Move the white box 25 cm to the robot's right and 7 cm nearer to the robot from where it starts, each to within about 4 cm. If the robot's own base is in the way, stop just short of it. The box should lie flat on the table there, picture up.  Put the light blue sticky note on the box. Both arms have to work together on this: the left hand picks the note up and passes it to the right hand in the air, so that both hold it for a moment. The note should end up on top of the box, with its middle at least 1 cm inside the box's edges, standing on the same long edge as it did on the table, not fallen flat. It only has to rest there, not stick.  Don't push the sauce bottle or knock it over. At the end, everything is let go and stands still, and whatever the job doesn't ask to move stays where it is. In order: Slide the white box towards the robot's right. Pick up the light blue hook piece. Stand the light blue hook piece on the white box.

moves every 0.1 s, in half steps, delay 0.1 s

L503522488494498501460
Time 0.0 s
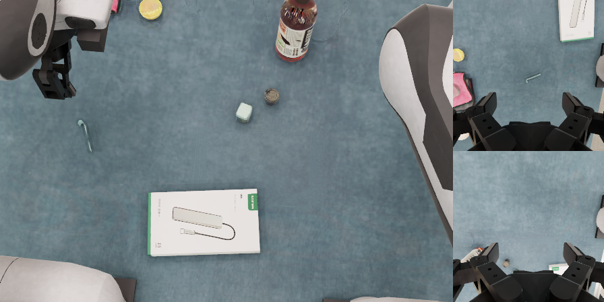C573 R569680323501600500494501400085e560597204 L447681333500600500492500400085e435597215

L505544473488498499460
L510570459480496500460
L513592448476494501460
L518598446472492501460
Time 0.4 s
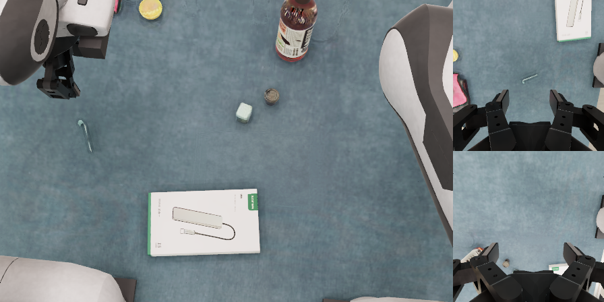C573 R569680323501600500494501400085e560597204 L446687329500600495492495400041e435597216

L522600445472492499463
L525600449472492499477
L525598451474492501491
L525598451474492501500
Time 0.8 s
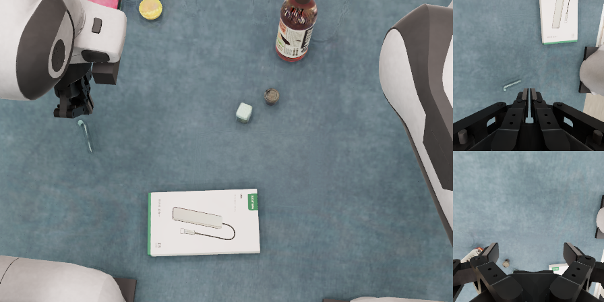C573 R569680323501600500494501400085e560597204 L448699321500598483495483402004e435595220

L525600451474492501500
L525596451474492501500
L525598449474492501496
L525600447474492501514
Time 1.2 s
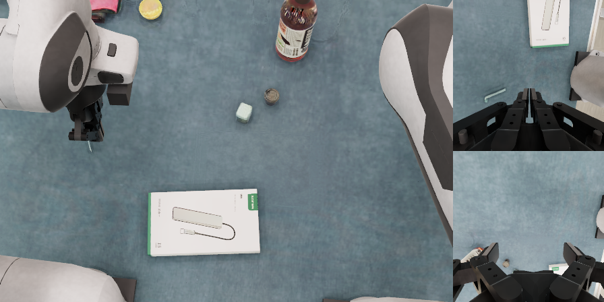C573 R569680323501600500494501400085e560597204 L450711315500596472497472404003e436592229

L523598449474492501500
L523598447472490501500
L522600445472490501491
L523596447472492501486
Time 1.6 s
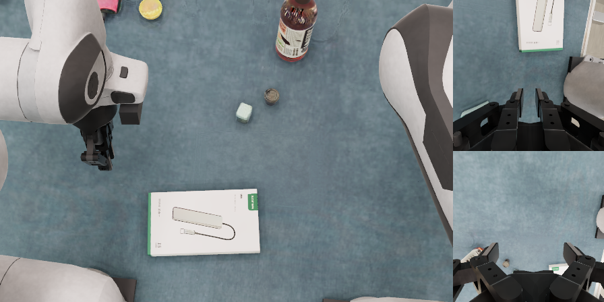C573 R569680323501600500494501400085e560597204 L452724308501592461500461408016e438590240

L523590451478494502488
L521580456484494502500
L520568462490496501500
L517556466492496501500
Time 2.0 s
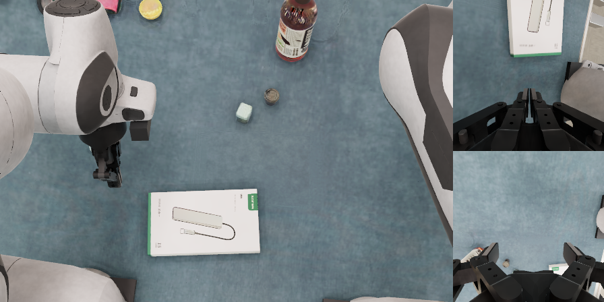C573 R569680323501600500494501400085e560597204 L453735302502589454501454411004e439589253

L515544470494496501496
L513538474496496500514
L512532477
L512532477
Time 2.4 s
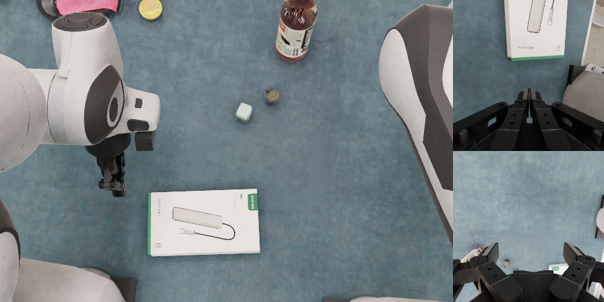C573 R569680323501600500494501400085e560597204 L454739300502588453502453412013e440589258

L512530477496498500491
L511530475496498500486
L512530477496498500488
L512524481
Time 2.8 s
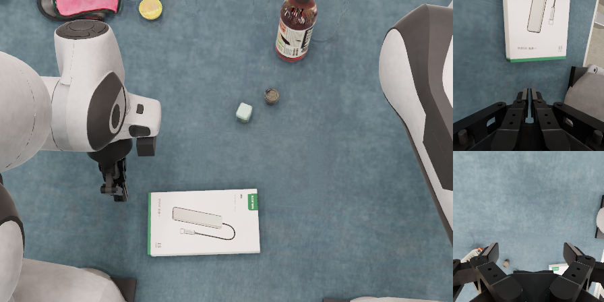C573 R569680323501600500494501400085e560597204 L454741299502588453503453412004e441589260

L510520483
L510516485
L511514487
L511514487
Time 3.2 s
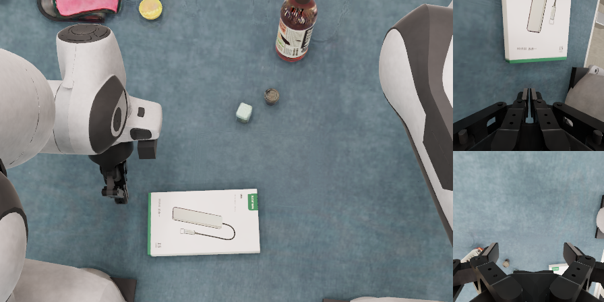C573 R569680323501600500494501400085e560597204 L454742298502588452503452412004e441589261

L511514487
L507512487
L505510489
L502506496
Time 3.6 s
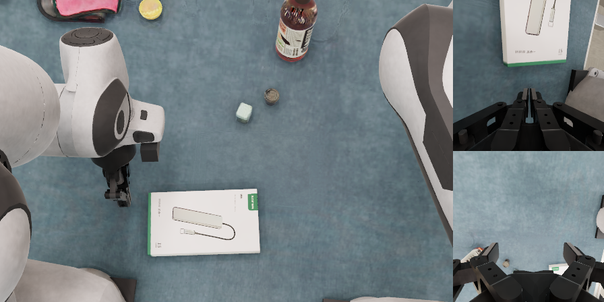C573 R569680323501600500494501400085e560597204 L455744297502587451503451413004e442589262

hold
hold
L500496502
L500496502
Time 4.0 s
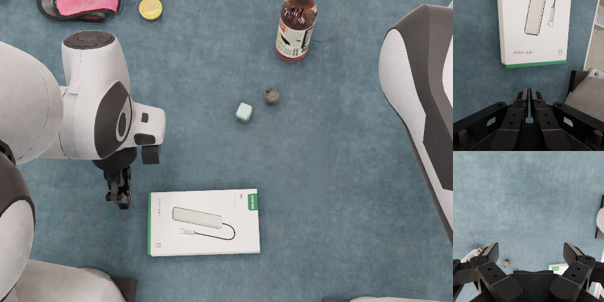C573 R569680323501600500494501400085e560597204 L456744297502587451503451413004e442590263

L500496502
L500496502
L500496502
L500496502
L500496502
L500496502
L500496502
L500496502
L500496502
L500496502
L500496502
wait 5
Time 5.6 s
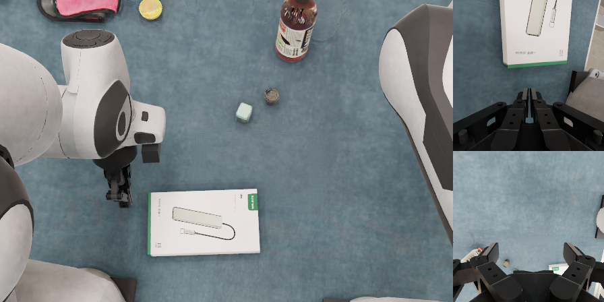C573 R569680323501600500494501400085e560597204 L456744297502588452503452412004e442590263

hold
L508510499
L516522500
L524530501
L532538503
L534538502
L534538502
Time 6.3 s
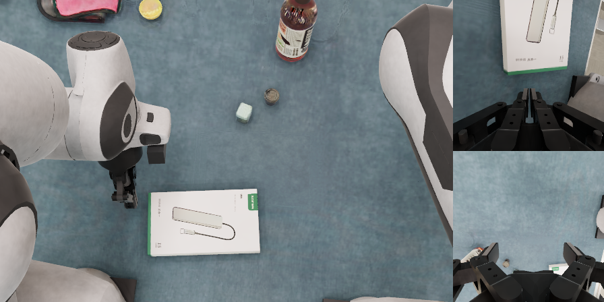C573 R569680323501600500494501400085e560597204 L459745297503588452503452412004e443590264

L542532500
L548528497
L559524492
L567522487
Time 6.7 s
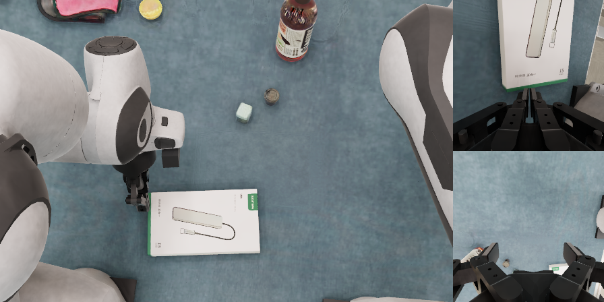C573 R569680323501600500494501400085e560597204 L466747295503588452503452413004e445590266

L571520485
L573520484
L573522484
L573522486
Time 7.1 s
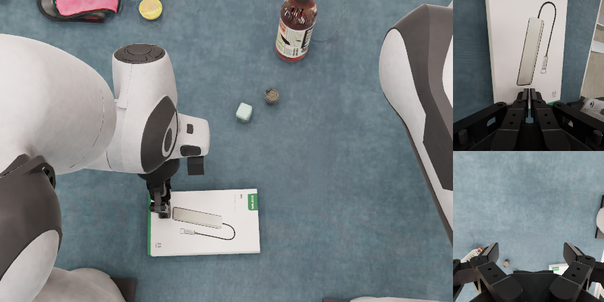C573 R569680323501600500494501400085e560597204 L476746292503588452503452412004e448591266

L553524492
L548524493
L544524493
L542524496
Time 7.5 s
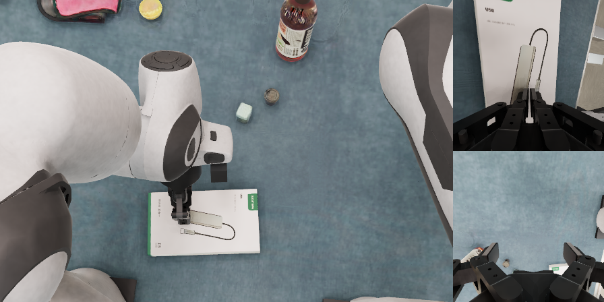C573 R569680323501600500494501400085e560597204 L483746290502588452503452412004e450591266

L540522496
L538522496
L532522497
L530524497
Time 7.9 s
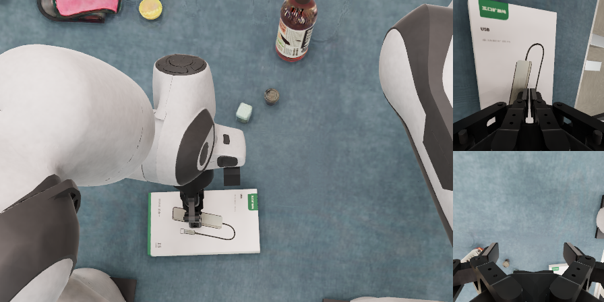C573 R569680323501600500494501400085e560597204 L488746288502588452503452412004e451591266

L522524500
L522524500
L524522499
L524522499
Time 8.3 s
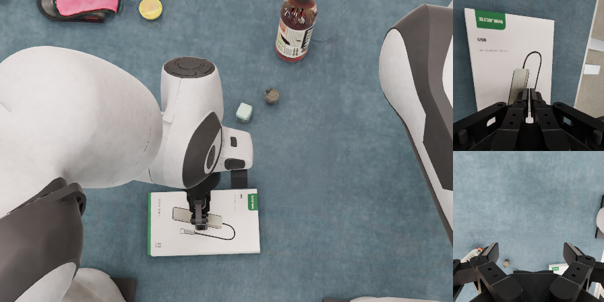C573 R569680323501600500494501400085e560597204 L490746288502588452503452413004e452591267

L520522502
L514522503
L510524503
L508524503
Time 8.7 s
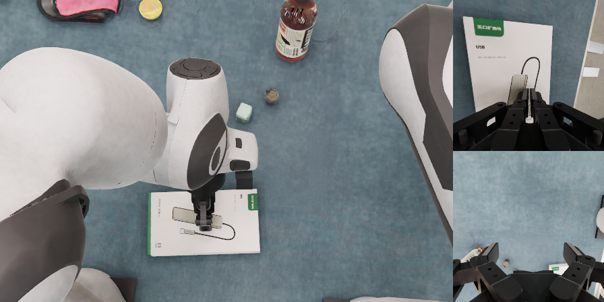C573 R569680323501600500494501400085e560597204 L491746287502588452503452413004e453591267

L508522503
L508520501
L506518499
L504516498
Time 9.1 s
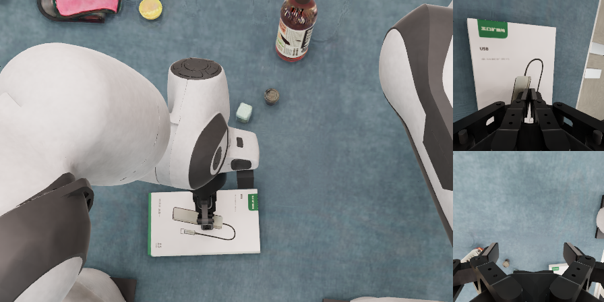C573 R569680323501600500494501400085e560597204 L492747288502588452503452412004e453592268

L504516498
L504516498
L502496498
L500476498
L480468504498502500514
L461460510498502500508
L429462517500502502506
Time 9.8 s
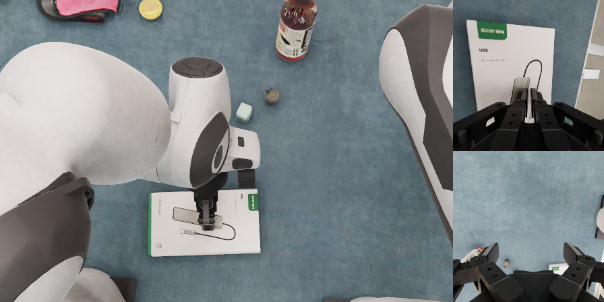C573 R569680323501600500494501400085e560597204 L492746287502587451503451413016e452592268

L400466527
L396472523
L385476518
L381480513
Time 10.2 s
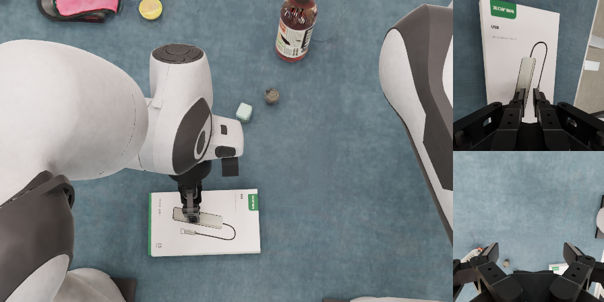C573 R569680323501600500494501400085e560597204 L483744292503587451505451413012e449591266

L394482507
L392482507
L392482507
L398480505
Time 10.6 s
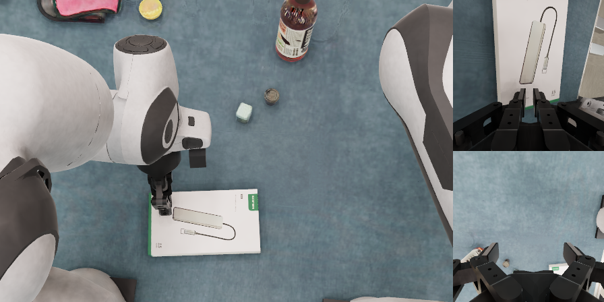C573 R569680323501600500494501400085e560597204 L470744295502587451505451413012e446590265

L410492503
L424500500
L437508497
L451508495500506500500
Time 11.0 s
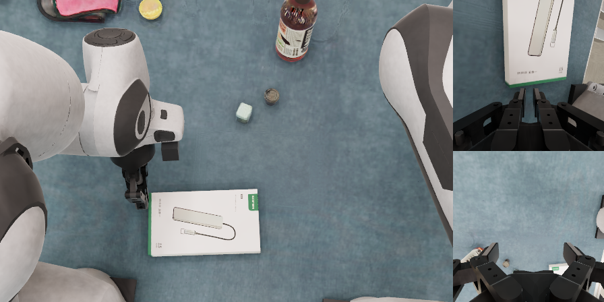C573 R569680323501600500494501400085e560597204 L462745298503587451505451413012e444590265

L465514494500506500500
L475518493500506500500
L479522492500506500500
L483522490498506500500
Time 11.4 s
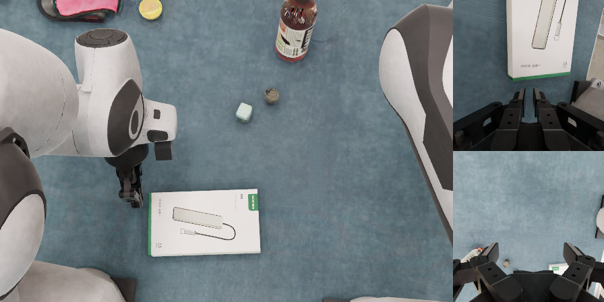C573 R569680323501600500494501400085e560597204 L460747298503588452506452412012e444591267

L485522490498506500500
L489520491498508498500
L491516493500508498500
L493512495500506498500
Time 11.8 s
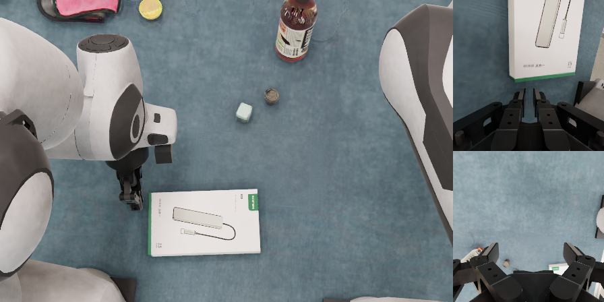C573 R569680323501600500494501400085e560597204 L460749297503588452505452413012e444591270

L493508495500506498500
L495504494
L495502494500506498500
L496502496
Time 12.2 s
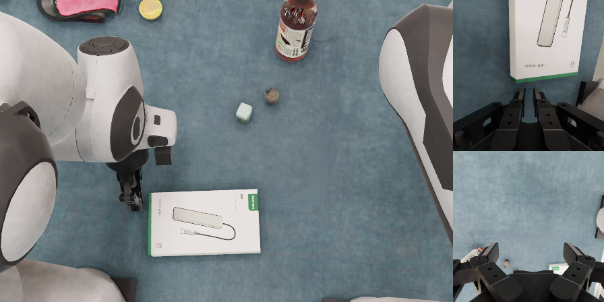C573 R569680323501600500494501400085e560597204 L460750297502588452505452413012e445592272

L496502496
L495500494
L495500494
L496500496
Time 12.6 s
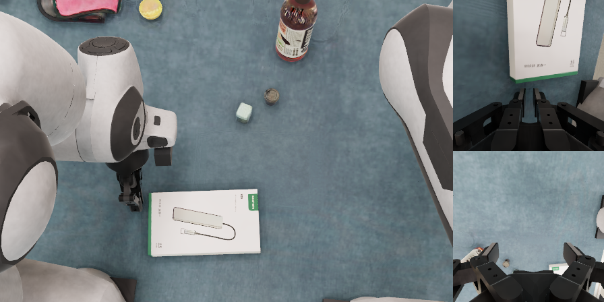C573 R569680323501600500494501400085e560597204 L460750297502588452503452412012e445592272

L496500496
L496500496
L496500496
L496500496
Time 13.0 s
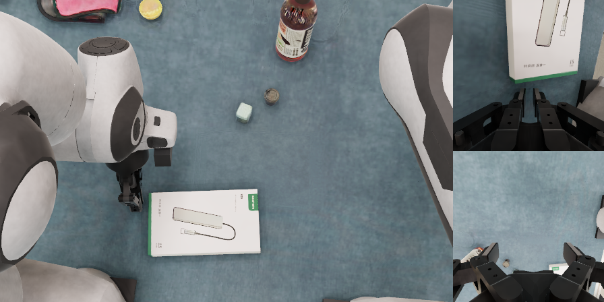C573 R569680323501600500494501400085e560597204 L459750297502587451503451413012e445592272

hold
hold
hold
hold
hold
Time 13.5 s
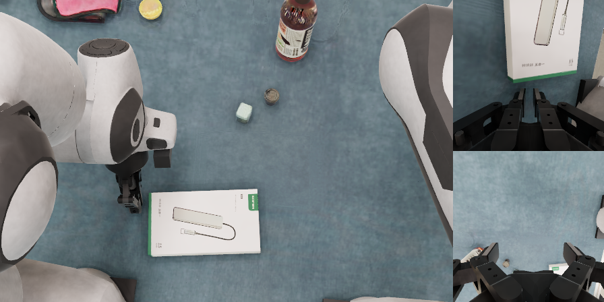C573 R569680323501600500494501400085e560597204 L459750297502587451503451413012e445592272

L506498503
L517498504
L530498501
L542498498
L557498492
L571498488
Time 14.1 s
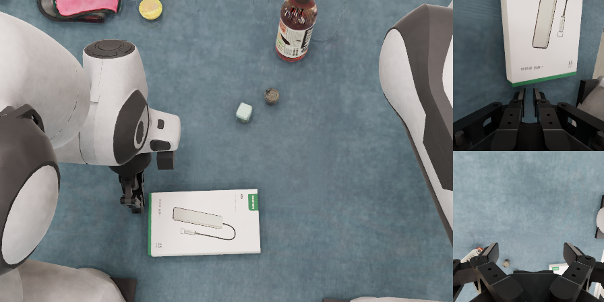C573 R569680323501600500494501400085e560597204 L462750296501588452500452412012e446592271

L581498485498494500500
L585498485498494500500
L589498485498494500500
L591500484498492500500
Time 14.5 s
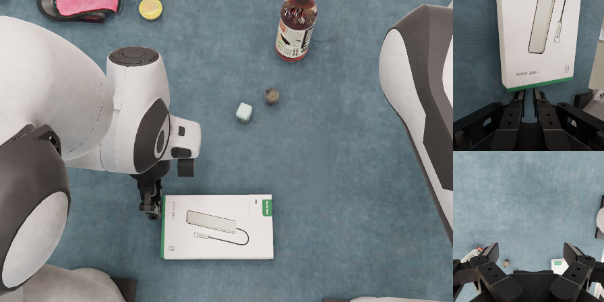C573 R569680323501600500494501400085e560597204 L471750293500588452500452412012e448592270

L591500484498492500500
L587502485498492498500
L573502488498492498500
L565504491496492498500
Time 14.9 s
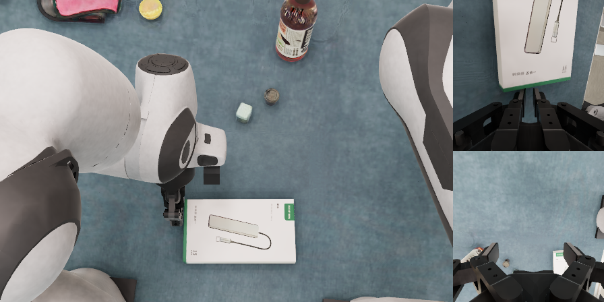C573 R569680323501600500494501400085e560597204 L480750290500588453500453412012e451592270

L559504492496492498500
L556504494496492498500
L554502494496492498500
L546502495498492498500
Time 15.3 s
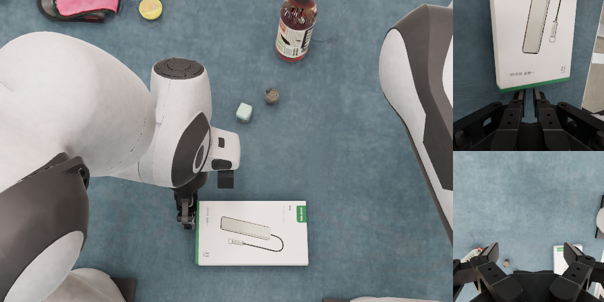C573 R569680323501600500494501400085e560597204 L484750289500588452500452412012e452592270

L544502495498492498500
L544502495498492498500
L546502495496492498500
L548502495496492498500
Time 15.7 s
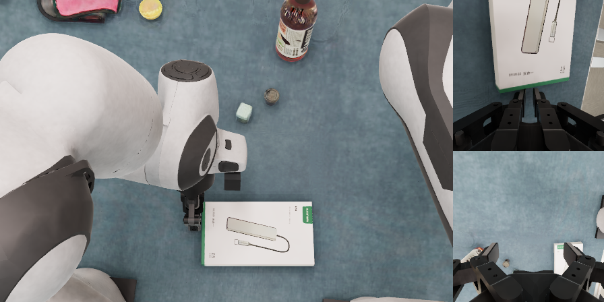C573 R569680323501600500494501400085e560597204 L487750288500588453500453412012e453592270

L544502495496492498500
L540502496496492500500
L534502496496492500500
L530500497498492498500
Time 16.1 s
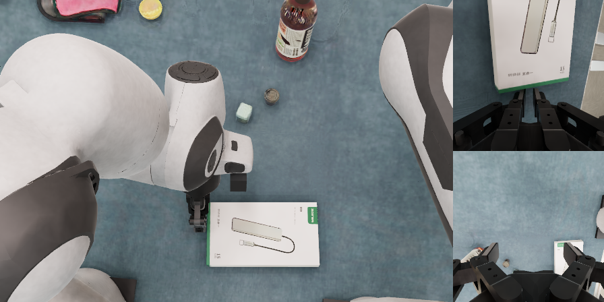C573 R569680323501600500494501400085e560597204 L489750288500588452500452412012e454593271

L528500497498492498500
L528500499498492498500
L524500499498494498500
L518502500
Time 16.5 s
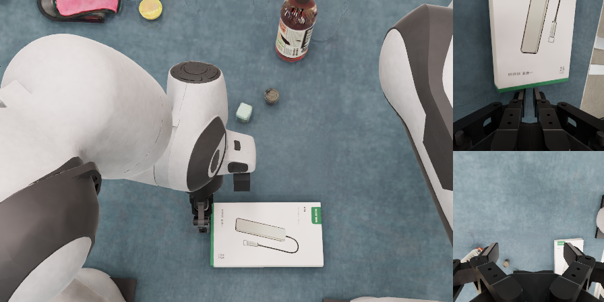C573 R569680323501600500494501400085e560597204 L491750288501588452502452412012e454593271

L510502499
hold
hold
hold
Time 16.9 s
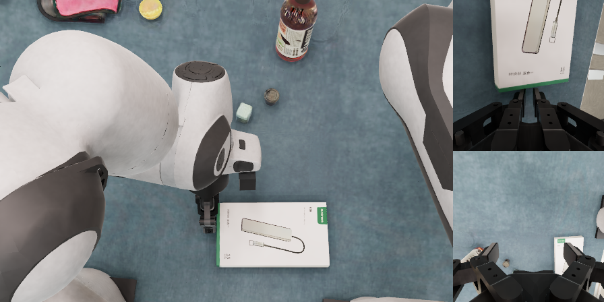C573 R569680323501600500494501400085e560597204 L493750288502587451503451413012e455593272

L496498500
L496498500
L496498500
L496498500
L496498500
L496498500
L496498500
L496498500
L496498500
L496498500
L496498500
L496498500
L496498500
L496498500
L508498499
L520498498
L542498494
L561498492
L581498487
L593500486
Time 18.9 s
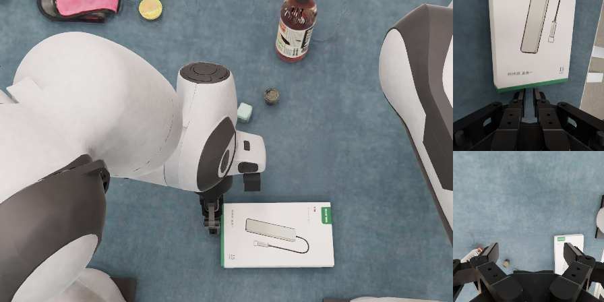C573 R569680323501600500494501400085e560597204 L497749287502588452502452412012e456593272

L597504484
L599510484
L593514484
L587516485
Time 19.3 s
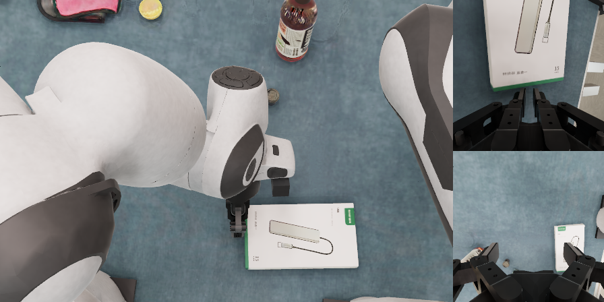C573 R569680323501600500494501400085e560597204 L508748285502588453502453412012e459594272

L573518488
L561518490
L535512492
L513506493
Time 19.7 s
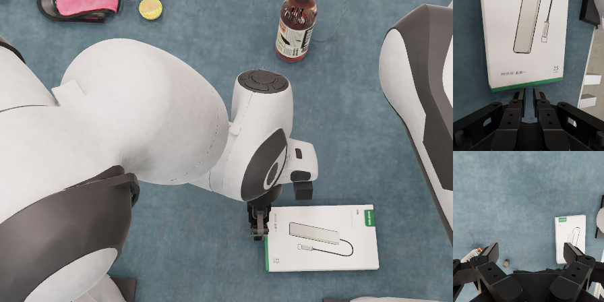C573 R569680323501600500494501400085e560597204 L515748284502588453502453412012e461595274

L493486495
L481466494
L470438501496498502518
L461412510498500502518
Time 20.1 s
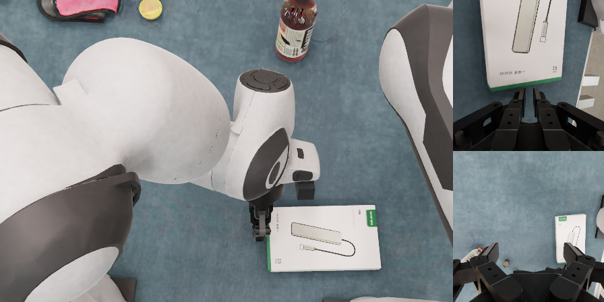C573 R569680323501600500494501400085e560597204 L514747284502587451503451413013e460594272

L465424512500500502517
L471446509502500500505
L478472502
L483490496
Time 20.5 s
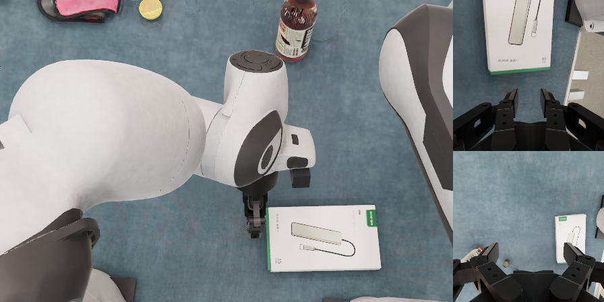C573 R569680323501600500494501400085e560597204 L511737286503588452503452412030e455591264

L487498493
L491500495
L494498497
L496498498
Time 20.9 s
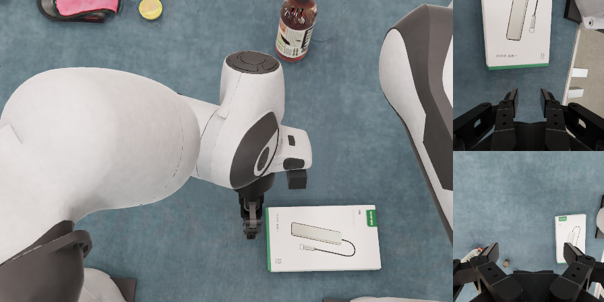C573 R569680323501600500494501400085e560597204 L510737285502587452504451413030e454591263

hold
hold
hold
hold
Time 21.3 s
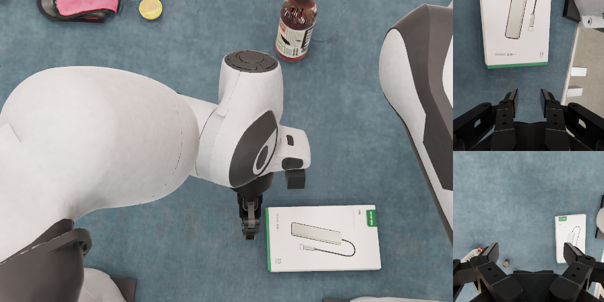C573 R569680323501600500494501400085e560597204 L510737285502587451503451413030e454591263

R493512495496500500460 L478498516502512496500
R487524489492498501460 L453496531503522492500
R474546479486498501460 L431496548505530487500
R461566472480498500469 L413494555507534487500
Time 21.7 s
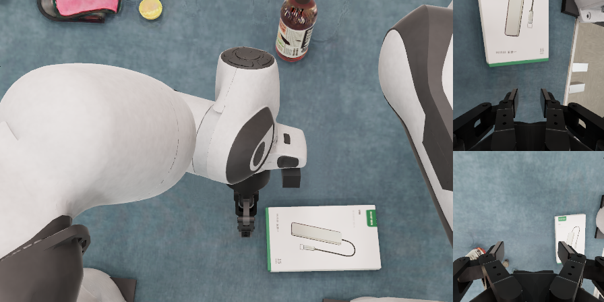C573 R568683321501600498495498400051e560596205 L505737289502587451491452413030e452591263

R457572470478498500483 L417494551507532487500
R451576471476498501495 L417494549507534487500
R447578471474500503500 L417496549507536487500
R451572473476500503500 L422496544507534487500
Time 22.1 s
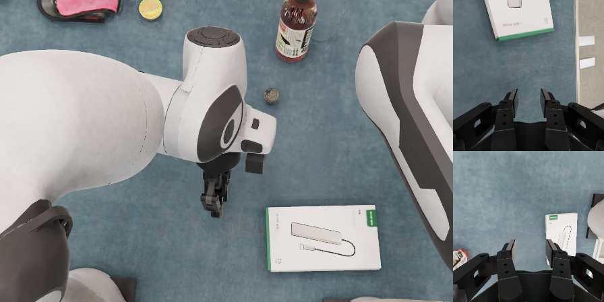C573 R564691317502599489498489401040e561595209 L494737296501588453475455414030e450590262

R449574473474502503500 L420498547507534487500
R449576473474502503500 L419500549507534487500
R451572475476502503500 L424500546505532489500
R449576473476500503500 L423500548505534487500
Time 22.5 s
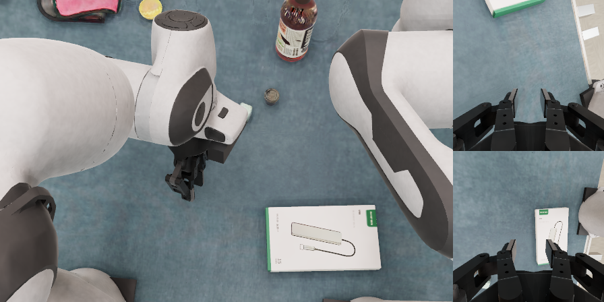C573 R558701313502597478499478403040e561592216 L483737303500589455457460419030e447590262

R449578473476500503500 L419500549505536487500
R451574475478502502500 L424502546505534487500
R449578475478502502500 L423502548507534487500
R449580475478502502500 L423504552507534487500
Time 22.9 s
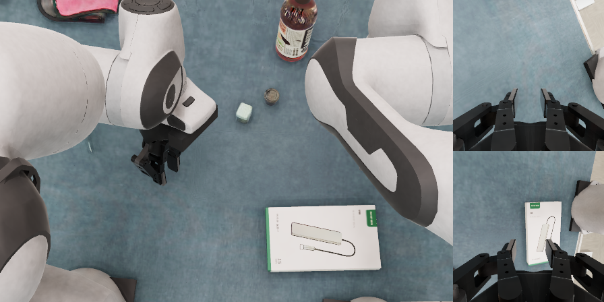C573 R552710308502594467501467406040e561590226 L472737310500590456441465427030e445590263

R451576475478502502500 L429504552507532487500
R453580475478502500500 L428506558507534487500
R453584475476502501500 L424508564509536487500
R456580479478502500500 L430510564509534487500
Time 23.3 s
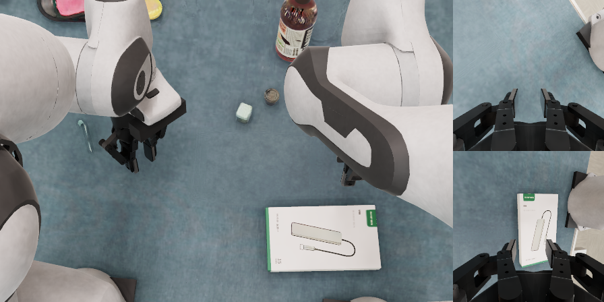C573 R547720304502591458502458409040e560589237 L460737315500591458427472438030e442590264

R458584480478502502500 L428514566507534487500
R458586484478502502500 L425518568507534487500
R463580488480502502500 L430522566505532489500
R465576492484502502500 L434526563503530490500
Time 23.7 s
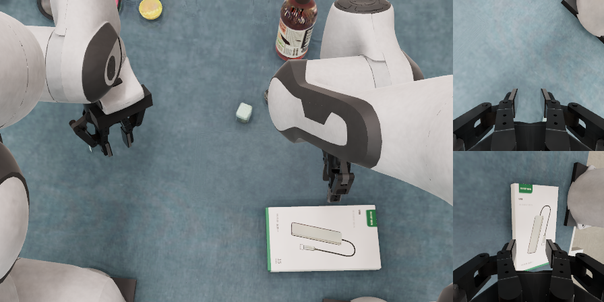C573 R543731300503586449503449414040e559590250 L450736322501592462415481450030e440590266

R467568495490504501500 L442528558503528492500
R472558499494504501500 L450530556501526494500
R474548499 L457528551502522496500
R476536501 L468526542502516498500
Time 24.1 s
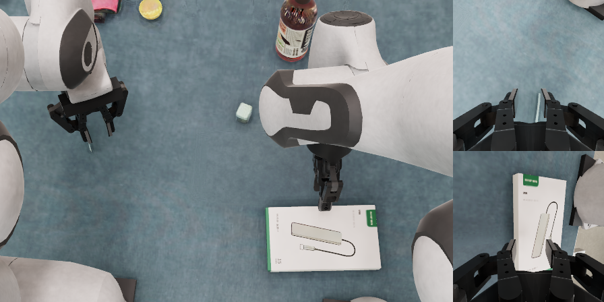C573 R542739298503584446504446416040e558591260 L442737327502593463409486461030e439591269

R478528502 L472526539502514498500
R478524502 L474524535502512500500
R480522504 L474524535502512500500
R480522502 L473522533502510500500
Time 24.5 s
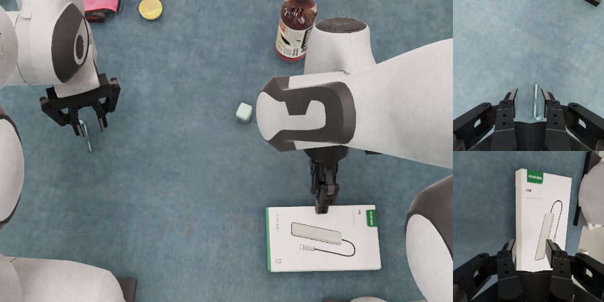C573 R541742298503584446504446416040e557592264 L439738329502593464407489466030e438591271

R480522502 L475522533500510500500
R480522502 L475524533500510500500
R480520502 L479524530500508502500
R482518502 L483522528500506502500
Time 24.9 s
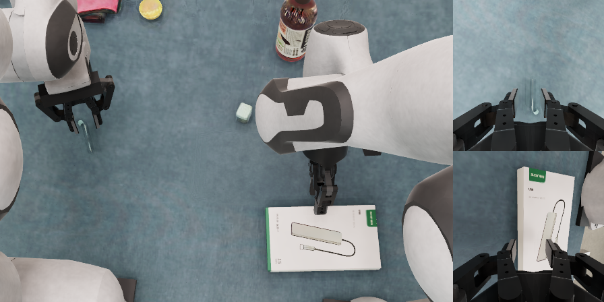C573 R541744298503584446504446416040e557593265 L437738331502593464405491470030e438592273

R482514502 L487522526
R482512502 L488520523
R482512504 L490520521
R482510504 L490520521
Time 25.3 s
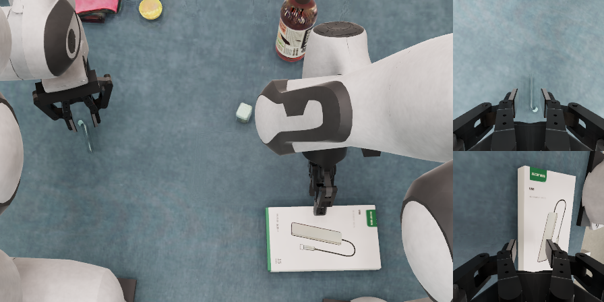C573 R540744298502584446504446416040e557593266 L436738332502593464405491471030e438592274

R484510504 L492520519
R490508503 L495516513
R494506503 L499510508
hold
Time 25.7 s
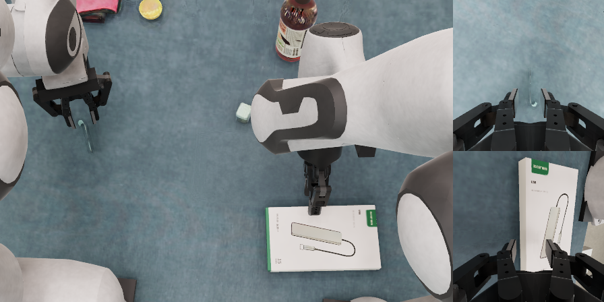C573 R538746298502584445503445416040e556594268 L435741334501593464405490472030e438593277

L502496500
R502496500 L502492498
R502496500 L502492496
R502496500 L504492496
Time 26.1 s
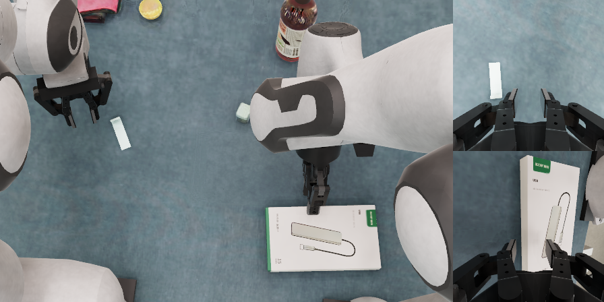C573 R538746298501584445502445416040e556594269 L435742335501593463405490472030e438593279

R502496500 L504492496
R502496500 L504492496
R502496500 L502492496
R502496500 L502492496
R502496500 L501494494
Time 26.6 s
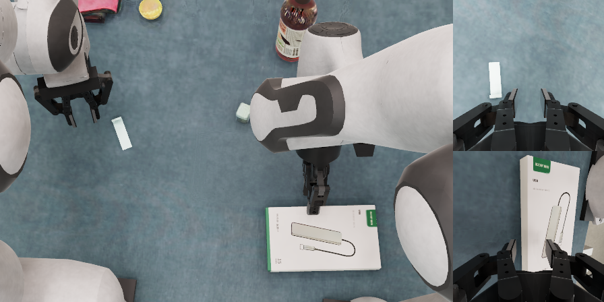C573 R538746298501584445502445416040e556594269 L435741335501593464405490472030e438593278

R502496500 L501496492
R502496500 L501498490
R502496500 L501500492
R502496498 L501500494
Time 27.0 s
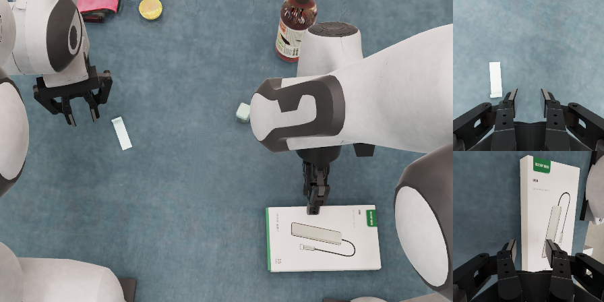C573 R538746298501584445502445416040e556594268 L435740334501593464405490472030e438593277

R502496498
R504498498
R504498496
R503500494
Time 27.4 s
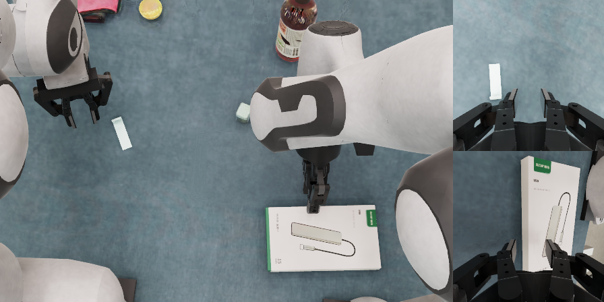C573 R538745299501584446503446416040e556594268 L435741334501593464405490471030e438593277

R503500494
R505508493 L509500505506498499506
R506514495 L519500512510496499506
R505518493 L534502521520494498505
R505522493 L549502525528492497500
R505522491 L557504524530490495500
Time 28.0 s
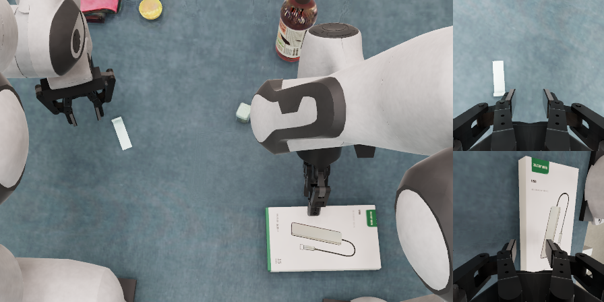C573 R539746297502584445502445416040e556594268 L438740337500595470405491469036e438592276

R503524488 L561502522529488493500
R504520481 L554502518525490493500
R503518476 L546500517523492494500
R507516469 L533500511515494494500
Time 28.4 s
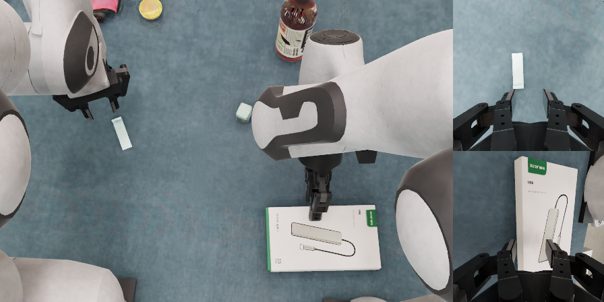C573 R540747295502583445502445417040e556594268 L444741339503598482406496465036e439592273

R511512467 L523500508510494495500
R512508465 L515502505506496495500
R515504466 L513502505506496495500
R513502472 L513502505504496496500
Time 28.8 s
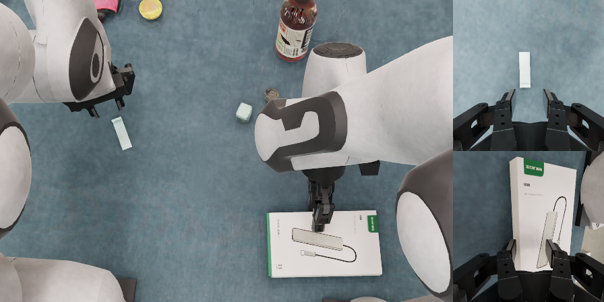C573 R541749290502583444501444417040e556594267 L446740340504599485407498464036e440591271

R512502477 L513502505504496496500
R510502481504498504500 L510502503
R510502483504498504500 L506502501
R509502487502496504500
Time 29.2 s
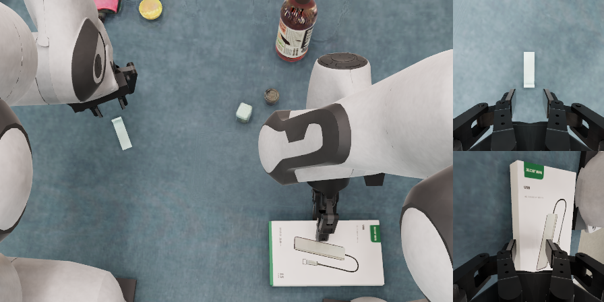C573 R543748286502583444500444417040e557593264 L448741340505599486407500462036e440591271

R509502487502496504500 L496502500
R509504487503496506500 L494500501
R507504491503496506500 L494500503
R505504493503498506500
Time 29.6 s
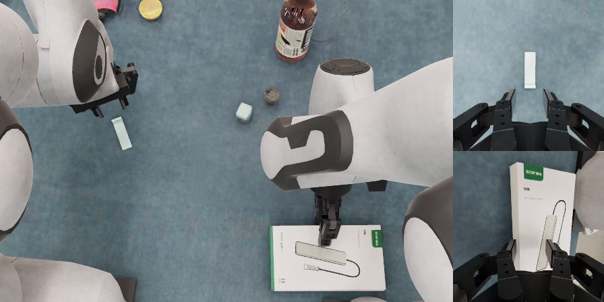C573 R543748284502583444501444417040e557592263 L447741340506599487407500462036e440591271

R504504498
R504504502
R504504502502496504500
R504504502502496504500
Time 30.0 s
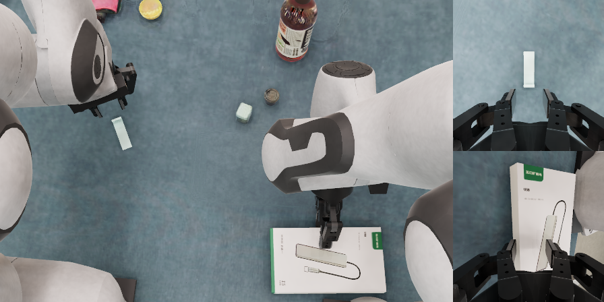C573 R544748284502583444501444417040e557592263 L447741340506599487407500463036e440591271

R502502502
hold
hold
hold
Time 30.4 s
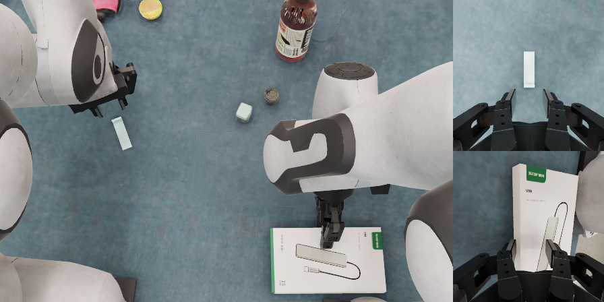C573 R544749284502584445503445416040e557592262 L447741340506599487407500463036e440591271

hold
R499490508 L502508498
R500480516 L504514496
R500460522500506502500 L503520494
R499442526496510504500 L503526490
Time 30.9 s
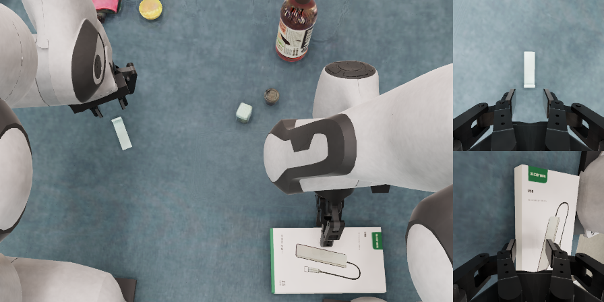C573 R544748285501584446502446416040e557591260 L447741340506599487407500462036e440591272

R499430532493524511490 L503530488
R498426536492536517490 L505534485
R500430540490544519490 L505536487
R502434542488546521500 L505536487
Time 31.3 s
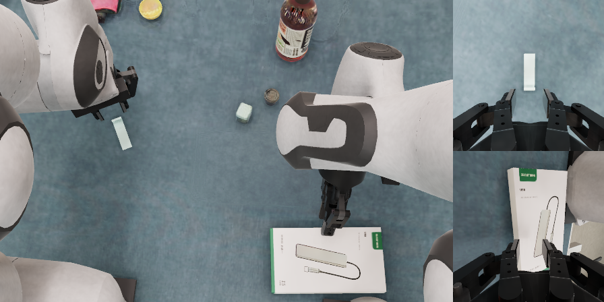C573 R544737290484582445491444418030e560590253 L448743339506599487407501462036e440592273

R503438544486546522500 L505534489
R501442546486546522500 L503534492
R499444550486546522500 L503532494
R501446552484546524500 L504532496
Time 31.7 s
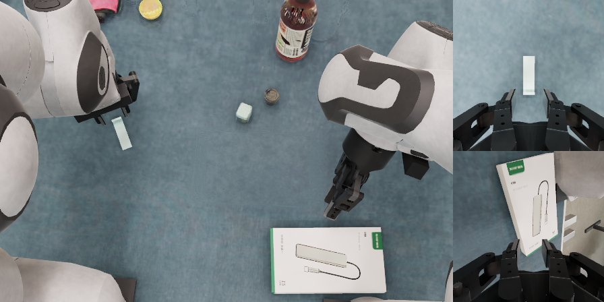C573 R544729296461577449478439424030e563589250 L448745338506599487407501462036e440592275

R501446552484546524500 L504532496
R503446552484546524500 L506532495
R505448552484546522500 L506530495
R505448552484546522500 L506528495
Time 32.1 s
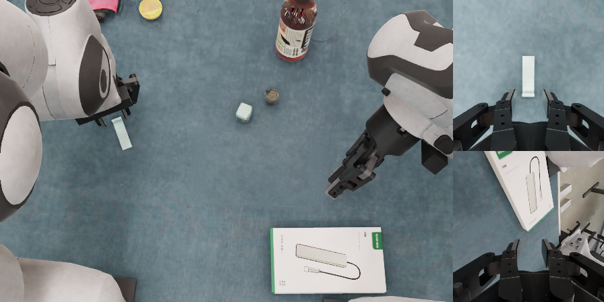C573 R545721303440569458469433433030e565589249 L448747338506599487407501462036e441593277

R505448552482548522500 L506526495
R505448552480548522500 L506524495
R507448552478548520500 L506524495
R508448553478548520500 L508524495
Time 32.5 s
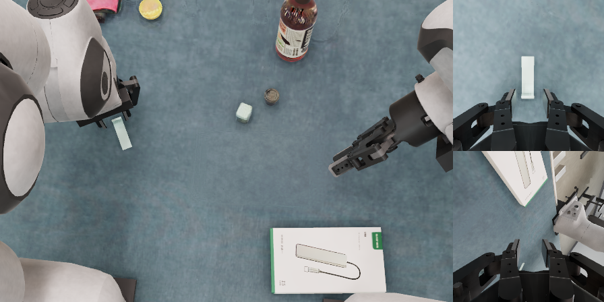C573 R545715309426560471463427443030e567589249 L447748338506599487407500462036e441593278

R508448553478548522500 L508524497
R507448552478546522500 L508522497
R509448549478546522500 L506522497
R509450545480544522500 L506520497
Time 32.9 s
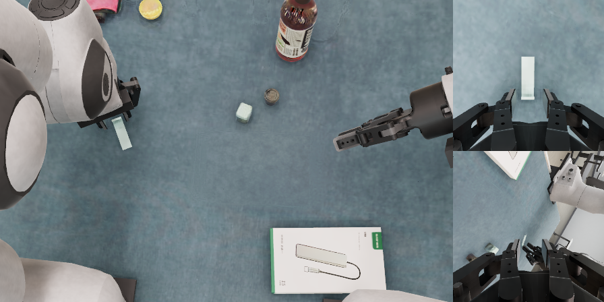C573 R546708317414549488460419456030e569589248 L448749337506599487407500462036e441594279

R508460533482532516500 L506520497
R505464528483528514500 L506520497
R500468522483524514500 L506518497
R498470518485522514500 L506518497
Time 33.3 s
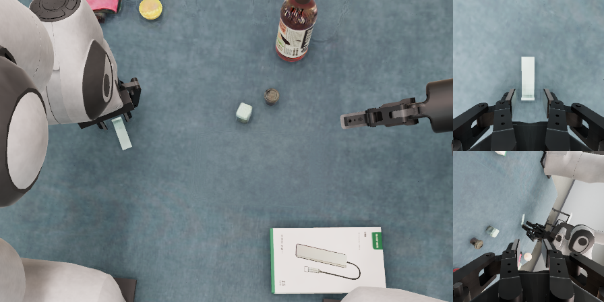C573 R547703323409542502460415466030e569589247 L448750337506599487407500462036e441594280

R499474512485518512500 L504514498
R498482504487512509500 L500508500
R498482502487512509500 L498500504
R496482502487512509500 L497496506
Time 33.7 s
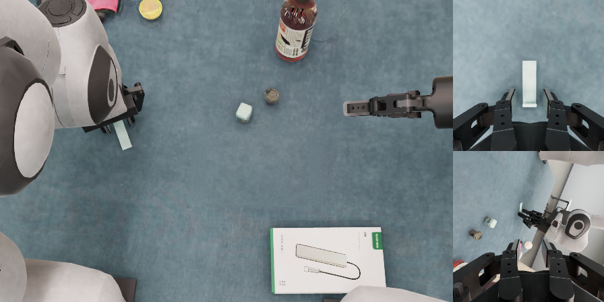C573 R548700326408539509461413471030e569589246 L449753336505599486407500463036e442595282

R496480504485514510500 L497494506
R497478506485514510500 L497494506
R496482502487510509500 L498496502
R498488498489506507500
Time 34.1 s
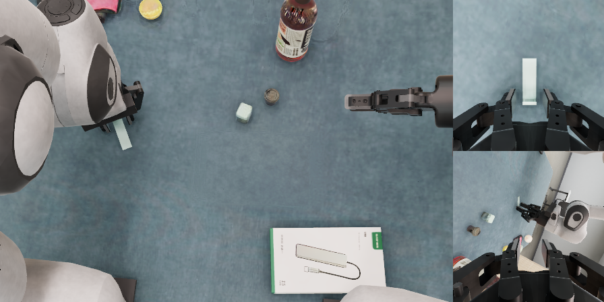C573 R548698327408536514461411474030e569589244 L448752337506599487407500462036e442595282

R495492494490504505500
R495494494490502505500
R495494494490502505500
R495494494490500503500
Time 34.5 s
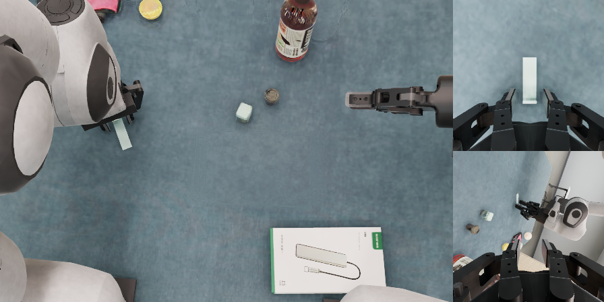C573 R548698327408535515462411475030e569589244 L448752337506599487407500462036e441595282

R497496494490500503500
R498496496494500503500
hold
hold
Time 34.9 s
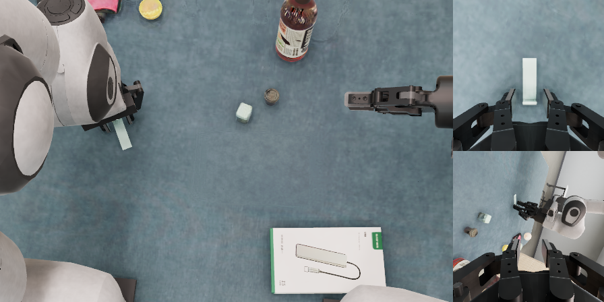C573 R547697327407534514463409479030e569589244 L448752337506599486407500462036e441595282

hold
hold
hold
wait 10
L498500498500500502464
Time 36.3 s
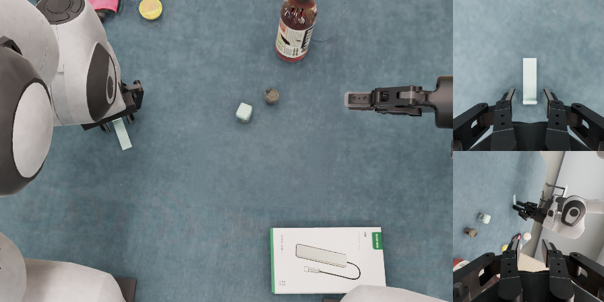C573 R547697327407534514463409479030e569589244 L448752337506599486407500463036e441595282

L498500498500500502464
L498500498500500502466
L498500498500500502481
L498500498500500502483
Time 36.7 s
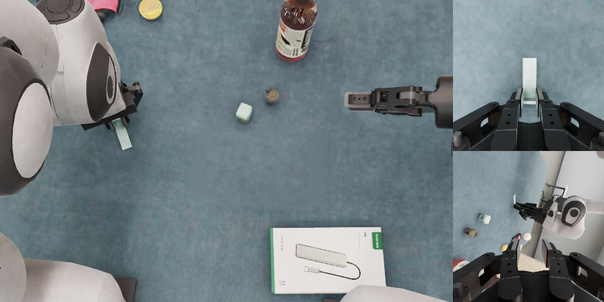C573 R547697327407534514463409479030e569589244 L448752337506599486407500463017e441595282

L500500498500500502483
L500500498500500500483
hold
hold
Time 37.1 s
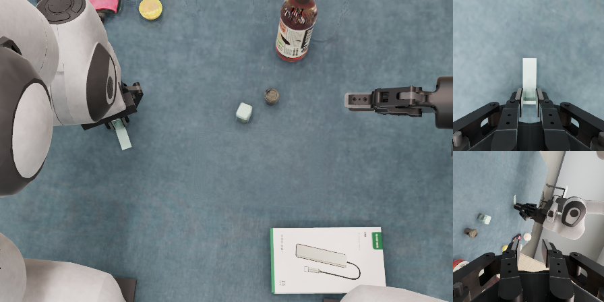C573 R547697326407534514463409479030e569589244 L448752337505599486407500463017e441594281

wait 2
L500490498
L500480498
L500464498
L502448500
L506436499
L510428497
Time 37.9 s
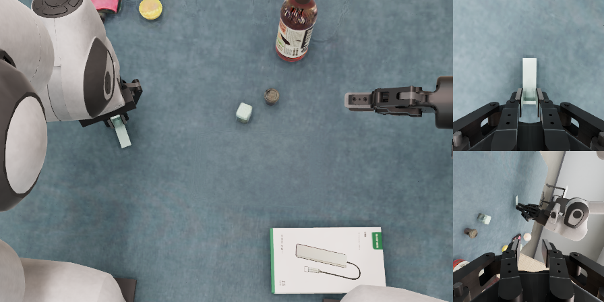C573 R547697327407534514463409479030e569589244 L449747337506599486407500463017e441593276

L508446495
L506466495
L503488494
L503500494
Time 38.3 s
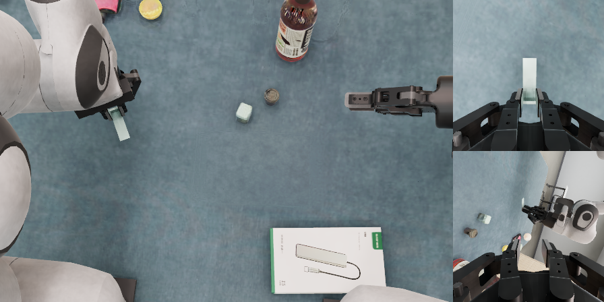C573 R548697327407535514463409479030e569589244 L449739338506599487407501463017e440591269

L504506496
L504504498
L504504500
L504502502
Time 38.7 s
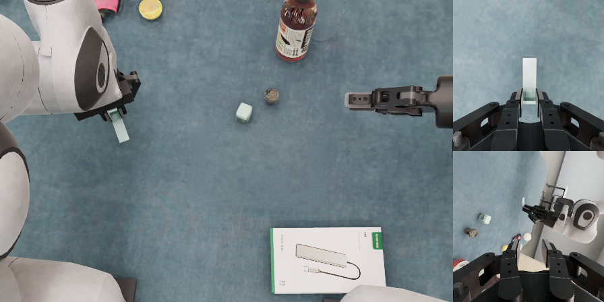C573 R548697327407534514463409479030e569589244 L449740337506599486407500463017e440590268

L504502502
L502502502
hold
hold
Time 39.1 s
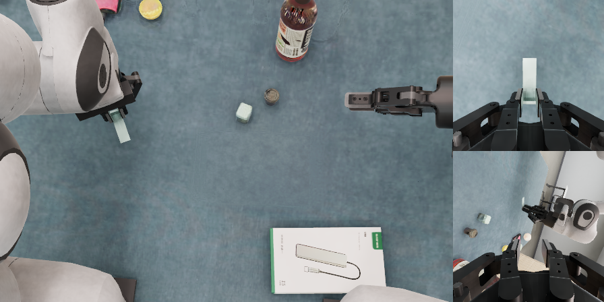C573 R548697327407534514463409479030e569589244 L450740337506599486407500463017e440590268

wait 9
L509500505502498500490e502500502
L536488518506498497490e506500497
L578472534512496495490e509498489
L632450548517494488490e514496478
L685426555522490480490e515494466
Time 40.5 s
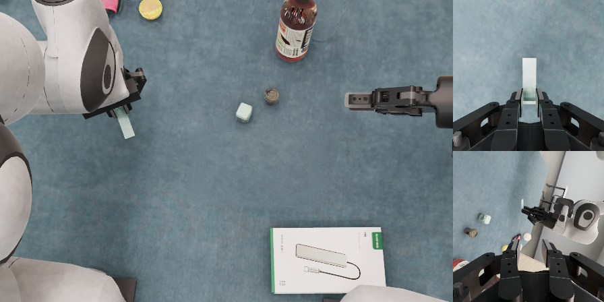C573 R548697327407534514463409479030e569589244 L459737341507599493408504461017e442590267

L724402549523490471490e510492457
L747384530523488465490e503492447
L754370505518488460490e492492445
L678400495511492469490e487494455
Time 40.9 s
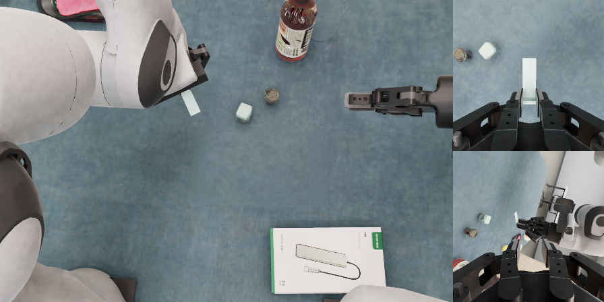C573 R548697327407534514463409479030e569589244 L491726347519598504411519459017e444590263

L669400478507492467490e482494460
L659400465502492466490e478496466
L666396454500492464490e477496468
L655402445498494466490e477496472
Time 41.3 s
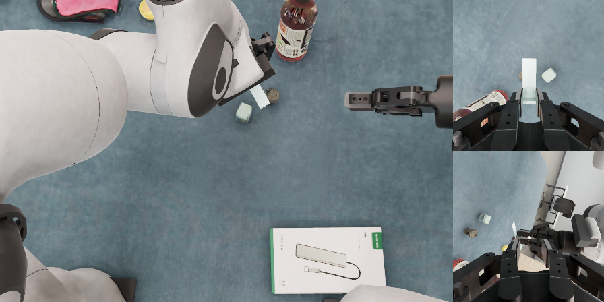C573 R548697327407534514463409479030e569589244 L516713343533594508416533457017e443589259

L614422454497496474490e480498478
L563448471496498482490e482498486
L525468489497498488490
L506478499497498492490
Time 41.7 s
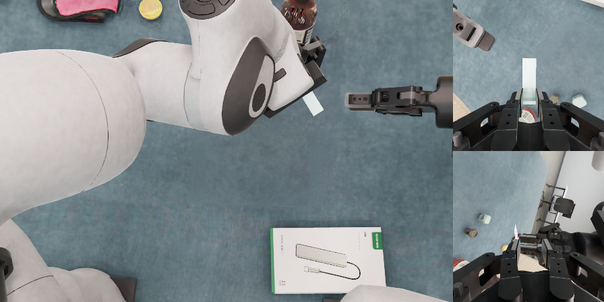C573 R548697327407534514463409479030e569589244 L530706337541591508419540456017e442589257

L504480500497498492490
L508480497497498492490
L510480495497500492490
L509482493499502494490
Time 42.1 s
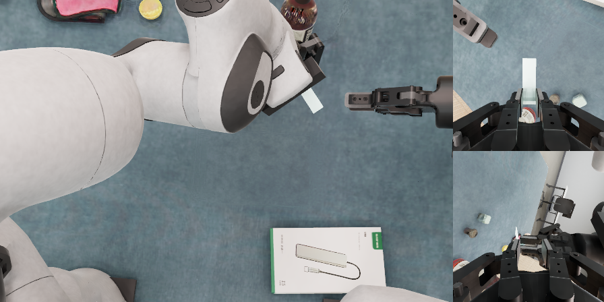C573 R548697327407534514463409479030e569589244 L530705338542590509421541454017e441589257

L507484493
L503490494
L499496494
L498502496
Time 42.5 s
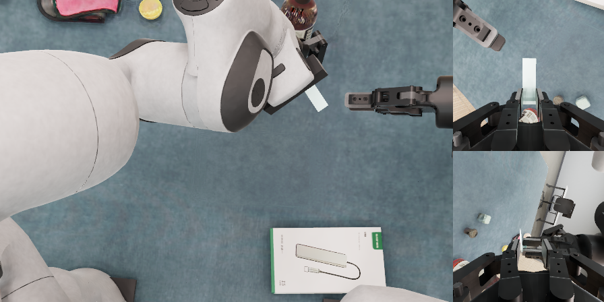C573 R548697327407534514463409479030e569589244 L531703337544589508421543455017e440589256

L498504498
L498504500
L498504500
L498504500
L498504502
L498504502
L498504502
L498504502
L498504502
L498504502
L498504502
L498504502
L498504502
L498504502
L498504502
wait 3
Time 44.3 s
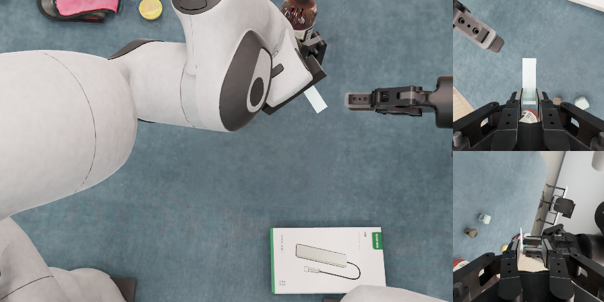C573 R547697327407534514463409479030e569589244 L530703337544590508421542455017e440589256

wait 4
R500520504
R501538508
R491540509
R483538512
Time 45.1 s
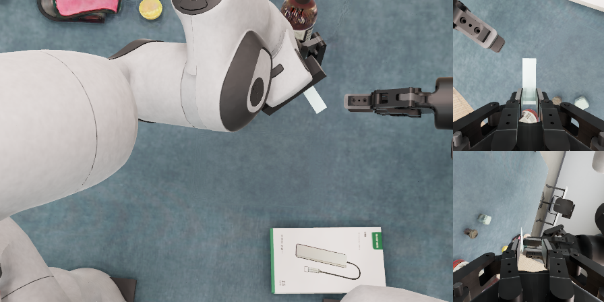C573 R547700326407534512464409478030e570589246 L530703337543590508421542455017e440589256

R474530517
R470522521
R472514523
R474512523500506500500
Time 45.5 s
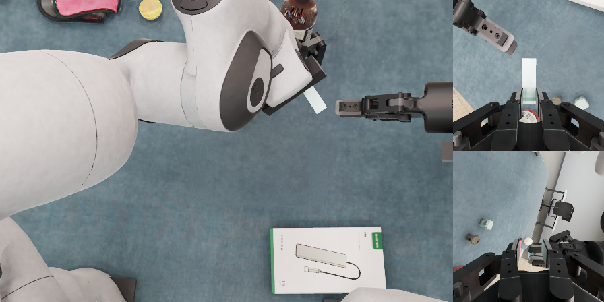C573 R544703326407534510464409478030e570589249 L530703337543590508421542455017e440589256

R474512521500506500500
R476514519500508500500
R476516519500508500500
R476516517500508500500
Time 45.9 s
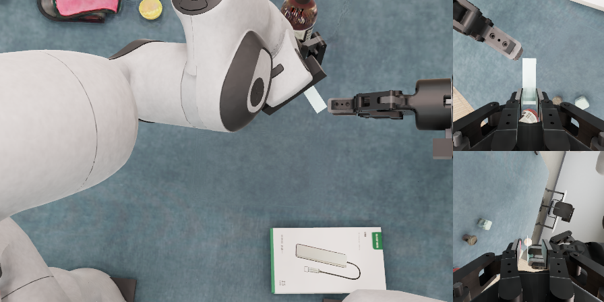C573 R542703327407534510464409478030e570590250 L530703337544590508421542456017e440589256

R479514514502508500500
R481514512502508500500
R485512512502508500500
R487510509500508500500
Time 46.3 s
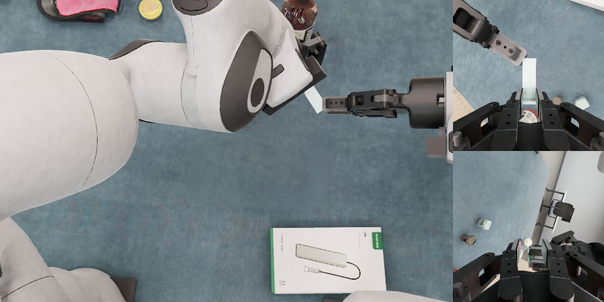C573 R540704328407534510464409478030e570590251 L530703337544590508421542456017e440589256

R489510509500508500500
R491510509500508500500
R491510509500508500500
R491510509500508500500
R491508507
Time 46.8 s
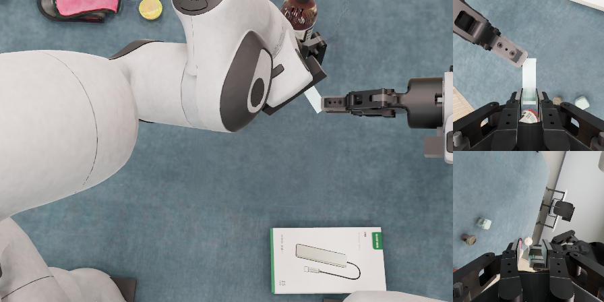C573 R539705328407534512464409479030e569590251 L530703337544590508421542456017e440589256

R494506505
hold
hold
R504498502
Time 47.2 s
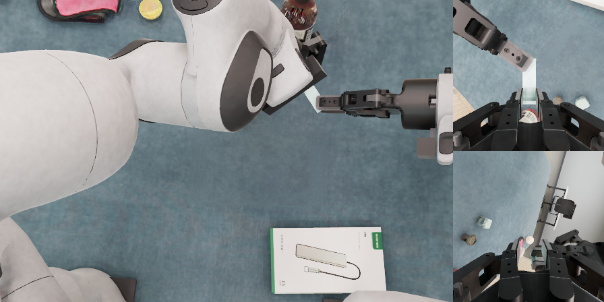C573 R538705329407535513463409479030e569590251 L531703337544590508421542456017e440589256

R504498500
R504498500
hold
hold
hold
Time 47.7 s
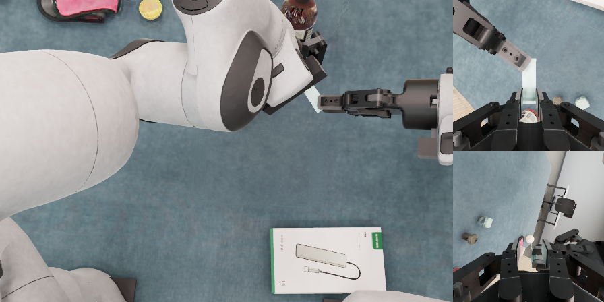C573 R539705329407535514463409479030e569590251 L531703337544590508421542456017e440589256

hold
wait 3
R500498498500498500470
R500498498500500500470
R500498498500500500470
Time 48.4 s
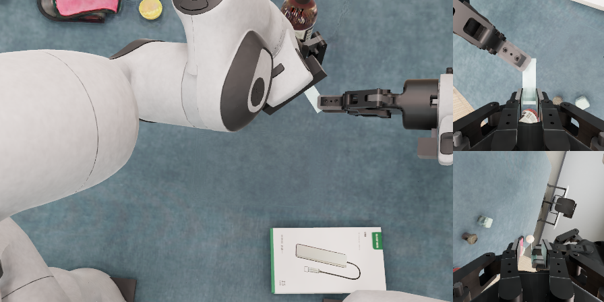C573 R539705329407535513463409479016e569590251 L531703337544590508421542456017e440589256

R500498500500500500484
hold
hold
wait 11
L500500498498500500528
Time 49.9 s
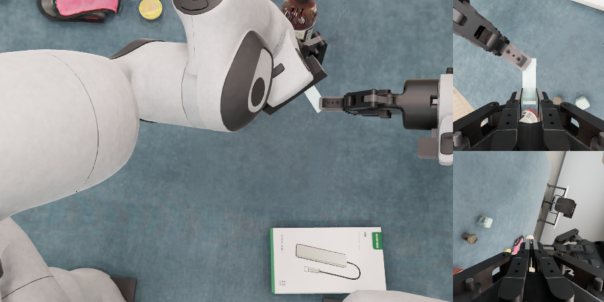C573 R539705329407535514463409479002e569590251 L531703337544590508421542456017e440589256

L500500498498500500528
L500500498498500500528
L500500498498500500518
L500500498498500500507
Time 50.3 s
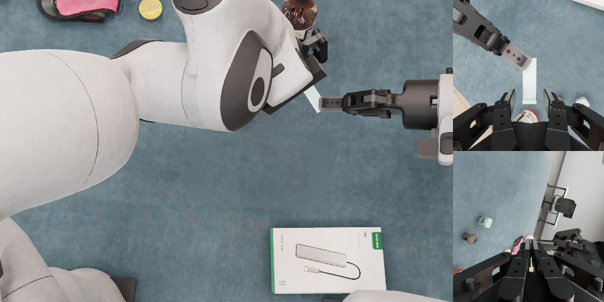C573 R539705329407535513463409479002e569590251 L530703337543590508421542455045e440589256

hold
hold
hold
hold
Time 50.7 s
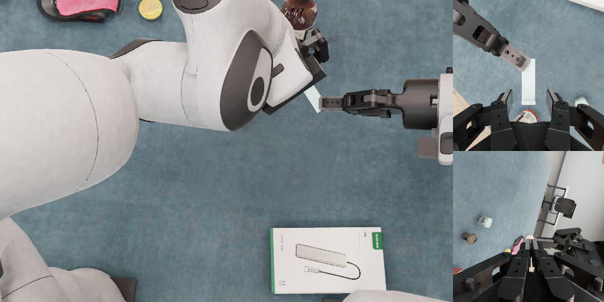C573 R539705329407535514463409479002e569590251 L531703337543590507421542455045e440589256

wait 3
L492484499
L486468497
L466446498
L447426495
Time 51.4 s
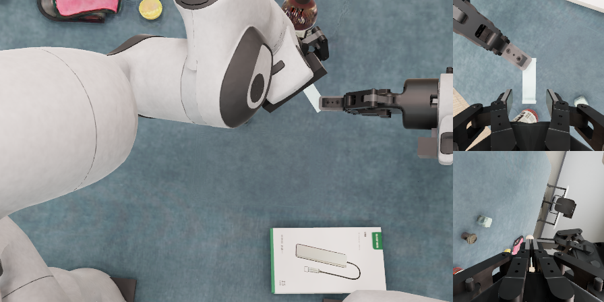C573 R539705329407535514463409479002e569590251 L530702338543590507421541455045e439589255

L437416493
L423424492
L417442493
L417464493
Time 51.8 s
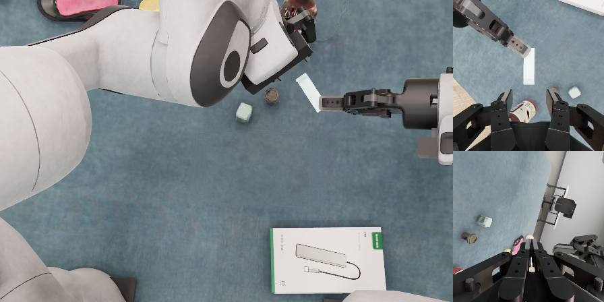C573 R539705329407535514463409479002e569590251 L520691340543590507421541454045e432589249

L427480490
L436488487
L448492485504504500500
L456492485504506500500
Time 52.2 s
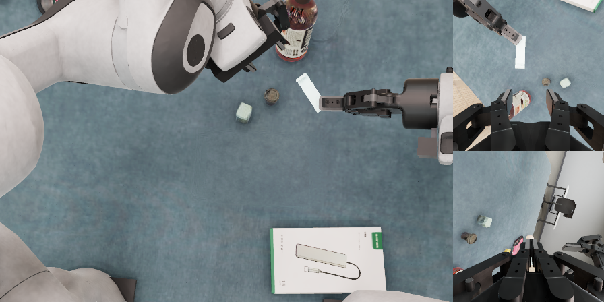C573 R539705329407535514463409479002e569590251 L513689342543590507422541452045e428590245

L460492484504506500500
L464492484504506498500
L464494484504506498500
L466494483504506498500
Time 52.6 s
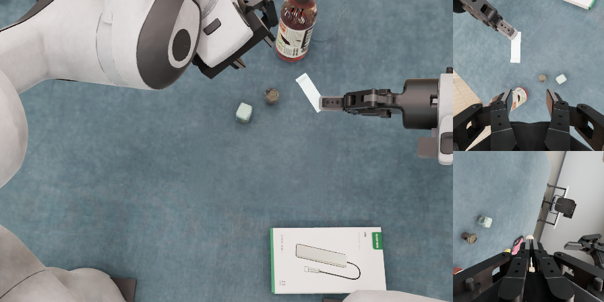C573 R539705329407535514463409479002e569590251 L510688343543590507422541452045e426590244

L466494481504506498500
L472494481506506499500
L478496480506506499500
L482496478504506500500
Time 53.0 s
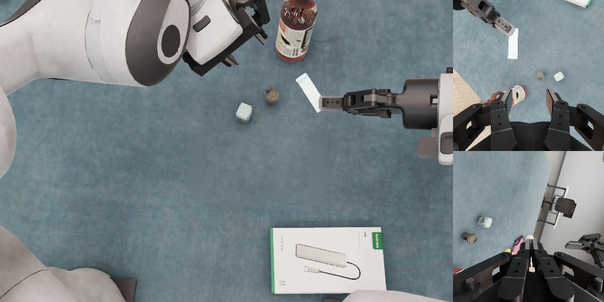C573 R539705329407535514463409479002e569590251 L507687343543590508422541452045e425590243

L486498477504506498500
L486498479504506498500
L486500479504506498500
L486498481504504498500
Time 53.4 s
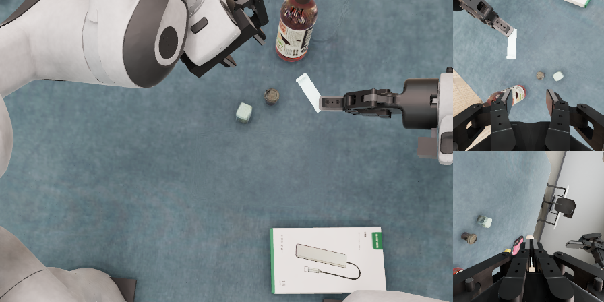C573 R539705329407535514463409479002e569590251 L507687342543590507422541453045e424591241

L491498487
L495496492
hold
L504500504
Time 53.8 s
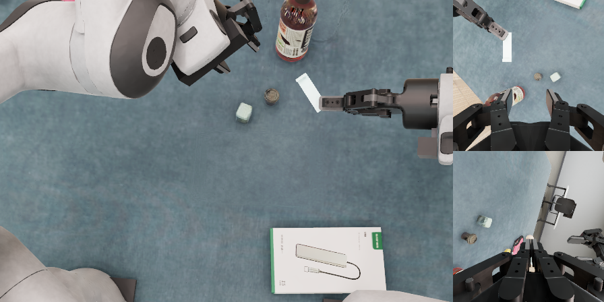C573 R539705329407535514463409479002e569590251 L505687340544590508422542455045e421591239

L507502505
L507504505
L507504505
L507504505
L505504506
L505504506
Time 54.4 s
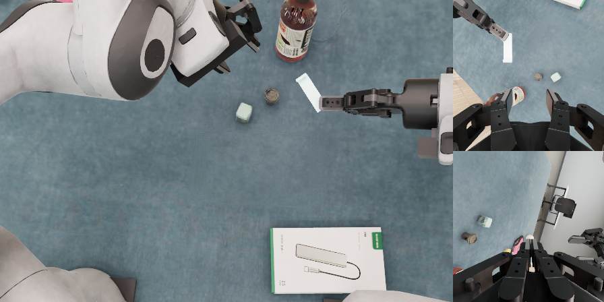C573 R539705329407535514463409479002e569590251 L505686340544589508422543455045e421592238

L503506506
L503506506
L503504506
L502502504
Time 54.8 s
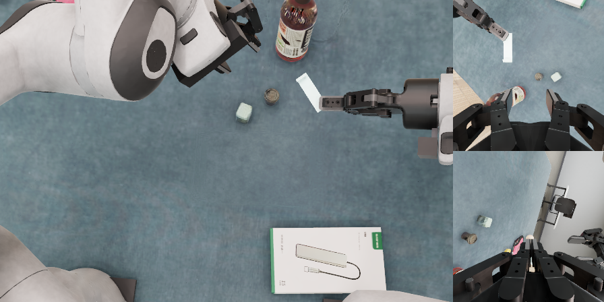C573 R539705329407535514463409479002e569590251 L505687340544590508421543455045e421591239

L502498504
L502496504
L502494504
L502494504
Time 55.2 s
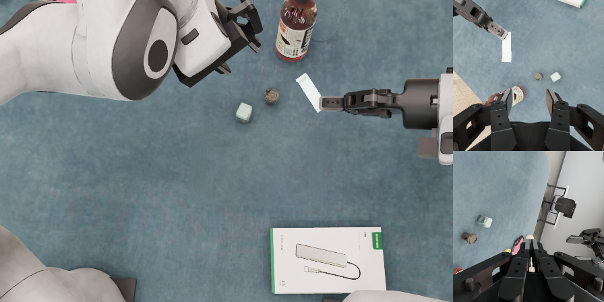C573 R539705329407535514463409479002e569590251 L505687340544590508421542455045e422591239

hold
hold
hold
hold
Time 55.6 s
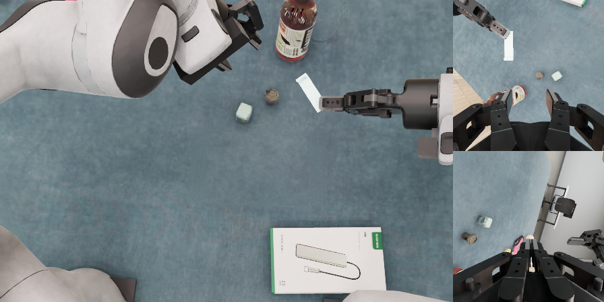C573 R539705329407535513463409479002e569590251 L505687341544590508421542455045e422591240

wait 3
R498502496502496498498e500500500
R493508489506490495498e498500500
R487518475511482491498e498500502
R480528462521470486498e496500502
R474540448530458483498e494500505
R471548435536448480498e492500505
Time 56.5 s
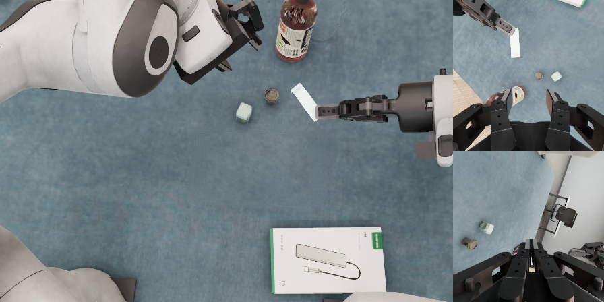C573 R537709324408540504461413469002e569590251 L505687341544590508421542455045e422591240

R472556423542436479498e491500507
R475562414548426481498e489500507
R478564410552416482498e487500507
R484566407557408486499e485500510
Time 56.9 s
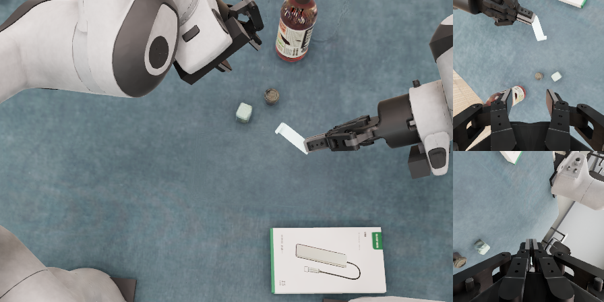C573 R533717311415551483469427439002e567590252 L505687340544590508421542455045e422591240

R492566406557398490499e483500510
R500566407558392494499e481500510
R509562415556386500499e481502510
R516560422555382506499e481502510
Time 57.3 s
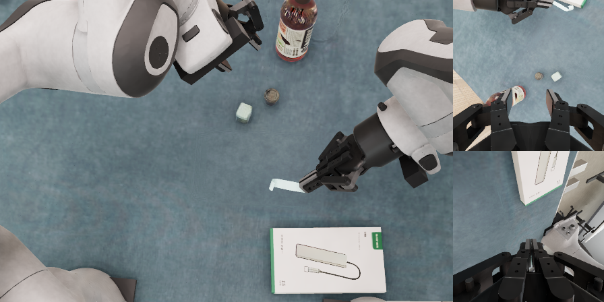C573 R534727296438565456512453413002e565590252 L505687340544590508421542455045e422591240

R523556429551380511499e481502510
R526552439546380515499e481502510
R527548447540380518499e481502510
R526542457534382521499e483502512
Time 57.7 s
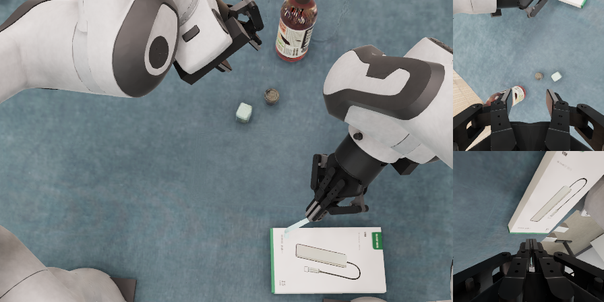C573 R538734288462574444559473424002e563590252 L505687340544590508421542455045e422591240

R525538467528388521499e483502512
R521534474522394522499e483502512
R520530480516404520499e483502512
R516526484512414519499e485502512
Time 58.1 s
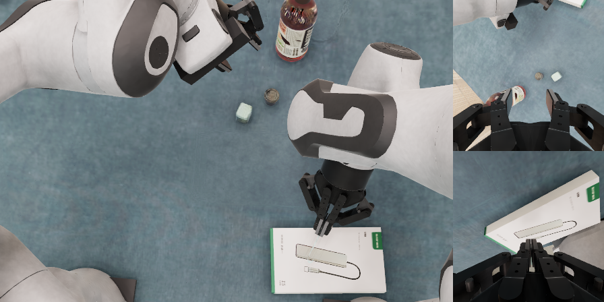C573 R542738284489580442594490468002e561590252 L505687340544590508421542455045e422591240

R513522489508428515499e487502511
R509518491505442514499e489502513
R505516493501460510499e489502513
R503512494499474506499e491502513
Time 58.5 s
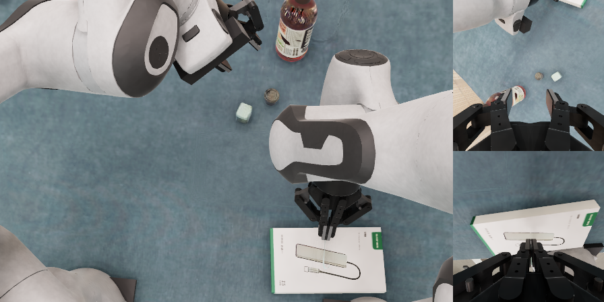C573 R543740283500582443600496493002e560590252 L505687340544590508421542455045e422591240

R504510496498486504499
R504510496498490502499
R504510496498492502499
R503510494498494502499
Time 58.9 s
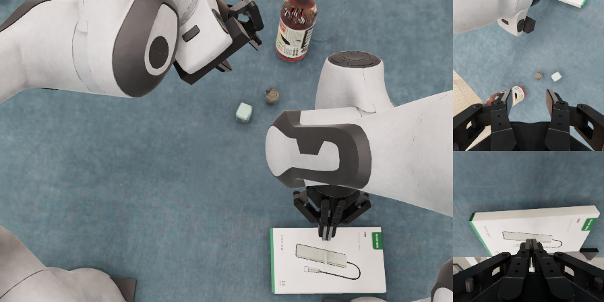C573 R543740283501583444600497497002e559590252 L505687340544590508421542455045e422591240

R502508496
R504508498
R502506500
R502504502
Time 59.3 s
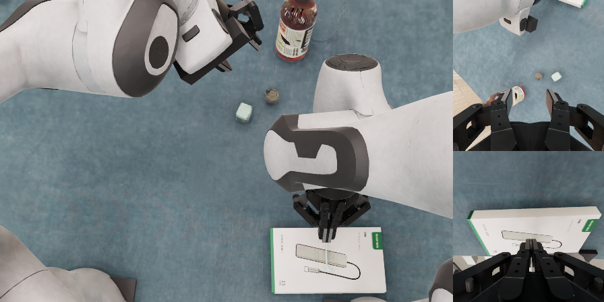C573 R544741282502582443600497500002e559590252 L505687340544590508421542455045e422591240

hold
hold
R498498504
R496498504
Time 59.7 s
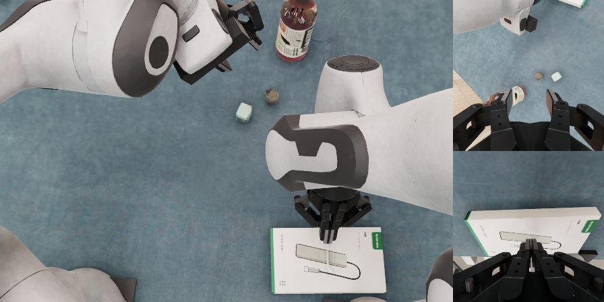C573 R544741282502582443600497499002e559590253 L505687340544590508421542455045e422591240

R496498504
R496498504
R496498504
hold
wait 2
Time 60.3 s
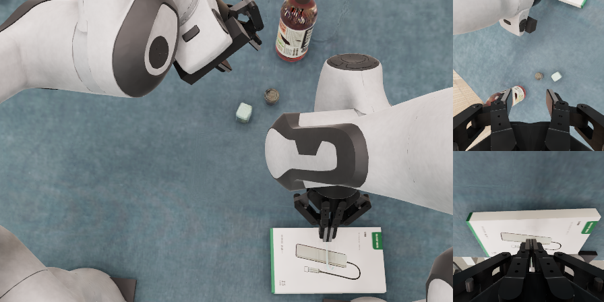C573 R544741283502582443600497499002e559590254 L506687340544590508421542455045e422591240

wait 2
R500506496
R500512498
R500514498
R498518500
R498520502
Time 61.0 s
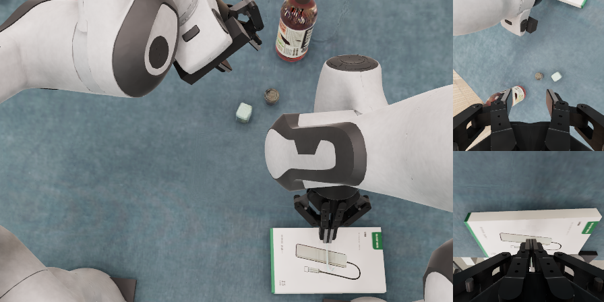C573 R544742282502582443600497499002e558590255 L506687340544590508422542455045e422591240

R496518502
R496516502
R496514502
R496510502
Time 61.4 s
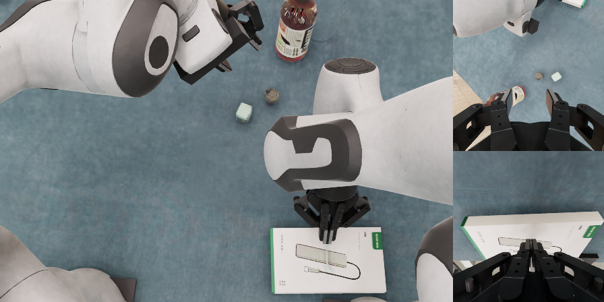C573 R544744282503582442600496499002e558591258 L506687340544590508422542455045e422591240

R496508502
R494506503
R494504503
R494502503
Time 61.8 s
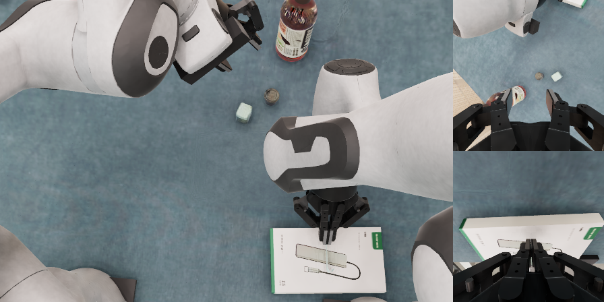C573 R544745282503582442600496500002e557591259 L506687341544590508422542455045e422591240

R494502503
R494502503
R496502500
R496502498
R496502498
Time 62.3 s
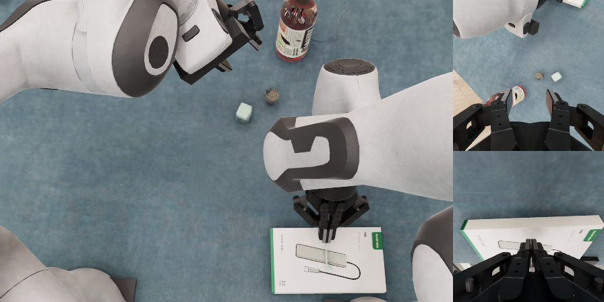C573 R544745283502582443600497500002e557591259 L506687340544590508422542455045e422591240

R496500498
hold
hold
hold
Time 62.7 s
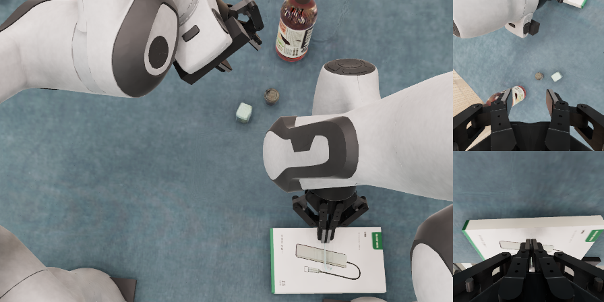C573 R544745282502582443600497499002e557591259 L506687340544590508422542455045e422591240

hold
R502500500500500500514
hold
hold
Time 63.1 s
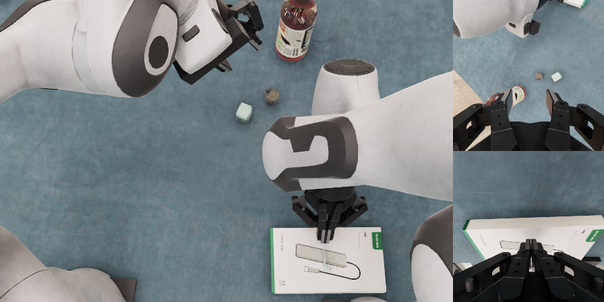C573 R544745282502582443600497499011e557591259 L506687340544590508422542455045e422591240

R502500500500500500494
R502498500500500500521
R502498500500500500521
R502498500500500500529
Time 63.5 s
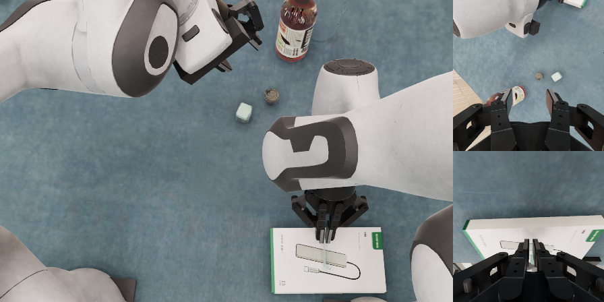C573 R544745282502582443600497499018e557591259 L506687340544590508422542455045e422591240

R502496498500500500518
R502472498500500500507
R502450498
R501404514
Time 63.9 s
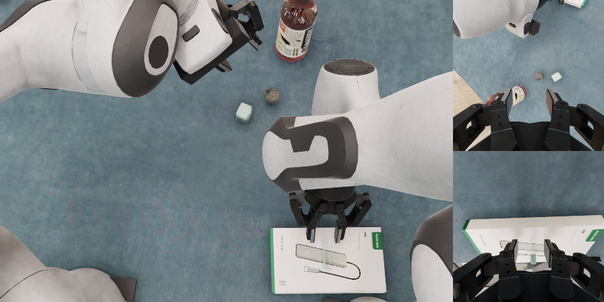C573 R543745282502582442600497499036e558591256 L506687340544590508422542455045e422591240

R501364532
R503382532
R511416525506500495500
R519456508505500493500
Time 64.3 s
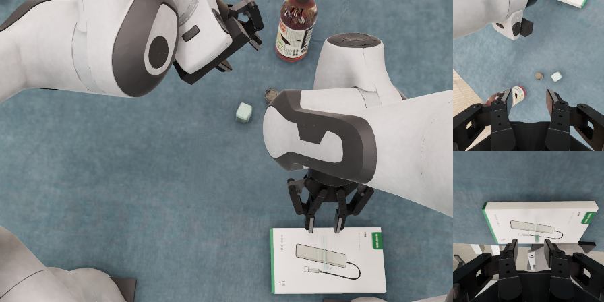C573 R540729286499582442600502500036e561589246 L506687340544590508422542455045e422591240

R524482497501500490500
R526494495499500490500
R527496493499500490500
R522496496499502492500
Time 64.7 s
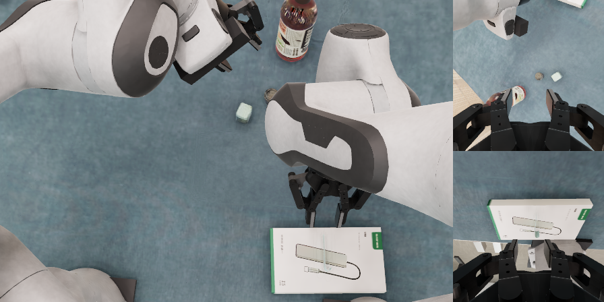C573 R542728286500582442600499500036e562589243 L506687340544590508422542455045e422591240

R514496497
R508496497
R502496498
hold
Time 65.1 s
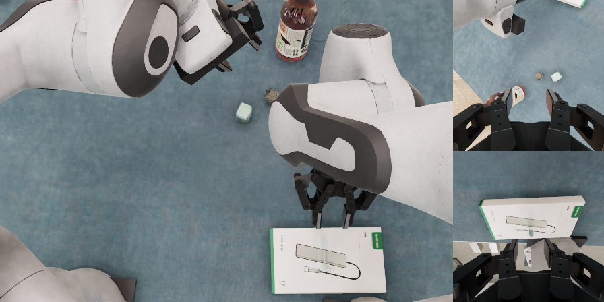C573 R544728286502581442600497499036e562589243 L505687340544590508422542455045e422591240

hold
hold
hold
hold
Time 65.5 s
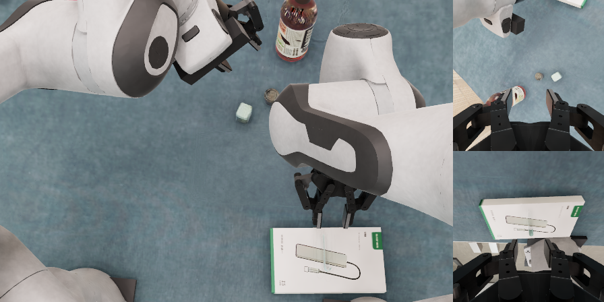C573 R544728286502582442600497499036e562589242 L505687340544590508422542455045e422591240

hold
hold
hold
hold
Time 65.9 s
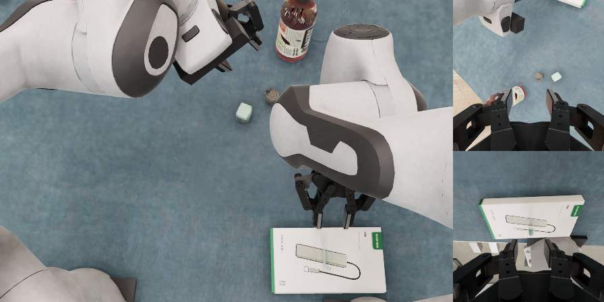C573 R544727286502582442600497499036e562589241 L505687340544590508422542455045e422591240

hold
hold
hold
hold
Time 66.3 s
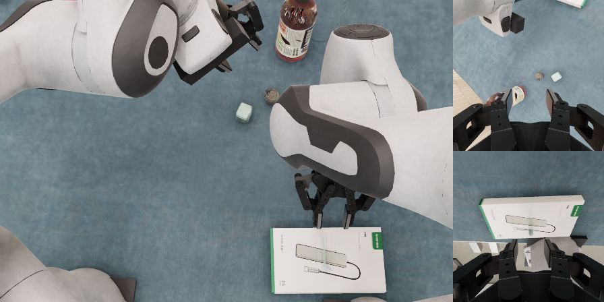C573 R544727286502582442600497499036e562589241 L505687340544590508422542455045e422591240

hold
hold
hold
hold
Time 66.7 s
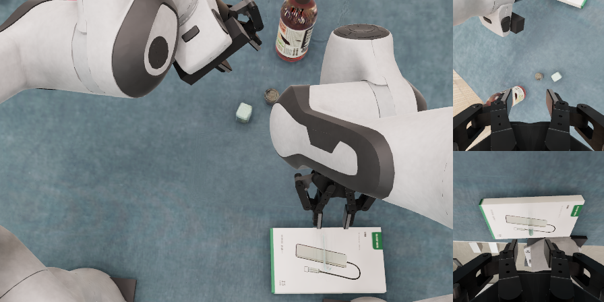C573 R544727286502582442600497499036e562589241 L505687340544590508422542455045e422591240

hold
hold
hold
hold
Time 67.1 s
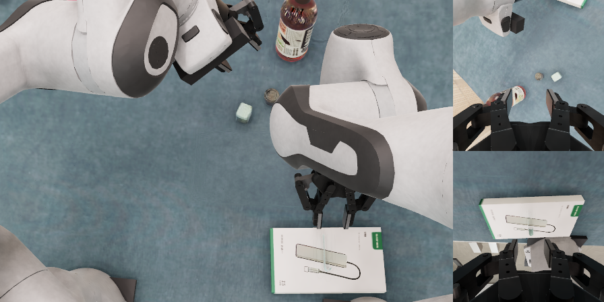C573 R544727286502582442600497499036e562589241 L505687340544590508422542455045e422591240

done
